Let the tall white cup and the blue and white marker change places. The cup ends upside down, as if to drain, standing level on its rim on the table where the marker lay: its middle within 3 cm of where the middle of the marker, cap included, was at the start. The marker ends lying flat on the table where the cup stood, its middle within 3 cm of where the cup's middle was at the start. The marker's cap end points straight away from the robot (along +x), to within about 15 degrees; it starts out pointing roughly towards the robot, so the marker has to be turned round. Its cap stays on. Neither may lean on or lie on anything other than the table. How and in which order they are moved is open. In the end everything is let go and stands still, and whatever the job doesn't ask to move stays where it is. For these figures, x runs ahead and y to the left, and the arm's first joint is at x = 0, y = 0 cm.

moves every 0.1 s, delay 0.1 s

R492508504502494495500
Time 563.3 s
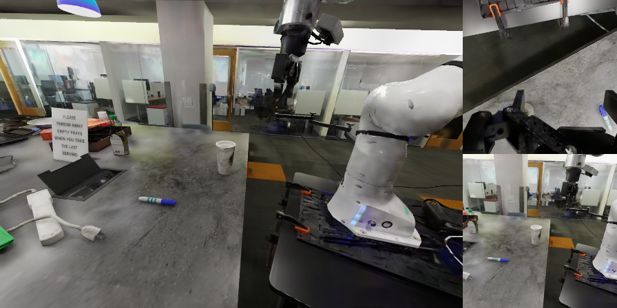C523 R537511380497600499441498419088e648447330

R484517507504488490500
R477524511506482485500
R471527515506479482500
R467526517506478480500
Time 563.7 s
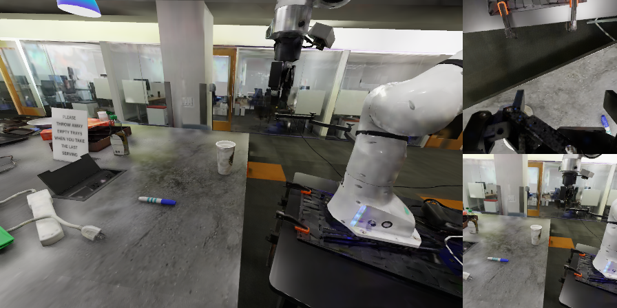C523 R535515380502600502447503415088e645444332

R465525518506477480500
R464525518506477480500
R464525518506477481500
R464525517506477481500
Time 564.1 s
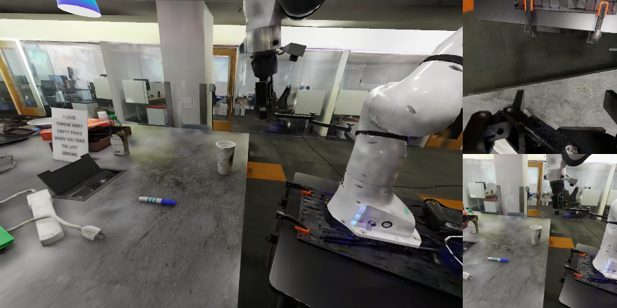C523 R527525384522597512471519406088e624431341

R464525517506477481500
R464525517506477481500
R464525517505477482500
R464525516505477482500
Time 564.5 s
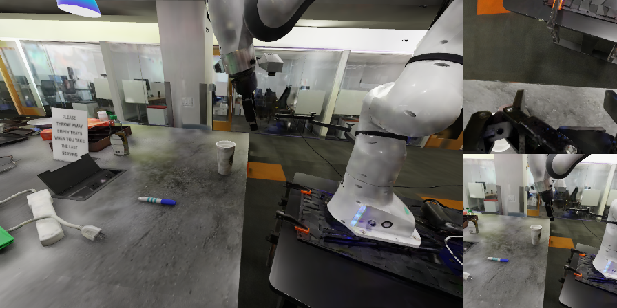C523 R519533388535590525497528404088e605427348

R464525516505478481500
R465524516506478481500
R466524515506478480500
R468523515506479480500
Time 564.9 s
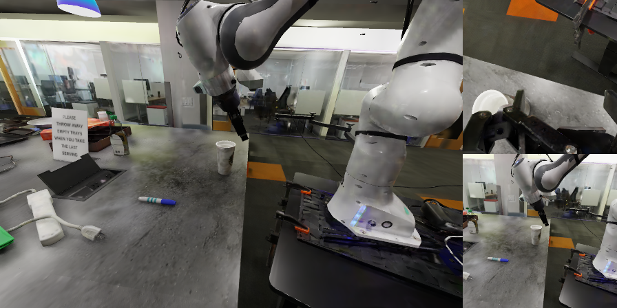C523 R510542392542582540523532408088e586427354

R468523515506479479500
R469523516506479479500
R469524516506479479500
R471525516507479480500
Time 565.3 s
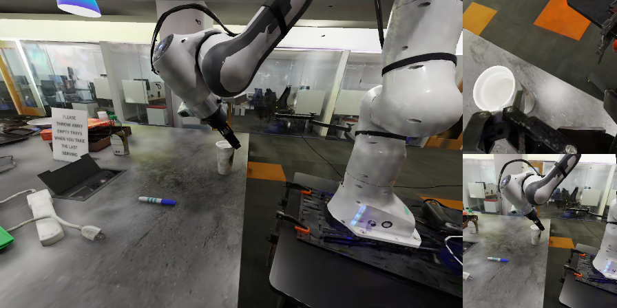C523 R502550396546570554548531418088e569432358

R472526517507479480500
R473527517507479480500
R475527517507479480500
R477528517507480480500
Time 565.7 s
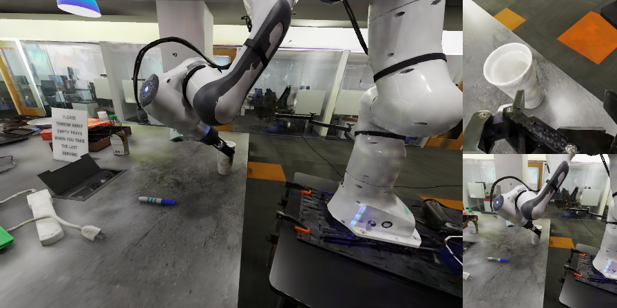C523 R496559400544558568570525433088e555439361

R479529517508480480500
R482528517507481481500
R486525517507483483500
R488519515506486486500
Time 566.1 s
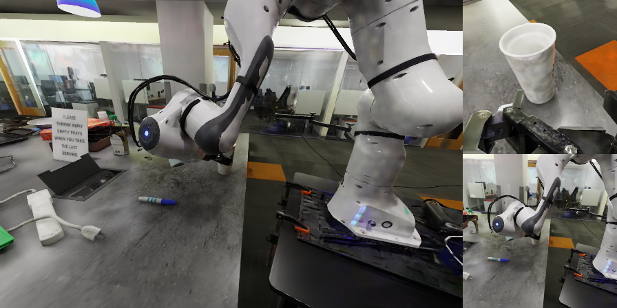C523 R491570404538546580586515451088e544448362

R491509512505490490500
R492505511505492492500
R493502510504492492500
R494502509504493493500
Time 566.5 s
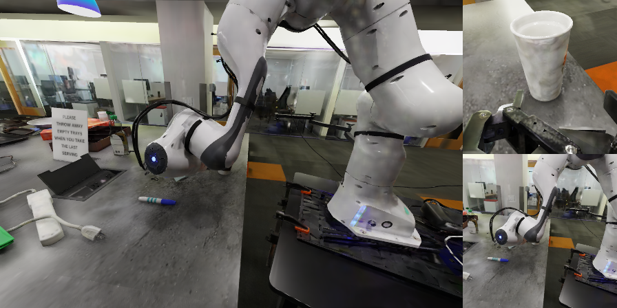C523 R490576407533540585592508461088e539453362

R496503509504493493500
R497503509504494493500
R497503508504494494500
R498503508504494494500
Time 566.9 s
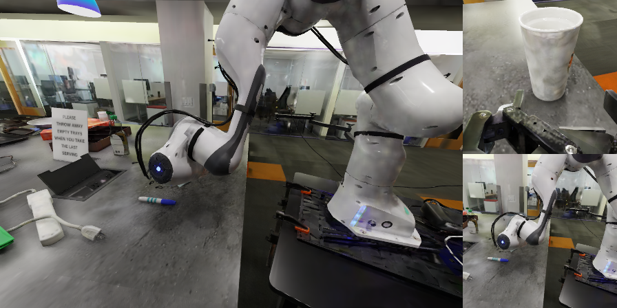C523 R489578408530538588594504466088e537455362

R497500507504495495500
R498498506503496496500
R498495505503497497500
R498493505503498498500
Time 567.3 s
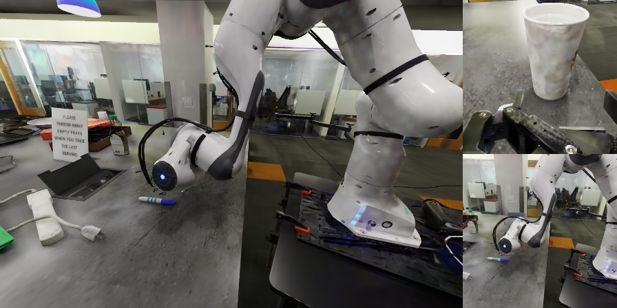C523 R489581409528535589595501470088e536457362

R498493505503498498500
R498493505503498498500
R498494504
R499496502
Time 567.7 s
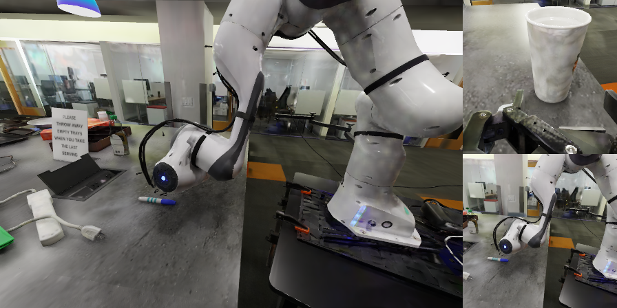C523 R489580409527534590596501471088e535457362

R499497501
hold
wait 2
R504504514
R509509527
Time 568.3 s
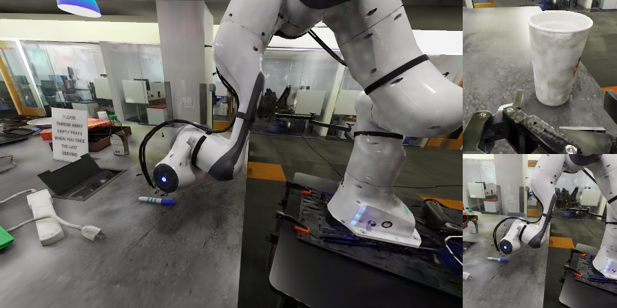C523 R489579410527532591596500472088e535457362

R513514538
R516520542
R513520530496501501500
R512521526496501502500
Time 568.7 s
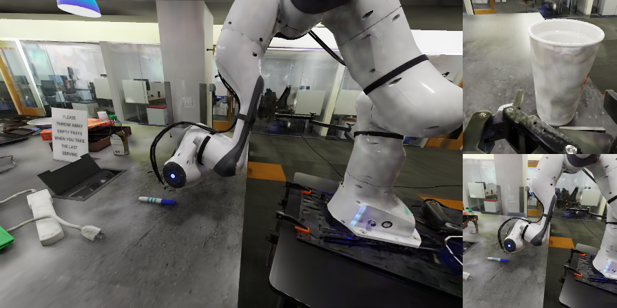C523 R492580421527529592596499472088e535457364

R509520522496500502500
R508519520496500502500
R508519518496500502500
R508518516496500502500
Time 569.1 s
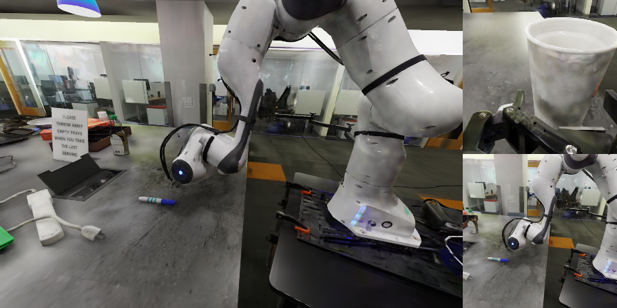C523 R494582429528529591596499471088e535458367

R507517513497500503500
R506516510497500503500
R505515506497500503500
R504515505497500503500
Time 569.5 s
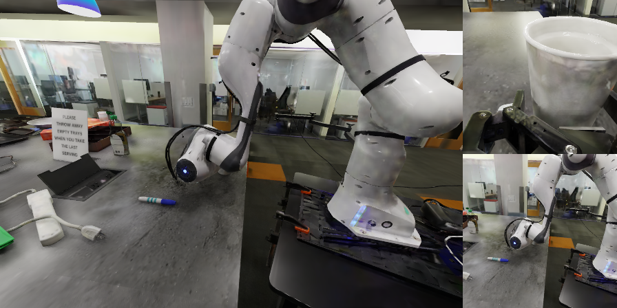C523 R495584433528529591596498471088e535459369

R504515505496500503500
R505515506496500504500
R505515508496501504500
R505514506497501504500
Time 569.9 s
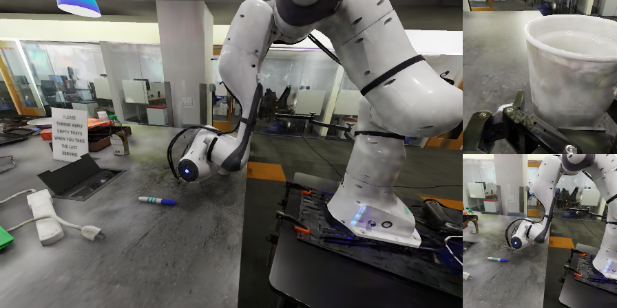C523 R496585435528529592596498472088e535460370

R504513503497501503500
R503513500497500503500
R502513498497500504500
R502512498497500504500
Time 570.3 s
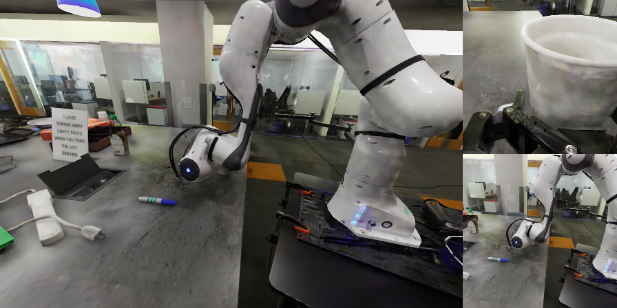C523 R496585437528529591596498471088e535460371

R502512498497500504500
R503510499497501503500
R503507500
R502504500
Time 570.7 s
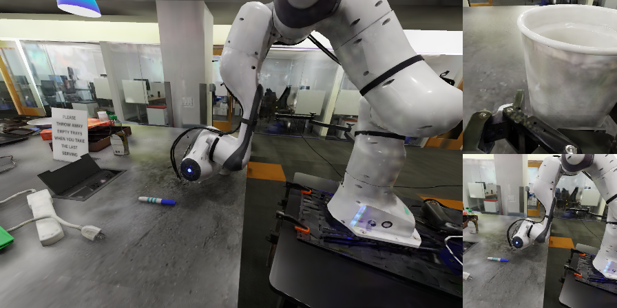C523 R497587436527532591596499471088e535460371

hold
R499500498
R499499498
R499499498
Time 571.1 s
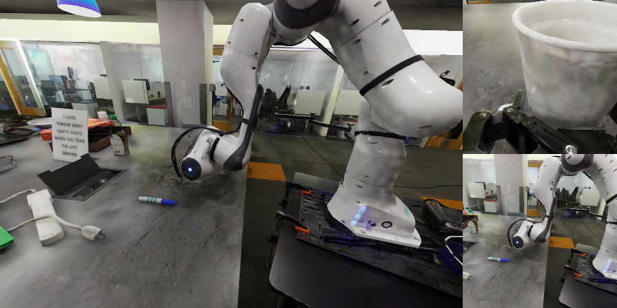C523 R497588437528533590596500471088e535460372

hold
hold
hold
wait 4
R500498500501500500460
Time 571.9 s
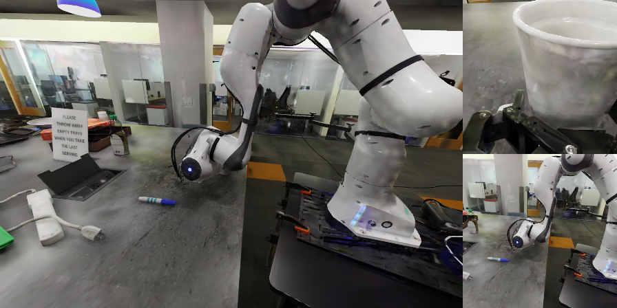C523 R497588436527533590596500471088e535460372

R500498500501500500460
R500498500501500500460
R500498500501500500460
R500498500501500500460
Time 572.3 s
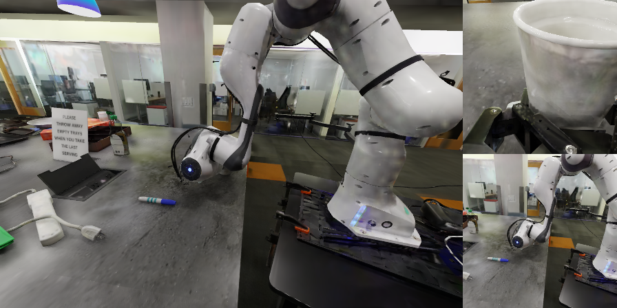C523 R497588436527533590596500471075e535460372

R500498500501500500460
R500498500501500500460
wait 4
R500487501497500501490
R500476503493500502490
R500468508485500505490
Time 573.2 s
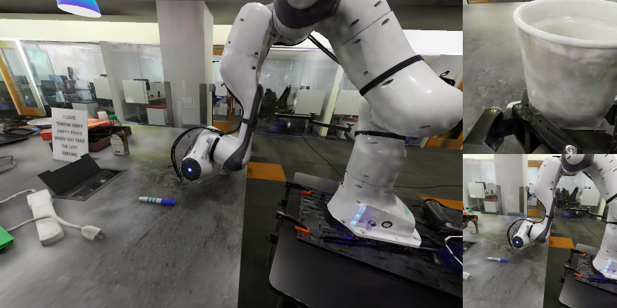C523 R497588436527533590596501471076e536459372

R500464514477501507490
R501466522471501508490
R503470526469501509490
R502478528469500509490
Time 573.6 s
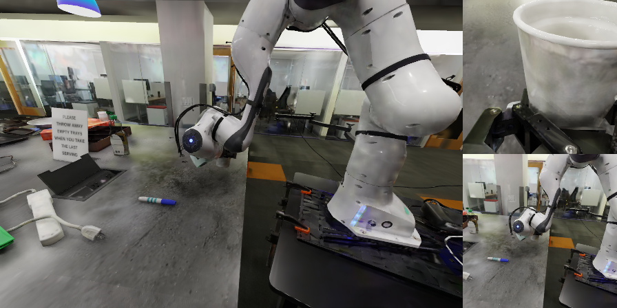C523 R495582440526547584595502470076e544451375

R500486528469500509490
R497494528470499510490
R494498529470499510490
R489498531471499511490
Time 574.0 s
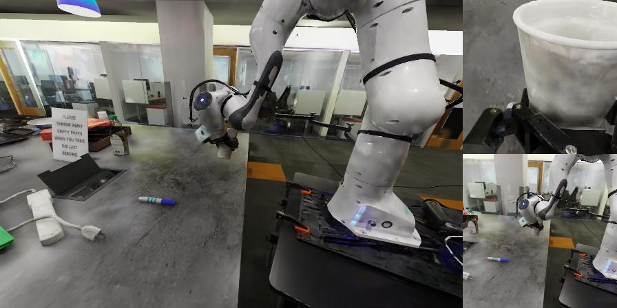C523 R497578451522574563594501466076e557443382

R485497534472498512490
R482497536473498513490
R480499538473498514490
R478505539473498514490
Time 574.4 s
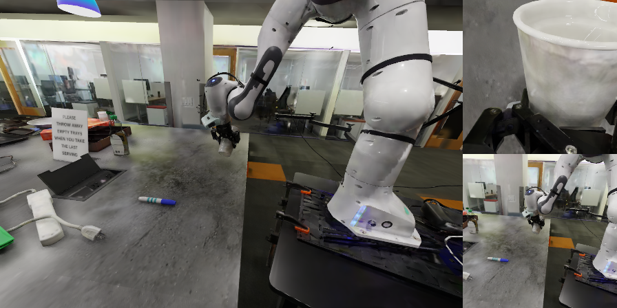C523 R498579459517591538593498463076e563443389

R477510540473498515490
R476517539474498515490
R478522537474499514490
R479526531474499513490
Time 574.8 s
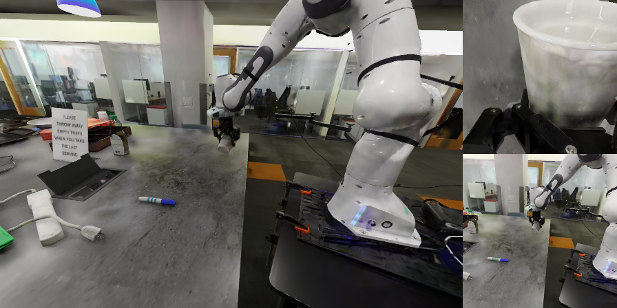C523 R497582467507599512593498463076e568449401

R479526525476499513490
R480522521481499512490
R481518517484499511490
R483514514487499509490
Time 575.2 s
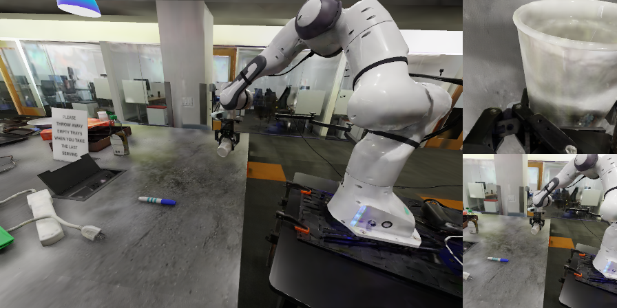C523 R495590472499599489593497462076e570459413

R484510513489500509490
R486507512492500508490
R487505512495500507490
R489505511497499506490
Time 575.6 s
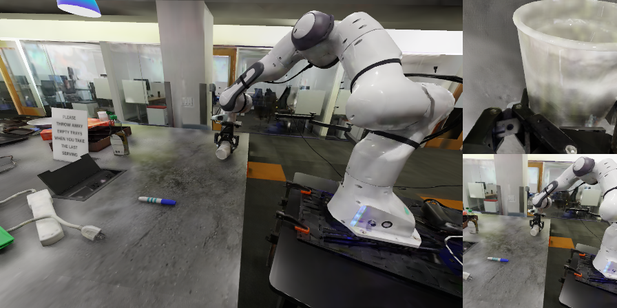C523 R494595472495598479593496462076e571466418

R490503510498499505490
R491502510498499505490
R492502510499499504490
R492500510499499504490
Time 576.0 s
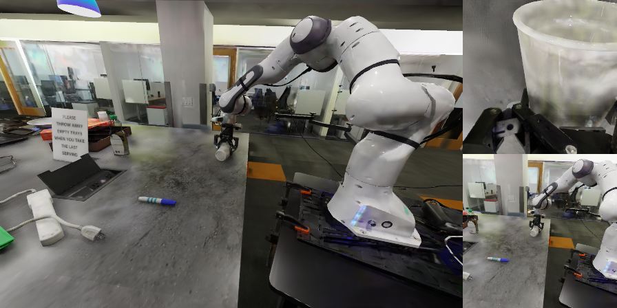C523 R493597473494597477593497463076e571468420

R492499510499500504490
R492499510500500504490
R492499510500500504490
R492499510500500505490
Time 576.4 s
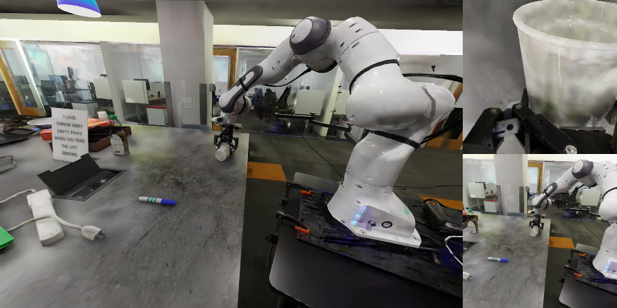C523 R493598473495597477593496463076e571469420

R492499510500500505490
R493499509500499504490
R496499508
R498499506
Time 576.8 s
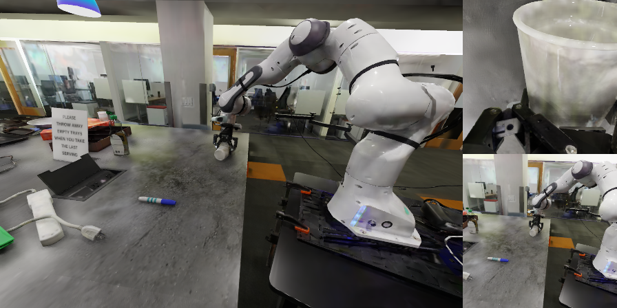C523 R491597474492597476593499463076e571470421

R500500503
hold
hold
hold
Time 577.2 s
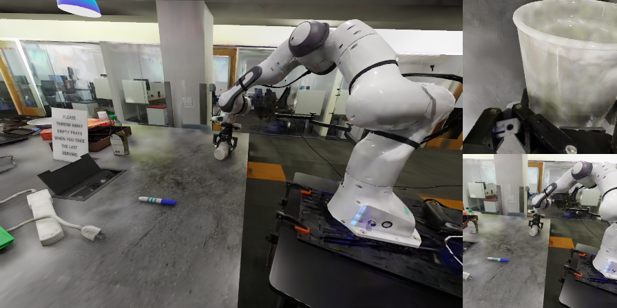C523 R491597475491597476593500463076e571470421

hold
R501499500500500500514
R501498500500500500513
R501496500500500500513
R501494500501500500507
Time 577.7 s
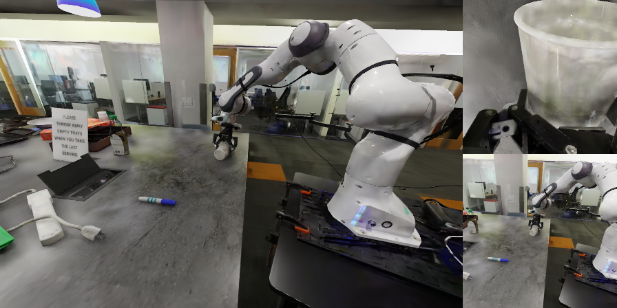C523 R491597476490597476593500463085e571470421

R503491500
R504488500
R505481501
R507476501
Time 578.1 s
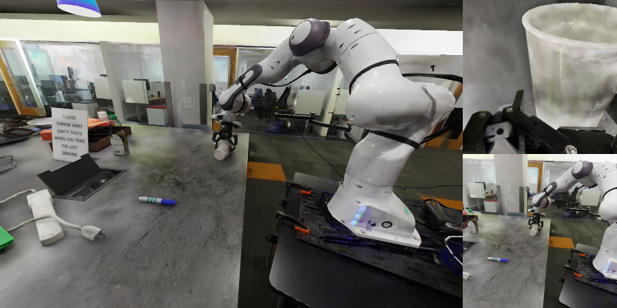C523 R490595477489597477593501463089e571469421

R507463497499498498500
R507452492498496498500
R503444482499488499500
R499440475500482499500
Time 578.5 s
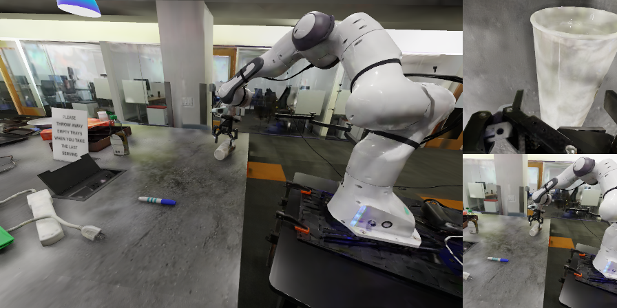C523 R490585479489597479594503465089e572465418

R496451464501479499500
R495464456501478499500
R498478456501481498500
R498491454501481497500
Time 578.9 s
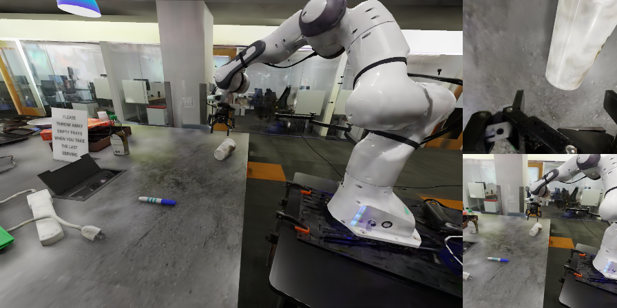C523 R484569472490597479598506484089e572457413

R497499453502480497500
R498503457503482497500
R496505457504481497500
R494505458505480498500
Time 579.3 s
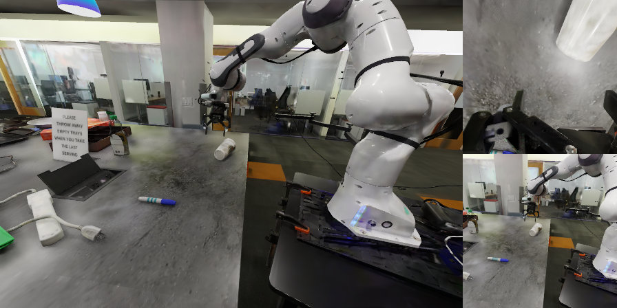C523 R479568458494597477600507502089e571454409

R494505463506482499500
R492506462506481500500
R491506461506481500500
R493506464506482500500
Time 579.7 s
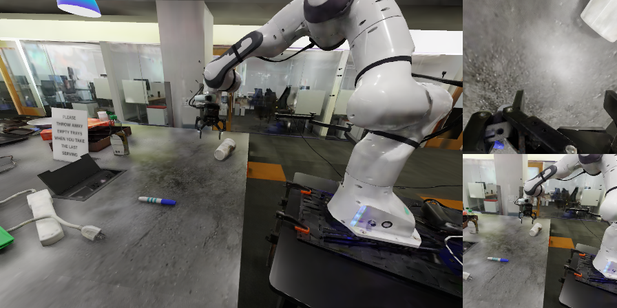C523 R474569446497598478598508520089e569452406

R492505463506481500500
R491505462507481500500
R492505466507482500500
R490505464507481500500
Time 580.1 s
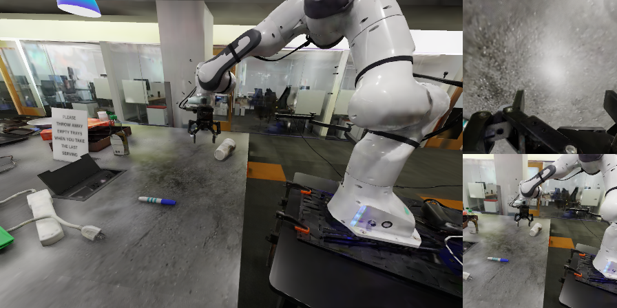C523 R470570436499598480593509535089e567451404

R489505463506480500500
R490504466506482500500
R489505465506482501500
R488505464506481501500
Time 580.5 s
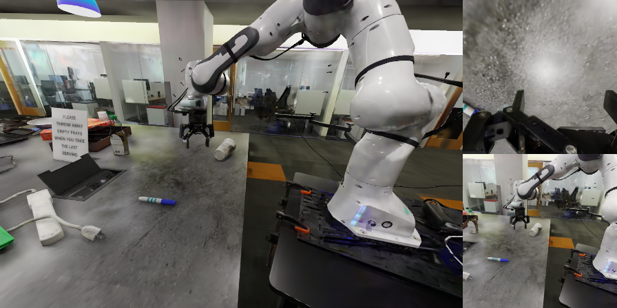C523 R463572423501599484584508554089e563451400

R489506467506482501500
R487506465506481501500
R485507463506480502500
R486507466505482502500
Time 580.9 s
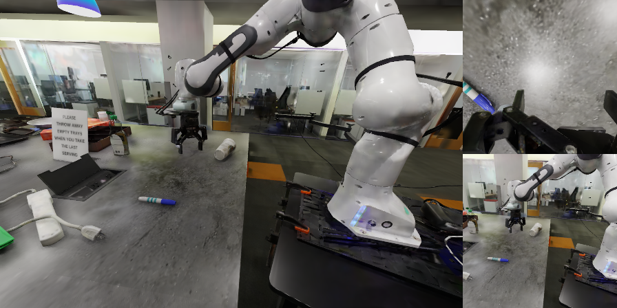C523 R459572412502599487573507568089e560451398

R484508464505481502500e491507500
R483509464504481502500e489509502
R483510466504482502500
R482510465503482502500
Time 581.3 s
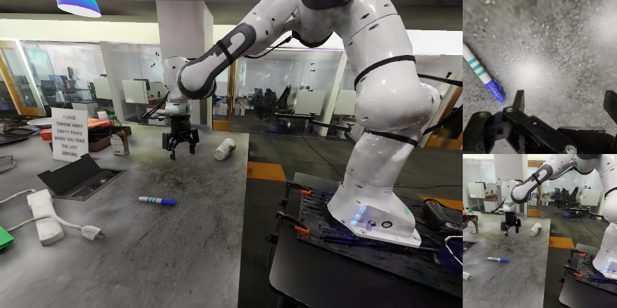C523 R454573400503600492559505581089e557451395

R479510463503481502500
R478508466503482502500
R476508465504481503500
R476508466504482503500e484519505
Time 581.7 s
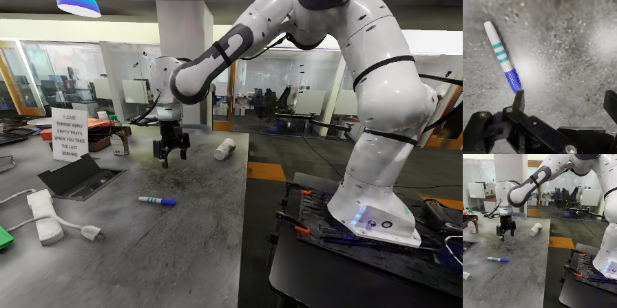C523 R449575388503600494543504590089e553453394

R477508469503483502500e484520507
R483507479502488501500
R486507484502490500500
R488506487502491500500
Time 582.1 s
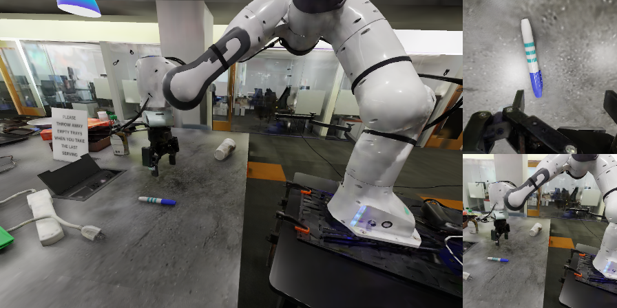C523 R443576378500600497529503596089e549456393

R490504487503491500500e491516509
R491504488503492499500e492516509
R492503490502493499500
R493503493502495499500
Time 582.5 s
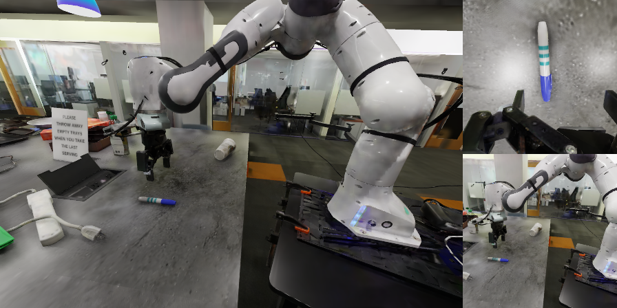C523 R441577373500600498520502598089e547459394

R493503495502496500500
R494503495502496500500e495514509
R494503494502496500500e495515510
R495502495502497499500
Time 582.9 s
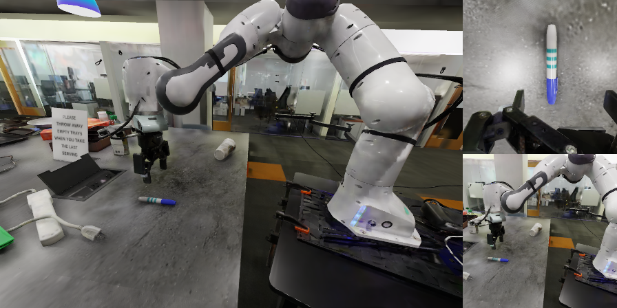C523 R439577371500600498516502599089e545461394

R496502499
R497501502
R498501503
R499501503
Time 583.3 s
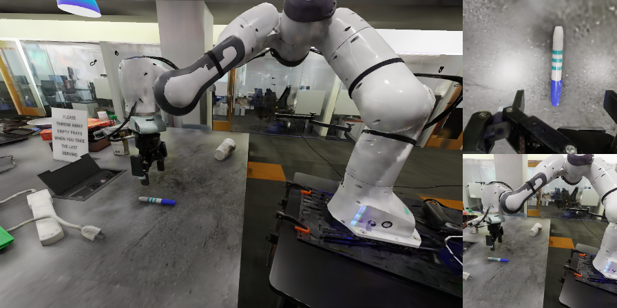C523 R439578369500600498513502599089e544463395

R499501503
R499500502
hold
hold
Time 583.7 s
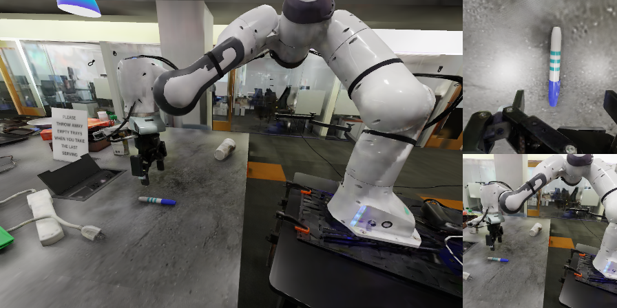C523 R438578370500600500512500599089e544464396

hold
hold
hold
R500515500500499500485
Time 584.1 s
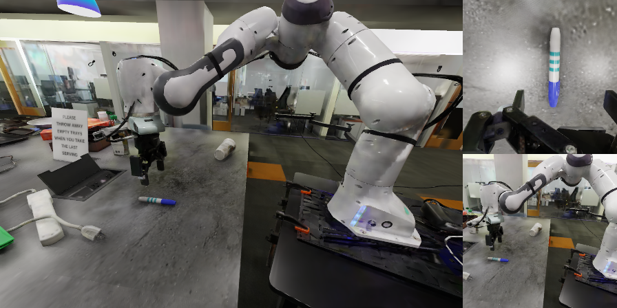C523 R438578370500600500514500599089e544465397

R499530500500499500485
R498531500500499500487
R496537500500499501481
R493536499500499502485
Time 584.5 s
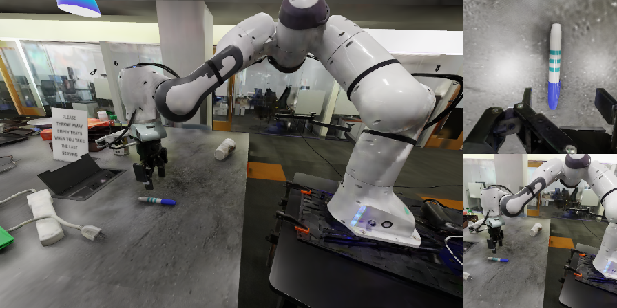C523 R439584370502600500513500599072e543468398

R491533499500499503487e489522504
R491529498500499503484e490521504
R491525498499500503487
R491521497499500503490
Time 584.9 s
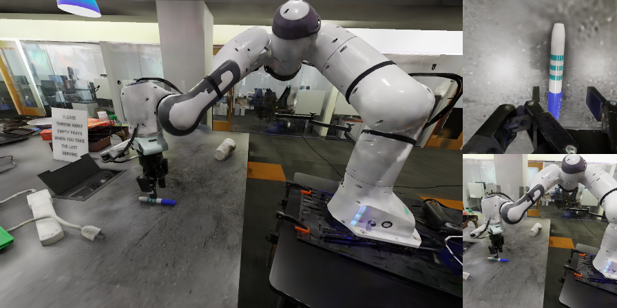C523 R439593371503600501512499599051e540473399

R492517497
R492512498
R493511498
R493511499
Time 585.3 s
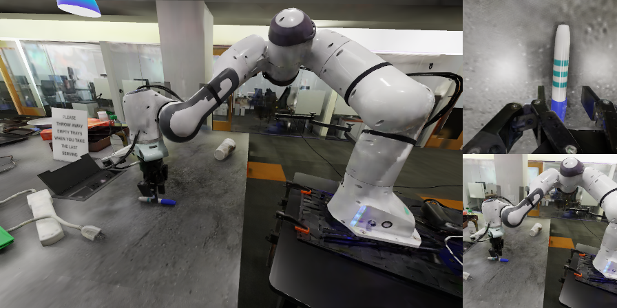C523 R439597370503600500512500599046e539477401

R493512499e496509500
R493513499e496510501
R494511498
R495508497
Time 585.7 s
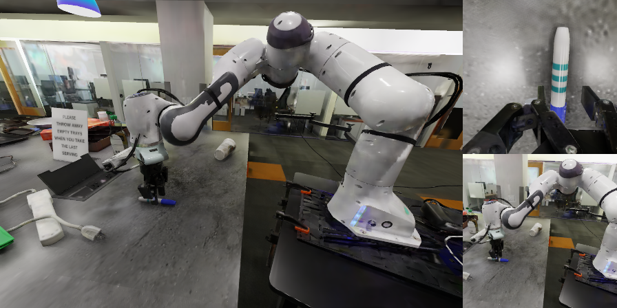C523 R439599371502600501512499599046e539479401

R495504496
R495502496
R495501496
R495501497
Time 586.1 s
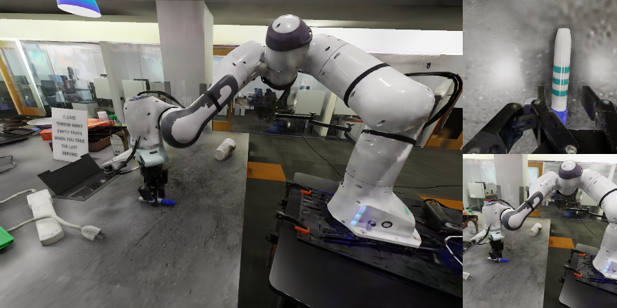C523 R438601371502600501512499599046e538480401

R497501498
R499502499
hold
R501502501
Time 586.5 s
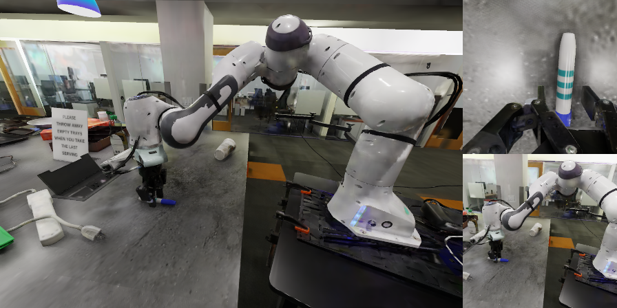C523 R437601370500600500512500599046e538480401

R501501502
R501501502
hold
hold
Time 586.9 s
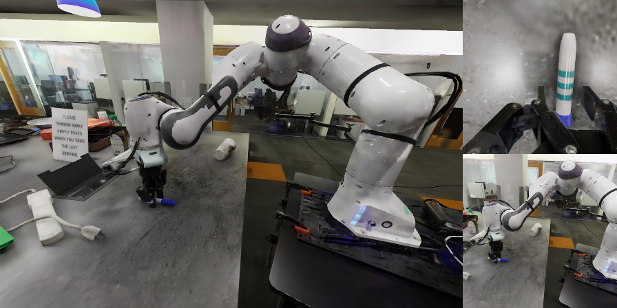C523 R437601370500600500512500599046e538480401

hold
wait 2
R500498501500500500460
R500498501500500500460
R500498501500500500460
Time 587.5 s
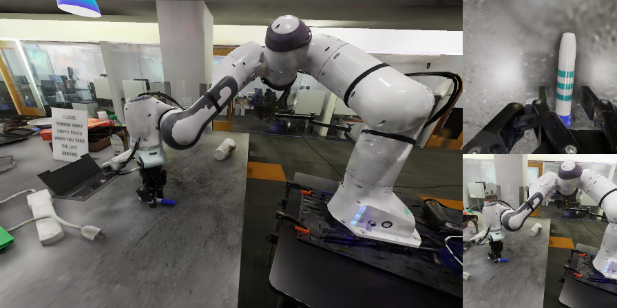C523 R437601370500600500512500599039e538480401

R500498501500500500467
R501499501500500500476
R501499500500500500484
R501499500500500500485
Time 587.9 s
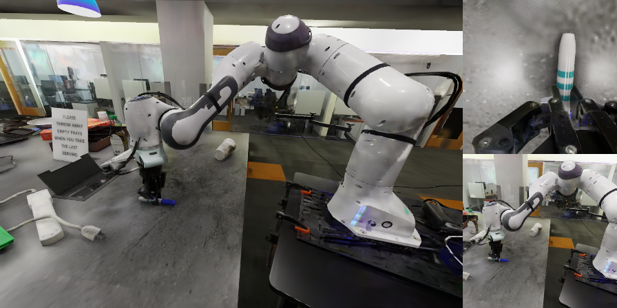C523 R437601370500600500512500599016e538480401

R501499500500500500485
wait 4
R501492500
R501484500
R502472499500508499490
R503462498499517499490
R506468497499534498490
R509478498499548497490
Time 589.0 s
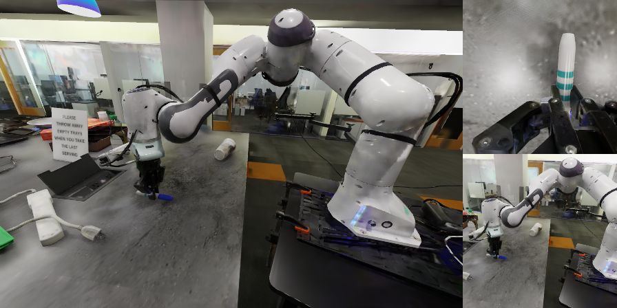C523 R435595371498600500522500598016e539477400

R511489498499557497490
R511497498499561497490
R508500498499563497490
R505500497499564498490
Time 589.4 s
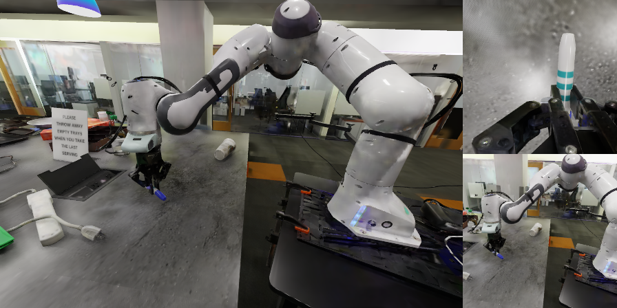C523 R436590371499600500570501571016e540472398

R503499497500565499490
R503499497500564499490e496483477
R503499496500564499490e496482476
R504498496500564499490
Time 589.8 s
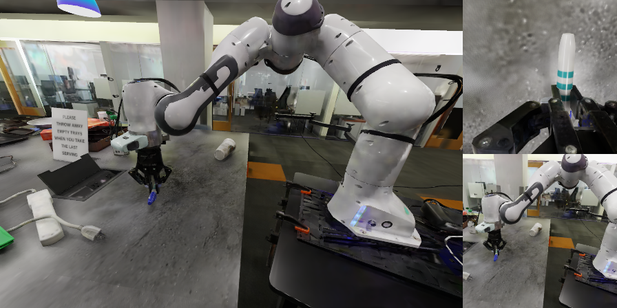C523 R436591371499600499599501512016e539469394

R514497507500553499490
R526498517500541499490
R526499517500526499490
R532500521499522498490
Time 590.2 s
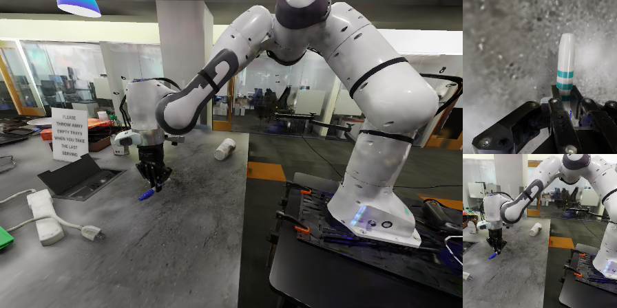C523 R438590374499600501592501461016e540464390

R536500521499522498490
R530500514498517498490
R533500516499518499490
R535499518499520499490
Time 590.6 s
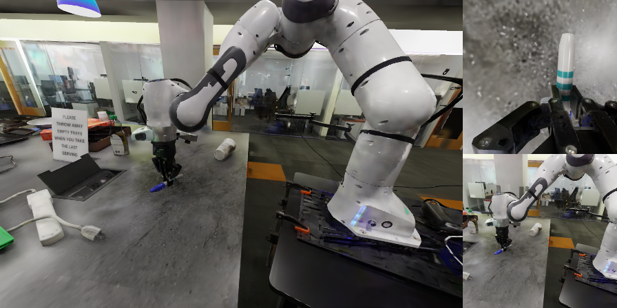C523 R445590383499600501582501443016e545459391

R530500512499516499490
R533499515498518499490
R534499517498520499490
R529500512498516499490
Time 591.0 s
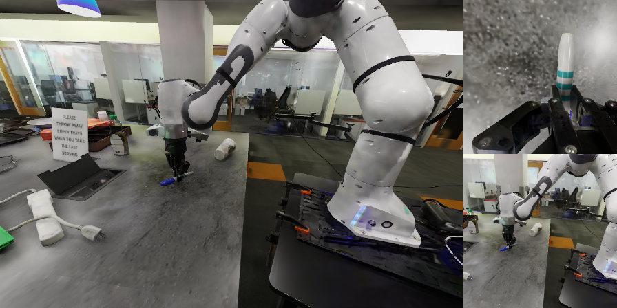C523 R453589391499600501570502428016e549455392

R531499515499517498490
R533499516499519498490
R527500510499515499490
R530499513498517499490
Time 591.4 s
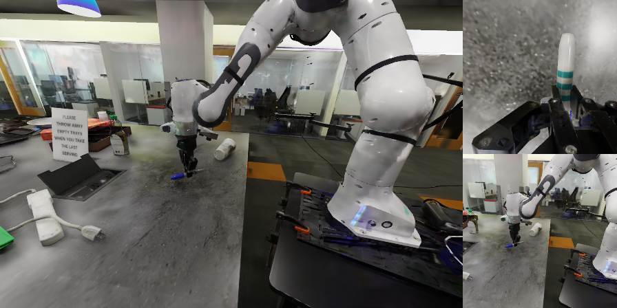C523 R459589398499600501557501418016e553452392

R532500515498520499490
R527500510498516499490e511489495
R529500513499517499490
R531500515498519499490
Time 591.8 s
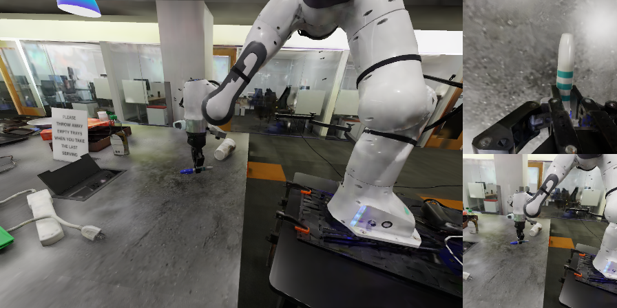C523 R468588407499600501538501408016e558448392

R525500509498515498490
R528500512498516498490
R530501514498519499490
R525502509498515499490
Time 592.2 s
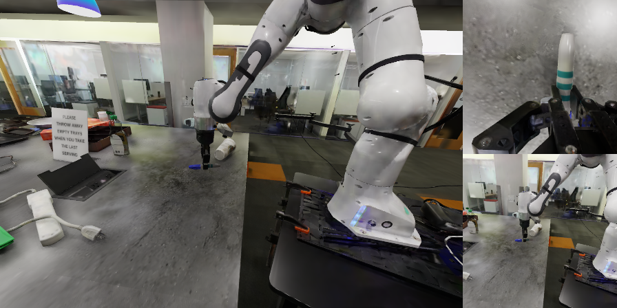C523 R475587414499600501521501402016e561445391

R528502512498517499490
R530501514498519499490
R524501508498515499490
R526503511498516498490
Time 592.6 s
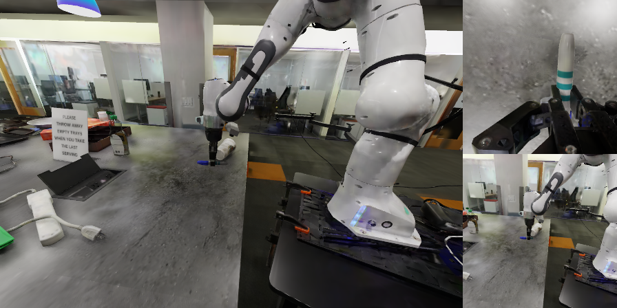C523 R482587421499600501504501400016e565443391

R528505513498519498490
R522506507498515499490
R521514506498515499490
R518521502497514499490
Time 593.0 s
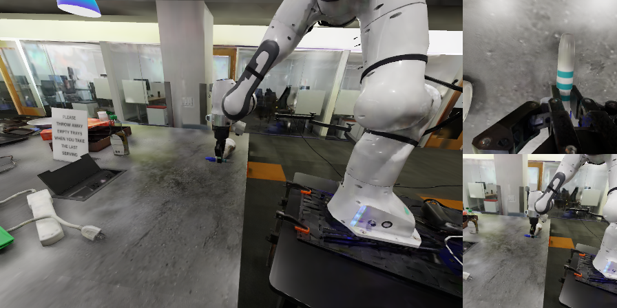C523 R489587429499600502486502401016e567442391

R516524501497514499490
R510522497497510499490
R504524493497508499490
R499526489497507499490
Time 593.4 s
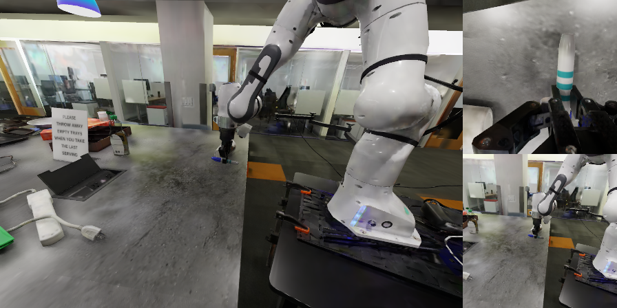C523 R495590434499600503471502404016e568442392

R498527488497506498490
R497527488497505498490
R497525489497504498490
R496524490497502498490
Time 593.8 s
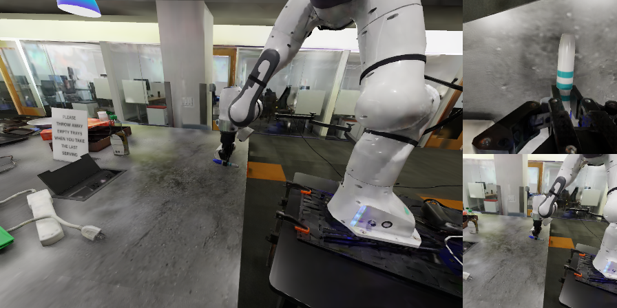C523 R496594434498600502462502408016e566444394

R496524490497501498490
R495524490497501498490
R495521490498500498490
R494519491498499498490
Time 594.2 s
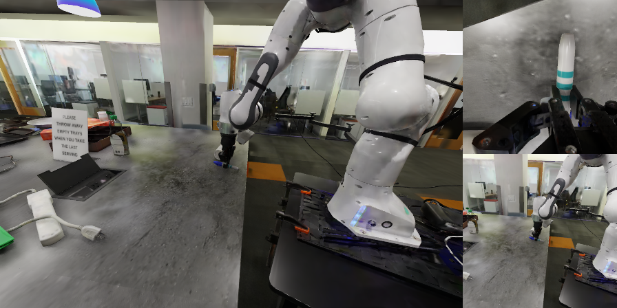C523 R497596434498600502458501409016e565445395

R494516491498498498490
R494515491498498498490
R495514491498497498490
R495515491498497498490
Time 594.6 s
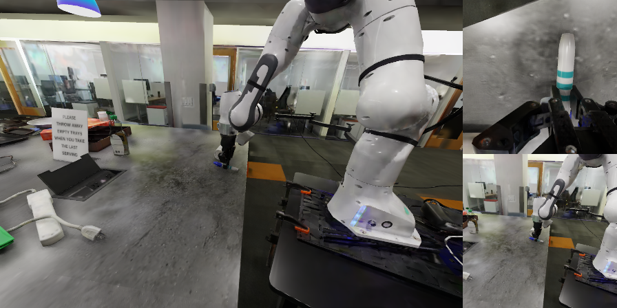C523 R497597434498600502458501409016e565446395

R496513492498498498490
R496510495
R498505497
hold
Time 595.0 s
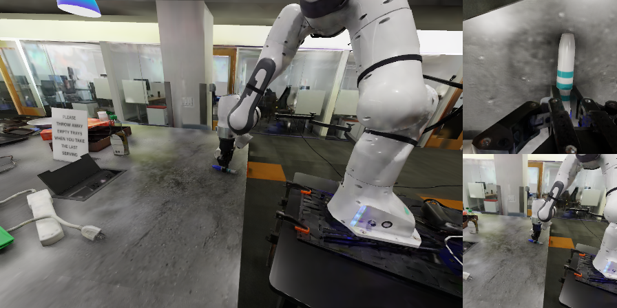C523 R496601432499600501459500409016e563448397

R501497499
R502498498
R503498499
R503498500
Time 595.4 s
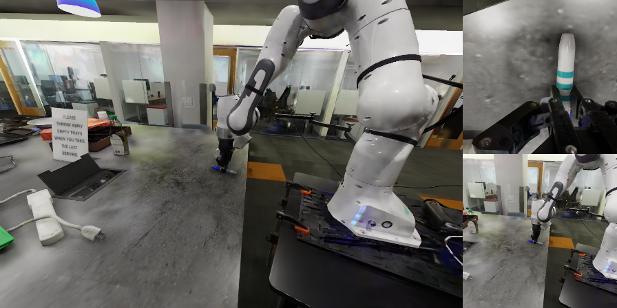C523 R495601431499600500460500408016e562449397

R502498500
R502498500
R502498500
R501498500
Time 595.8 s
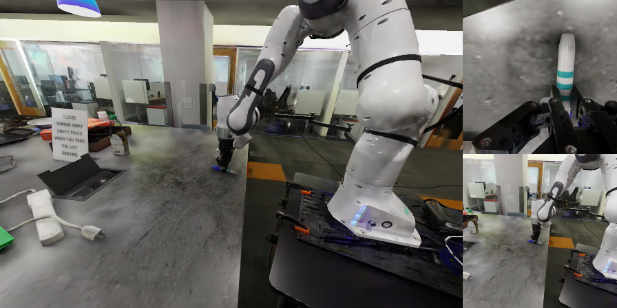C523 R495601431500600500460500409016e562449397

R501498500
R501498500
R501497500500500500525
R501496500500500500525
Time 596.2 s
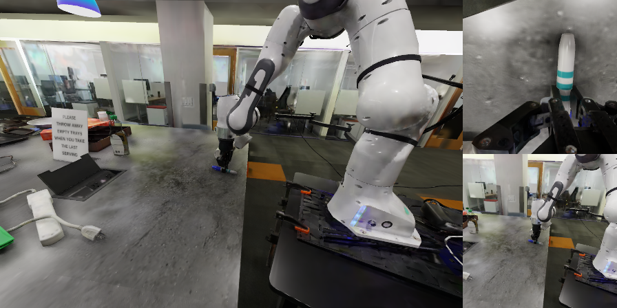C523 R495601431500600500459500409016e563449398

R501492500500500500525
R501490500500500500516
R501481499501496498507
R502473499501493497500
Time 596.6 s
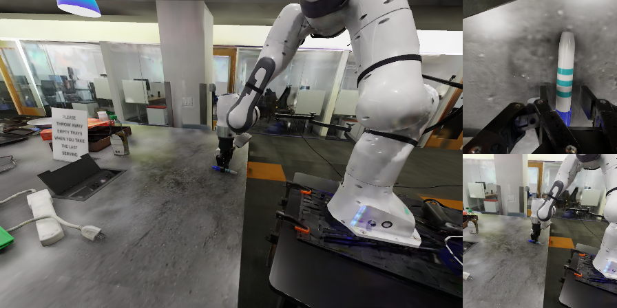C523 R495600432500600500459500409041e563448397

R502470499503486493500
R503470500504481491500
R502473501504477489500
R500476501504475489500
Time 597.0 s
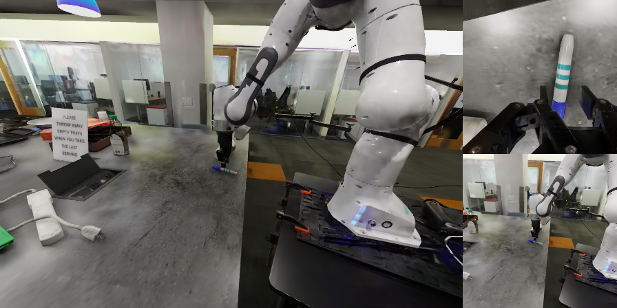C523 R496591432507600503470505405041e565444393

R498478502504474489513
R497479503504474488513
R495480505504474488520
R494481506504474488511
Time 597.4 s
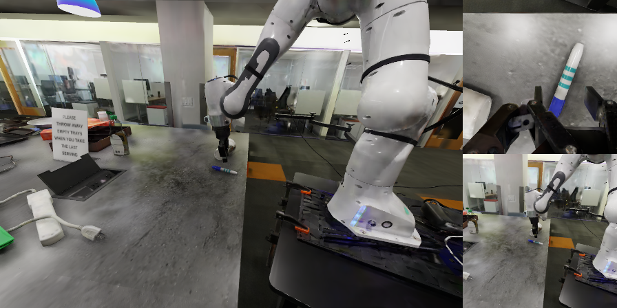C523 R497584433518598512494513401053e565442389

R492482509503474488518
R491484510503473488511
R489487513503473488518
R488490514503473488510
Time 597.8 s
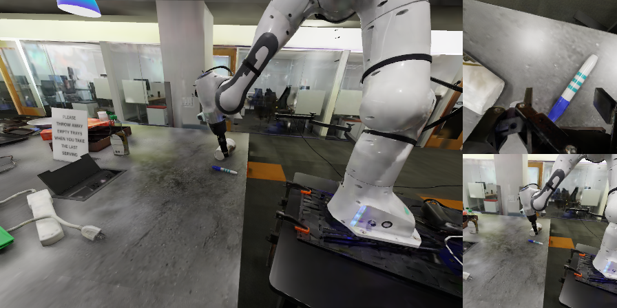C523 R496578436526594523520518404072e564441386

R487494515502474488516
R486499516502474487508
R484504517501474487507
R483509517501474487500
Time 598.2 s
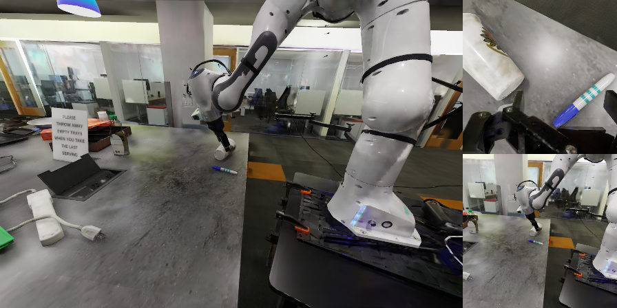C523 R494573442531588535545519413089e563441385

R482513518501474487500
R483515518501474486500
R483516518501474486500
R483516518501474486500
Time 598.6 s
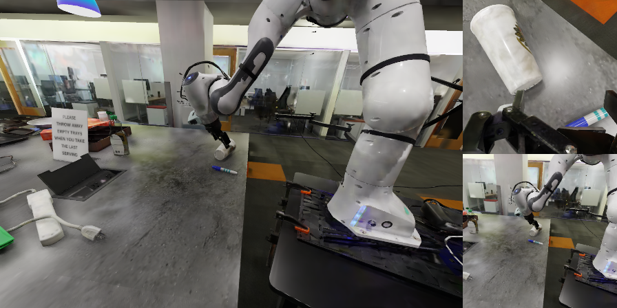C523 R491572447532583546564517425089e560444387

R486515511500481489500
R487515510499482490500
R487515509499483490500
R487514509499483490500
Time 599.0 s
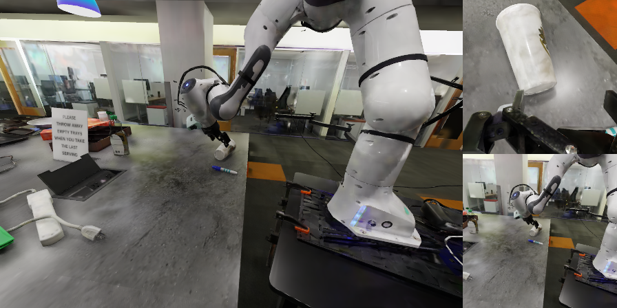C523 R489573452531578555579512439089e557446388

R489515505499487493500
R490515503499488493500
R490515503499488493500
R490515504499487492500
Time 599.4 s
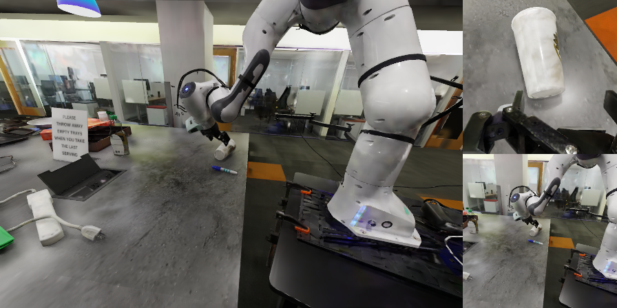C523 R487573456529574561586508450089e556448389

R490515505498487492500
R491516504498488493500
R492516501497491495500
R492516498497494496500
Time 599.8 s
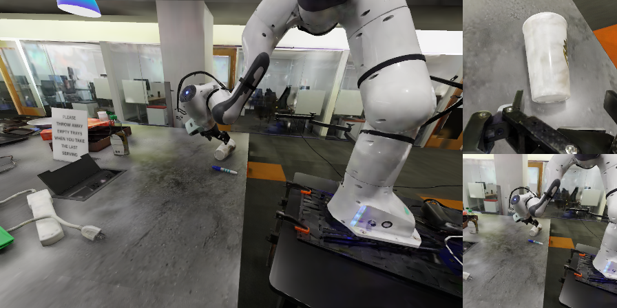C523 R486573458527571565591504458089e555448389

R492515496497495497500
R492515495497496498500
R493515495496496498500
R494515496496496498500
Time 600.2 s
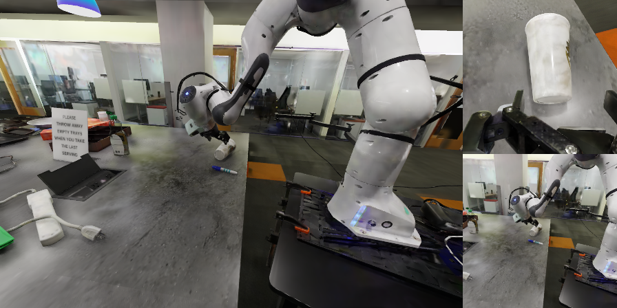C523 R486573459527571566592503460089e554449389

R494514496497497498500
R495511497497498500500
R496507497
R498503498
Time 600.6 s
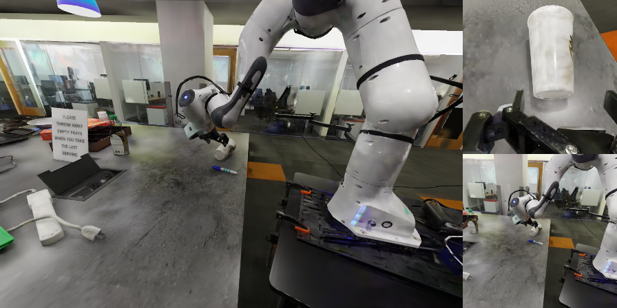C523 R484577458526571565593500463089e552450389

hold
R501499499
R502499498
R502499498
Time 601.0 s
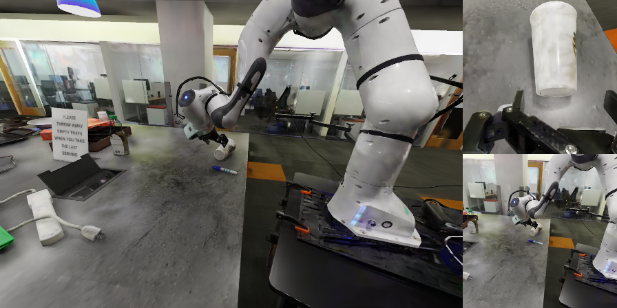C523 R484577458525572565593500463089e552451389

R502498499
R502498499
R502498499
R502498500
R502498500
R502498500
R504511507
R507524514
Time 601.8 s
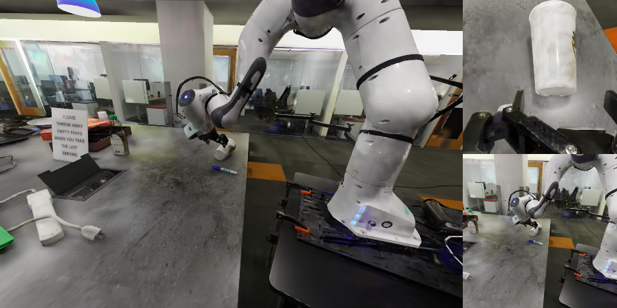C523 R484578458526572564593500463089e552451390

R507528515
R507536520
R504538522
R501536523
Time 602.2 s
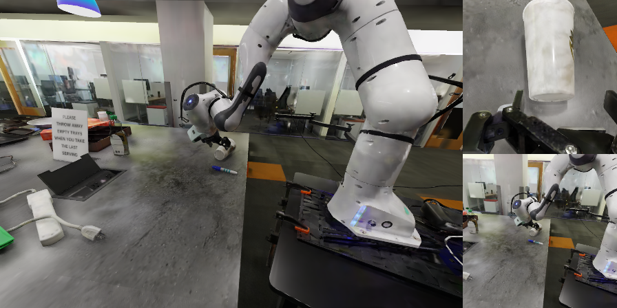C523 R488583461527573563593499462089e551453392

R499532523
R498528521503500502500
R496524518503500502500
R496520516503500502500
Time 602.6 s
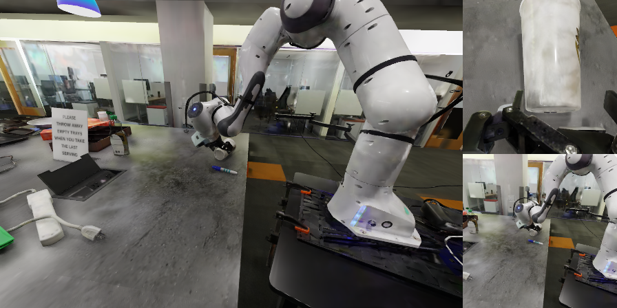C523 R490590466527573563593497463089e550457395

R495516512503500502500
R495515511503500502500
R495515511503500502500
R496515511503500502500
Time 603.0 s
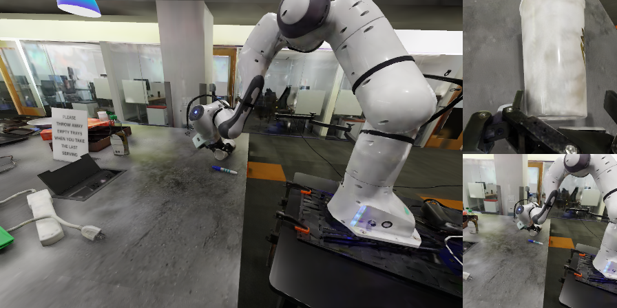C523 R491593469527573563593497463089e549459397

R496516512503500502500
R496516511503500502500
R495514509503500502500
R495512507502500502500
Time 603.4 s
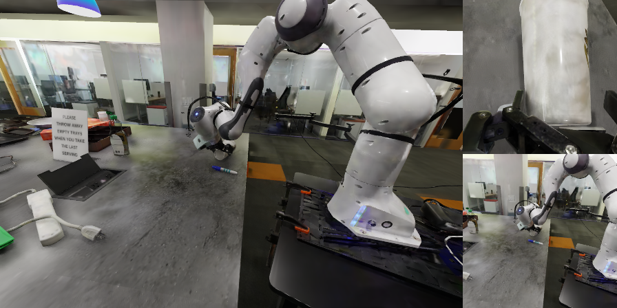C523 R491595471527573563593497463089e548461398

R494510506502500503500
R494509506503500503500
R495509505503500502500
R495509505503500502500
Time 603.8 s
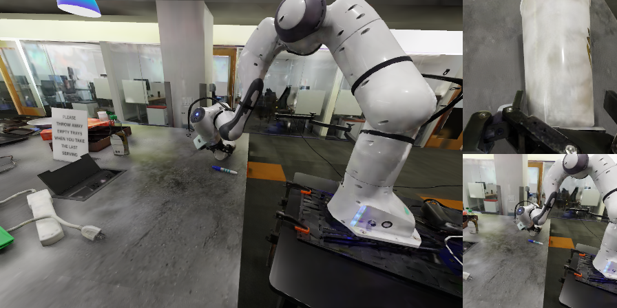C523 R491596471527573563593497463089e548461399

R496508504
R497506503
R498503502
hold
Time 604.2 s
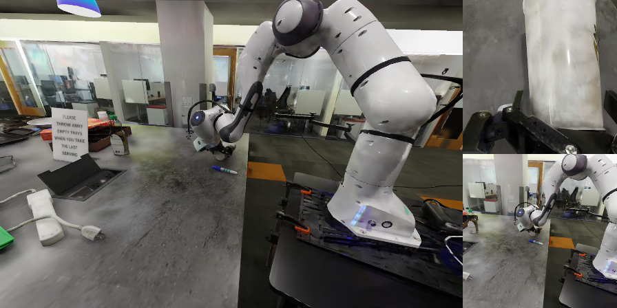C523 R490598472526572564593500463089e547463400

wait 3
R501499499
R501499499
R501499499
R501499499
R501499499
R501499499
R501499499500500500460
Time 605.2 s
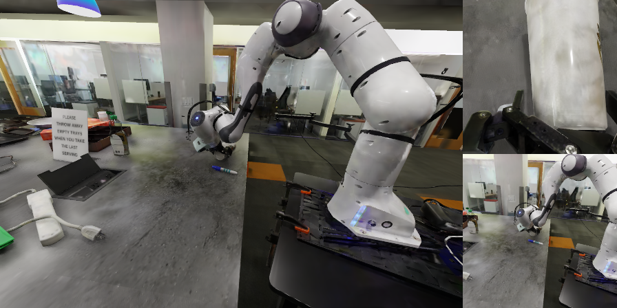C523 R490598473526572565593500463089e547464400

R501499499500500500460
R501499499500500500460
R501499499500500500460
R501499499500500500460
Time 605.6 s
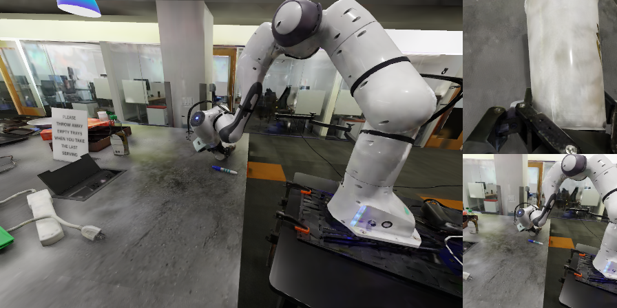C523 R490598473526572565593500463070e547464400

R501499499500500500460
R501499499500500500460
R501499499
R501499499
R501499499
R501499499
R499485495499500500490
R497471491
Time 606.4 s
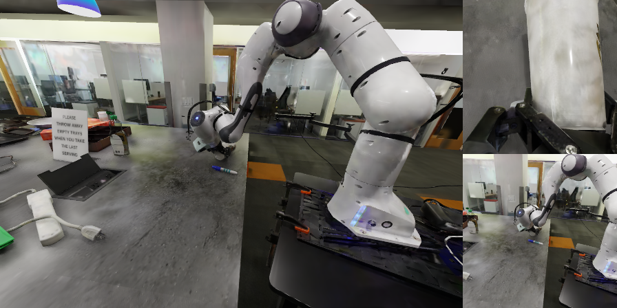C523 R490598472526572564593500463070e548463400

R493450485491500503490
R490433480484500506490
R487423472478500508490
R486421466476499509490
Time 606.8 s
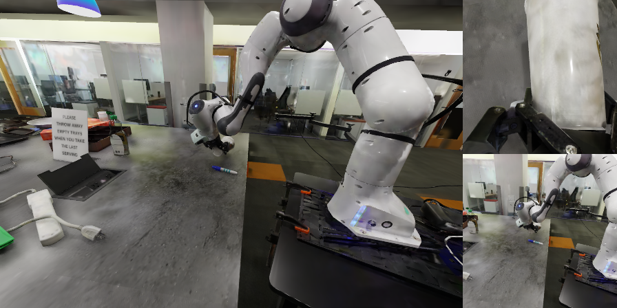C523 R487591468523577559592501462070e551458398

R485436461478499508490
R484452458480498507490
R483466457482498506490
R487479468486498504490
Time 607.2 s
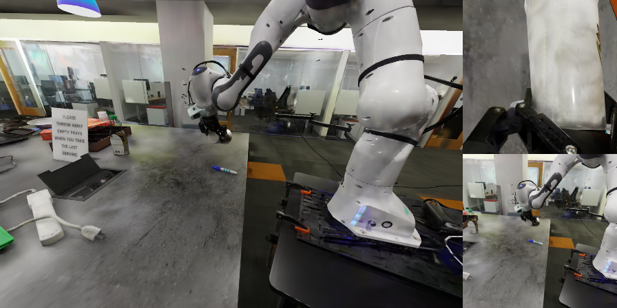C523 R481570456515591538592502461070e563446393

R486484469487498504490
R483486467486498505490
R479486461483498506490
R482486470487498505490
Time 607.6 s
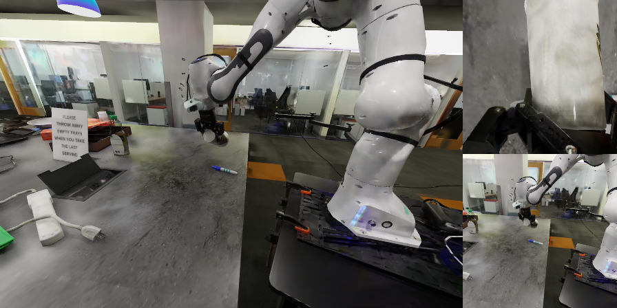C523 R477568446510596525592501461070e565443391

R481486469487498506490
R480487467486499506490
R476487461484499507490
R480488470487498506490
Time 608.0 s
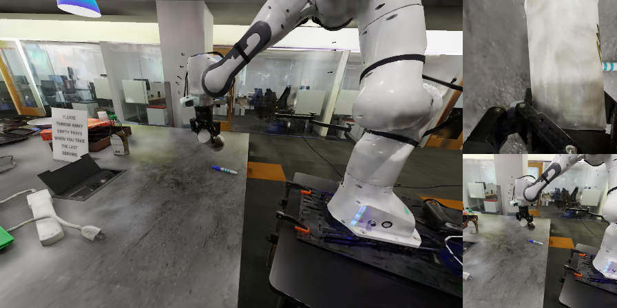C523 R473566437506599514592500460070e566443391

R479488468487498506490
R477489465485498507490
R473489460483499508490
R477491469486499507490e498501500
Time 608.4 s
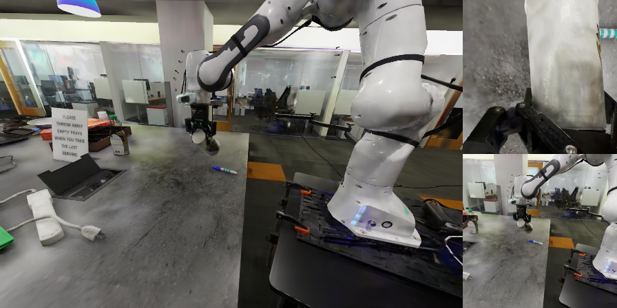C523 R467565424500600500592500460070e567442391

R475492468485499508490e496503502
R472492465484498508490
R468491459483498509490
R471492467486498508490
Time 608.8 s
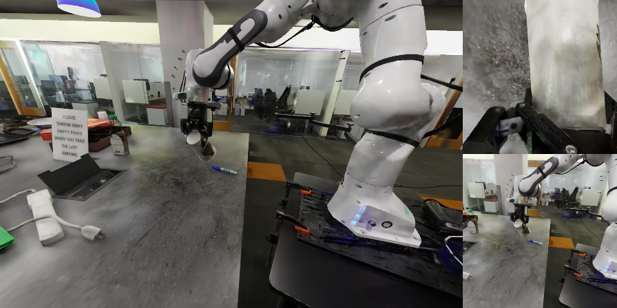C523 R463564414495599487591499459070e567442391

R470491467485499509490
R468491466484499510490
R466490461482499510490
R470491469485499509490
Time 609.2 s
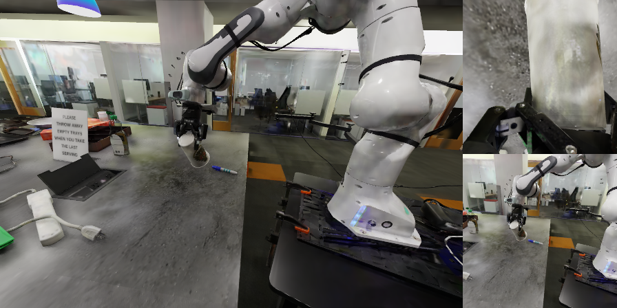C523 R458563403490596475591499460070e566444393

R469490468484499509490
R466489465483499510490
R463488460481499511490
R467488469484499510490
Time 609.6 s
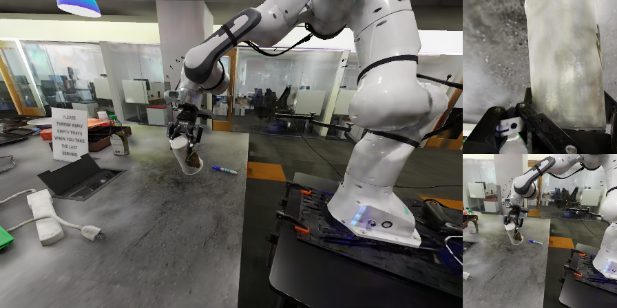C523 R453563392486592463591498460070e565446396

R466488468484499510490
R464487466482500510490
R461486461480500511490
R465487470483500510490
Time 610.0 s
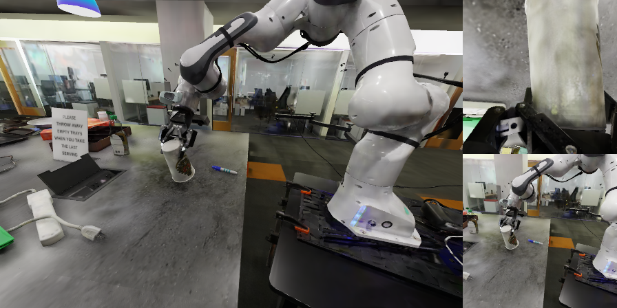C523 R448562381481585451592498460070e564449399

R465492471483500510490
R466496474484500510490
R467498474484501510490
R468498476485501510490
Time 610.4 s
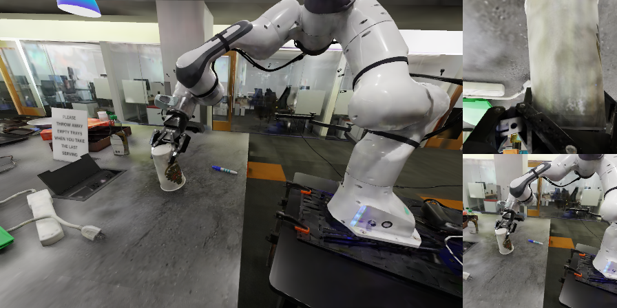C523 R443563372477578442592498460070e562454404

R472496483487501508490
R475497489489500508490
R477498494490500507490
R479498497491500507490
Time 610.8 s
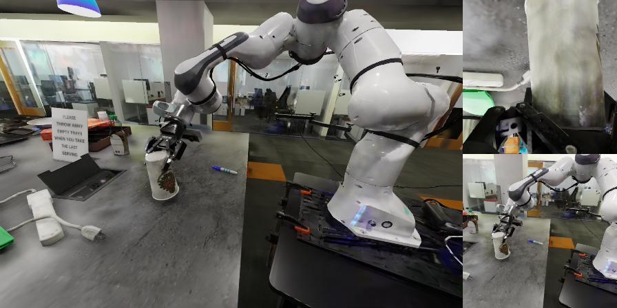C523 R441566367474572436592498460070e560460408

R480498497492501506490
R480498498493501506490
R481499498493501506490
R481499498493501505490
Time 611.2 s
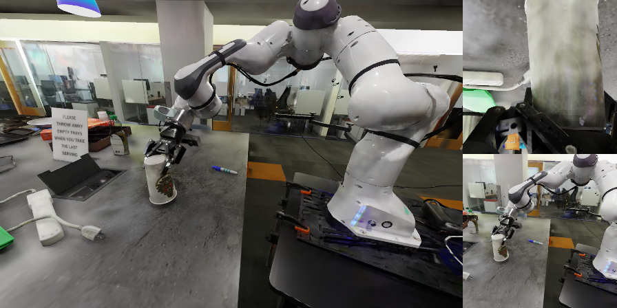C523 R440569366472569433592498460070e559464410

R482497498493501505490
R483495499494500505490
R483493500495500505490
R483492501496500504490
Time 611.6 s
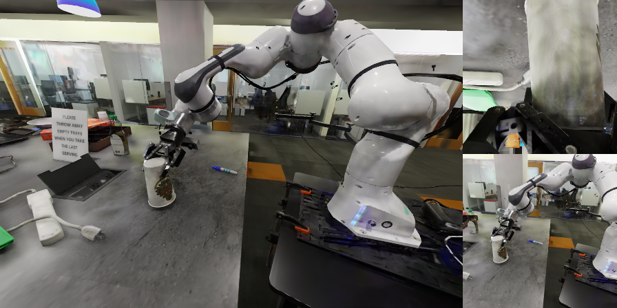C523 R439571365472567432592498460070e559466412

R484491501496501504490
R484491501496501504490
R486492500496500503490
R490495499497500502490
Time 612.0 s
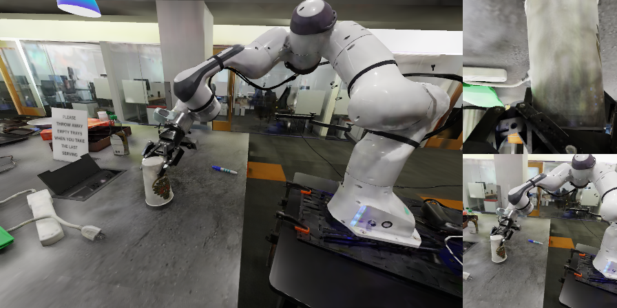C523 R437570365470565431591499459070e558467412

R495498498
R500500498
R503500499
R504500500
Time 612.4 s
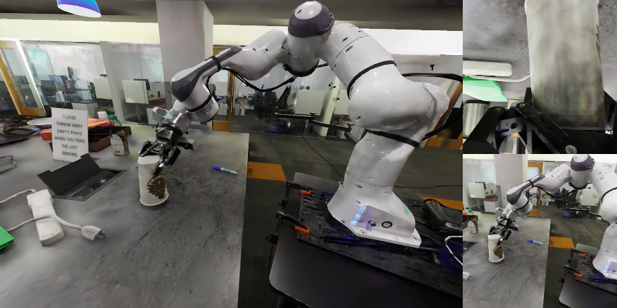C523 R434569365468563430591500459070e557468412

R503500501
R503500501
R503500501
R503500501
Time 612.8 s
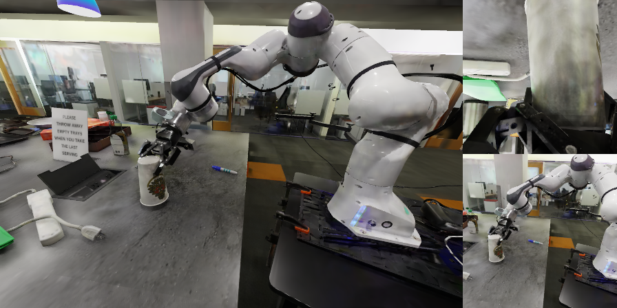C523 R435569365469563429591500459070e557468412

R503500502
R502500502
R502500501
R502500501
R502500501
R502500501
R502505500
R502508500
R502511500
R501512499
R500513498
R498513497
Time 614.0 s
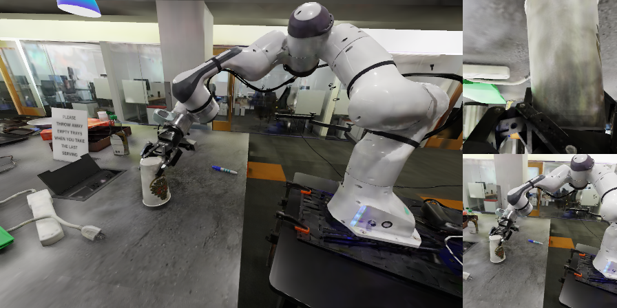C523 R436570366469563429591499459070e557469413

R497513496
R496513496
R495511496
R495509496
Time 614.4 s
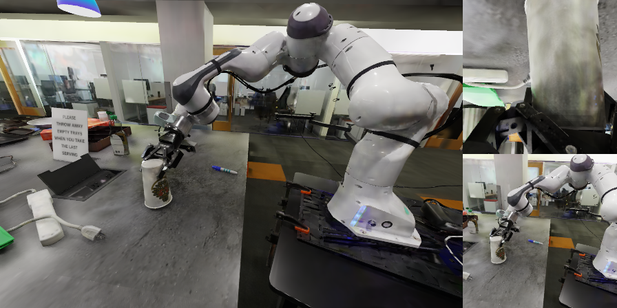C523 R437572366470564429591498460070e557469413

R494507497
R494507497
R494506497
R494506497
R494506498
R494505499
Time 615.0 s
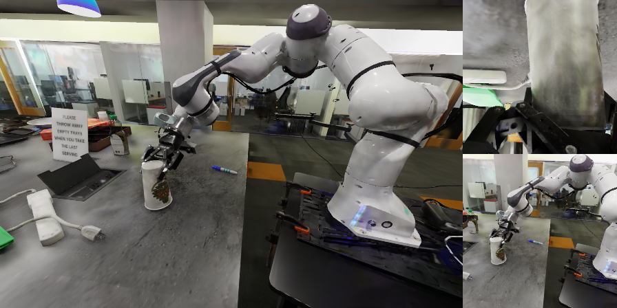C523 R437573365470563429592498460070e557470413

R495503501
R496502502
R498500502
hold
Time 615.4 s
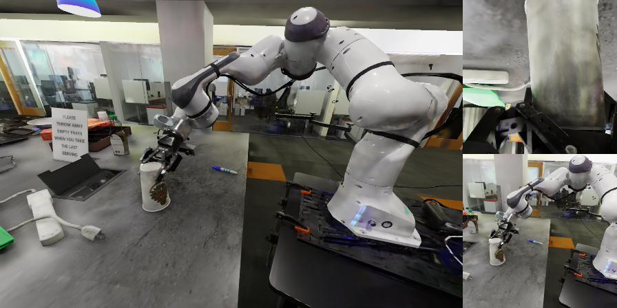C523 R435574365469563429591499459070e556471413

hold
hold
hold
R501499500500500500519
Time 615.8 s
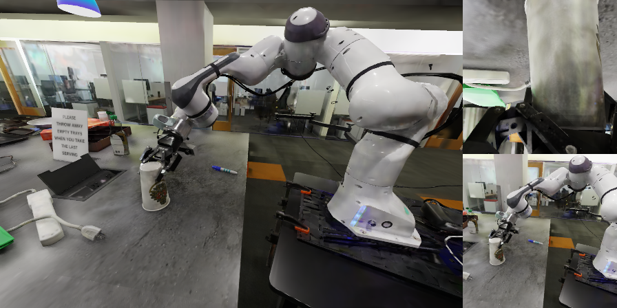C523 R435574365469563429591500459070e556471413

R501499501500500500519
R502497502500500500519
R503496503500500500513
R506494506
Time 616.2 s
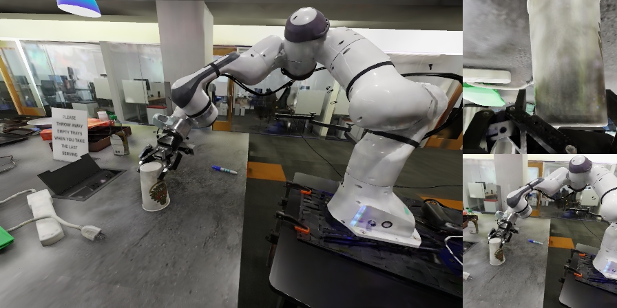C523 R434574365468563429591500459085e556471413

R509492508
R513488514
R517484518
R522476525
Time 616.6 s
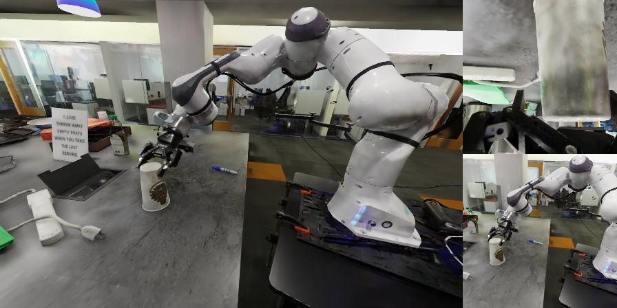C523 R434572368467563430591502458089e557471414

R526471530500498498500
R531462539500498498500
R535457545500497497500
R530467532500497497500
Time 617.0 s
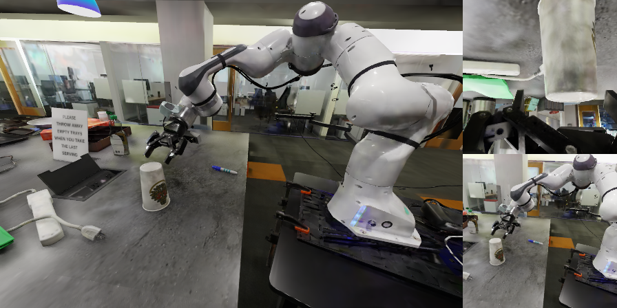C523 R437563378466563430591502458089e563467415

R523480518500498497500
R516493503500498498500
R512499494500498498500
R512501493499498498500
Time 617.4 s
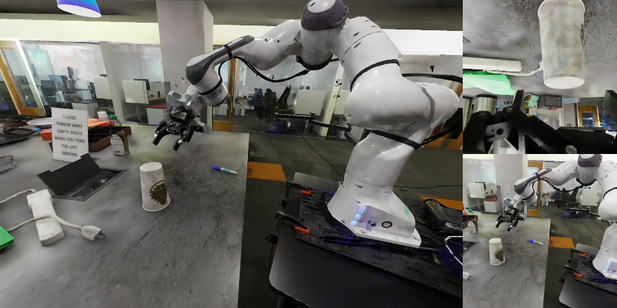C523 R441557386467563430591502458089e568462415

R512501494499498498500
R510500497
R508499500
R506498502
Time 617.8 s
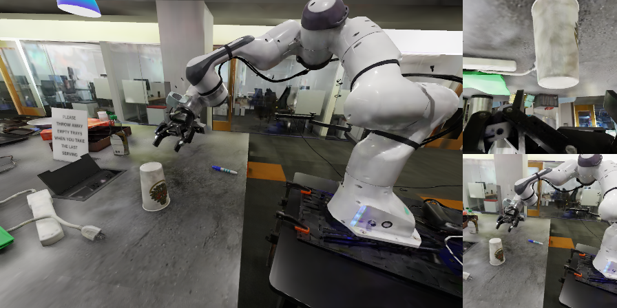C523 R442557384469563429592500460089e568462415

R504499502
hold
hold
R498499499
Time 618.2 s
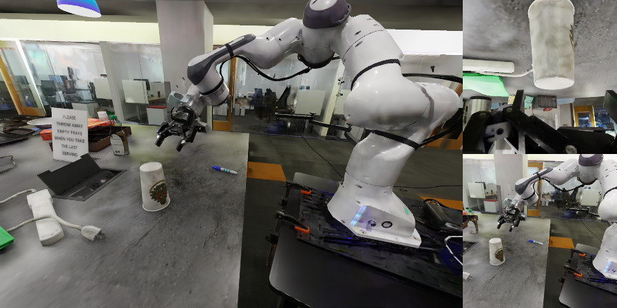C523 R444557385469564429592500460089e569461414

R498500499
hold
hold
hold
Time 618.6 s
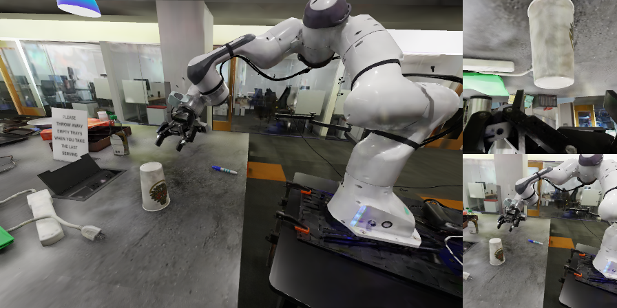C523 R444557384469563429592499460089e569461414

hold
hold
hold
hold
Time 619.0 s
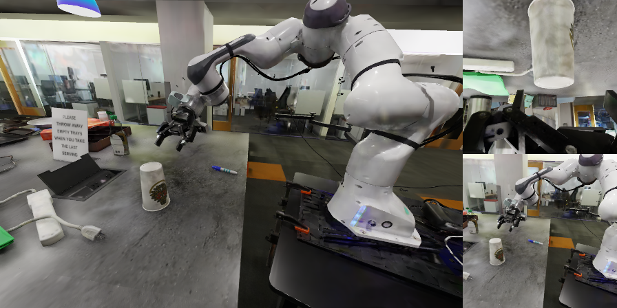C523 R444557384469563429592500460089e569461414

hold
hold
hold
hold
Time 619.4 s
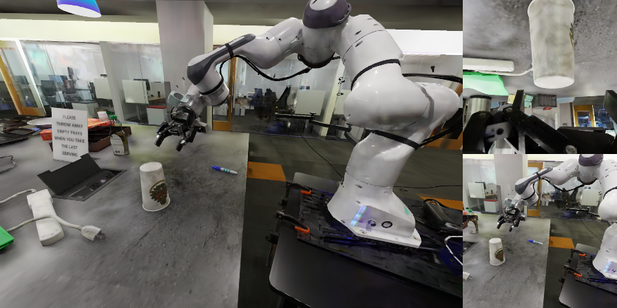C523 R444557384469563429592500460089e569461414

hold
hold
hold
hold
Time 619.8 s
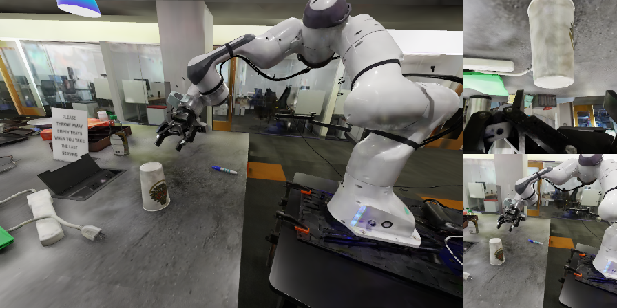C523 R444557384469563429592500460089e569461414

done
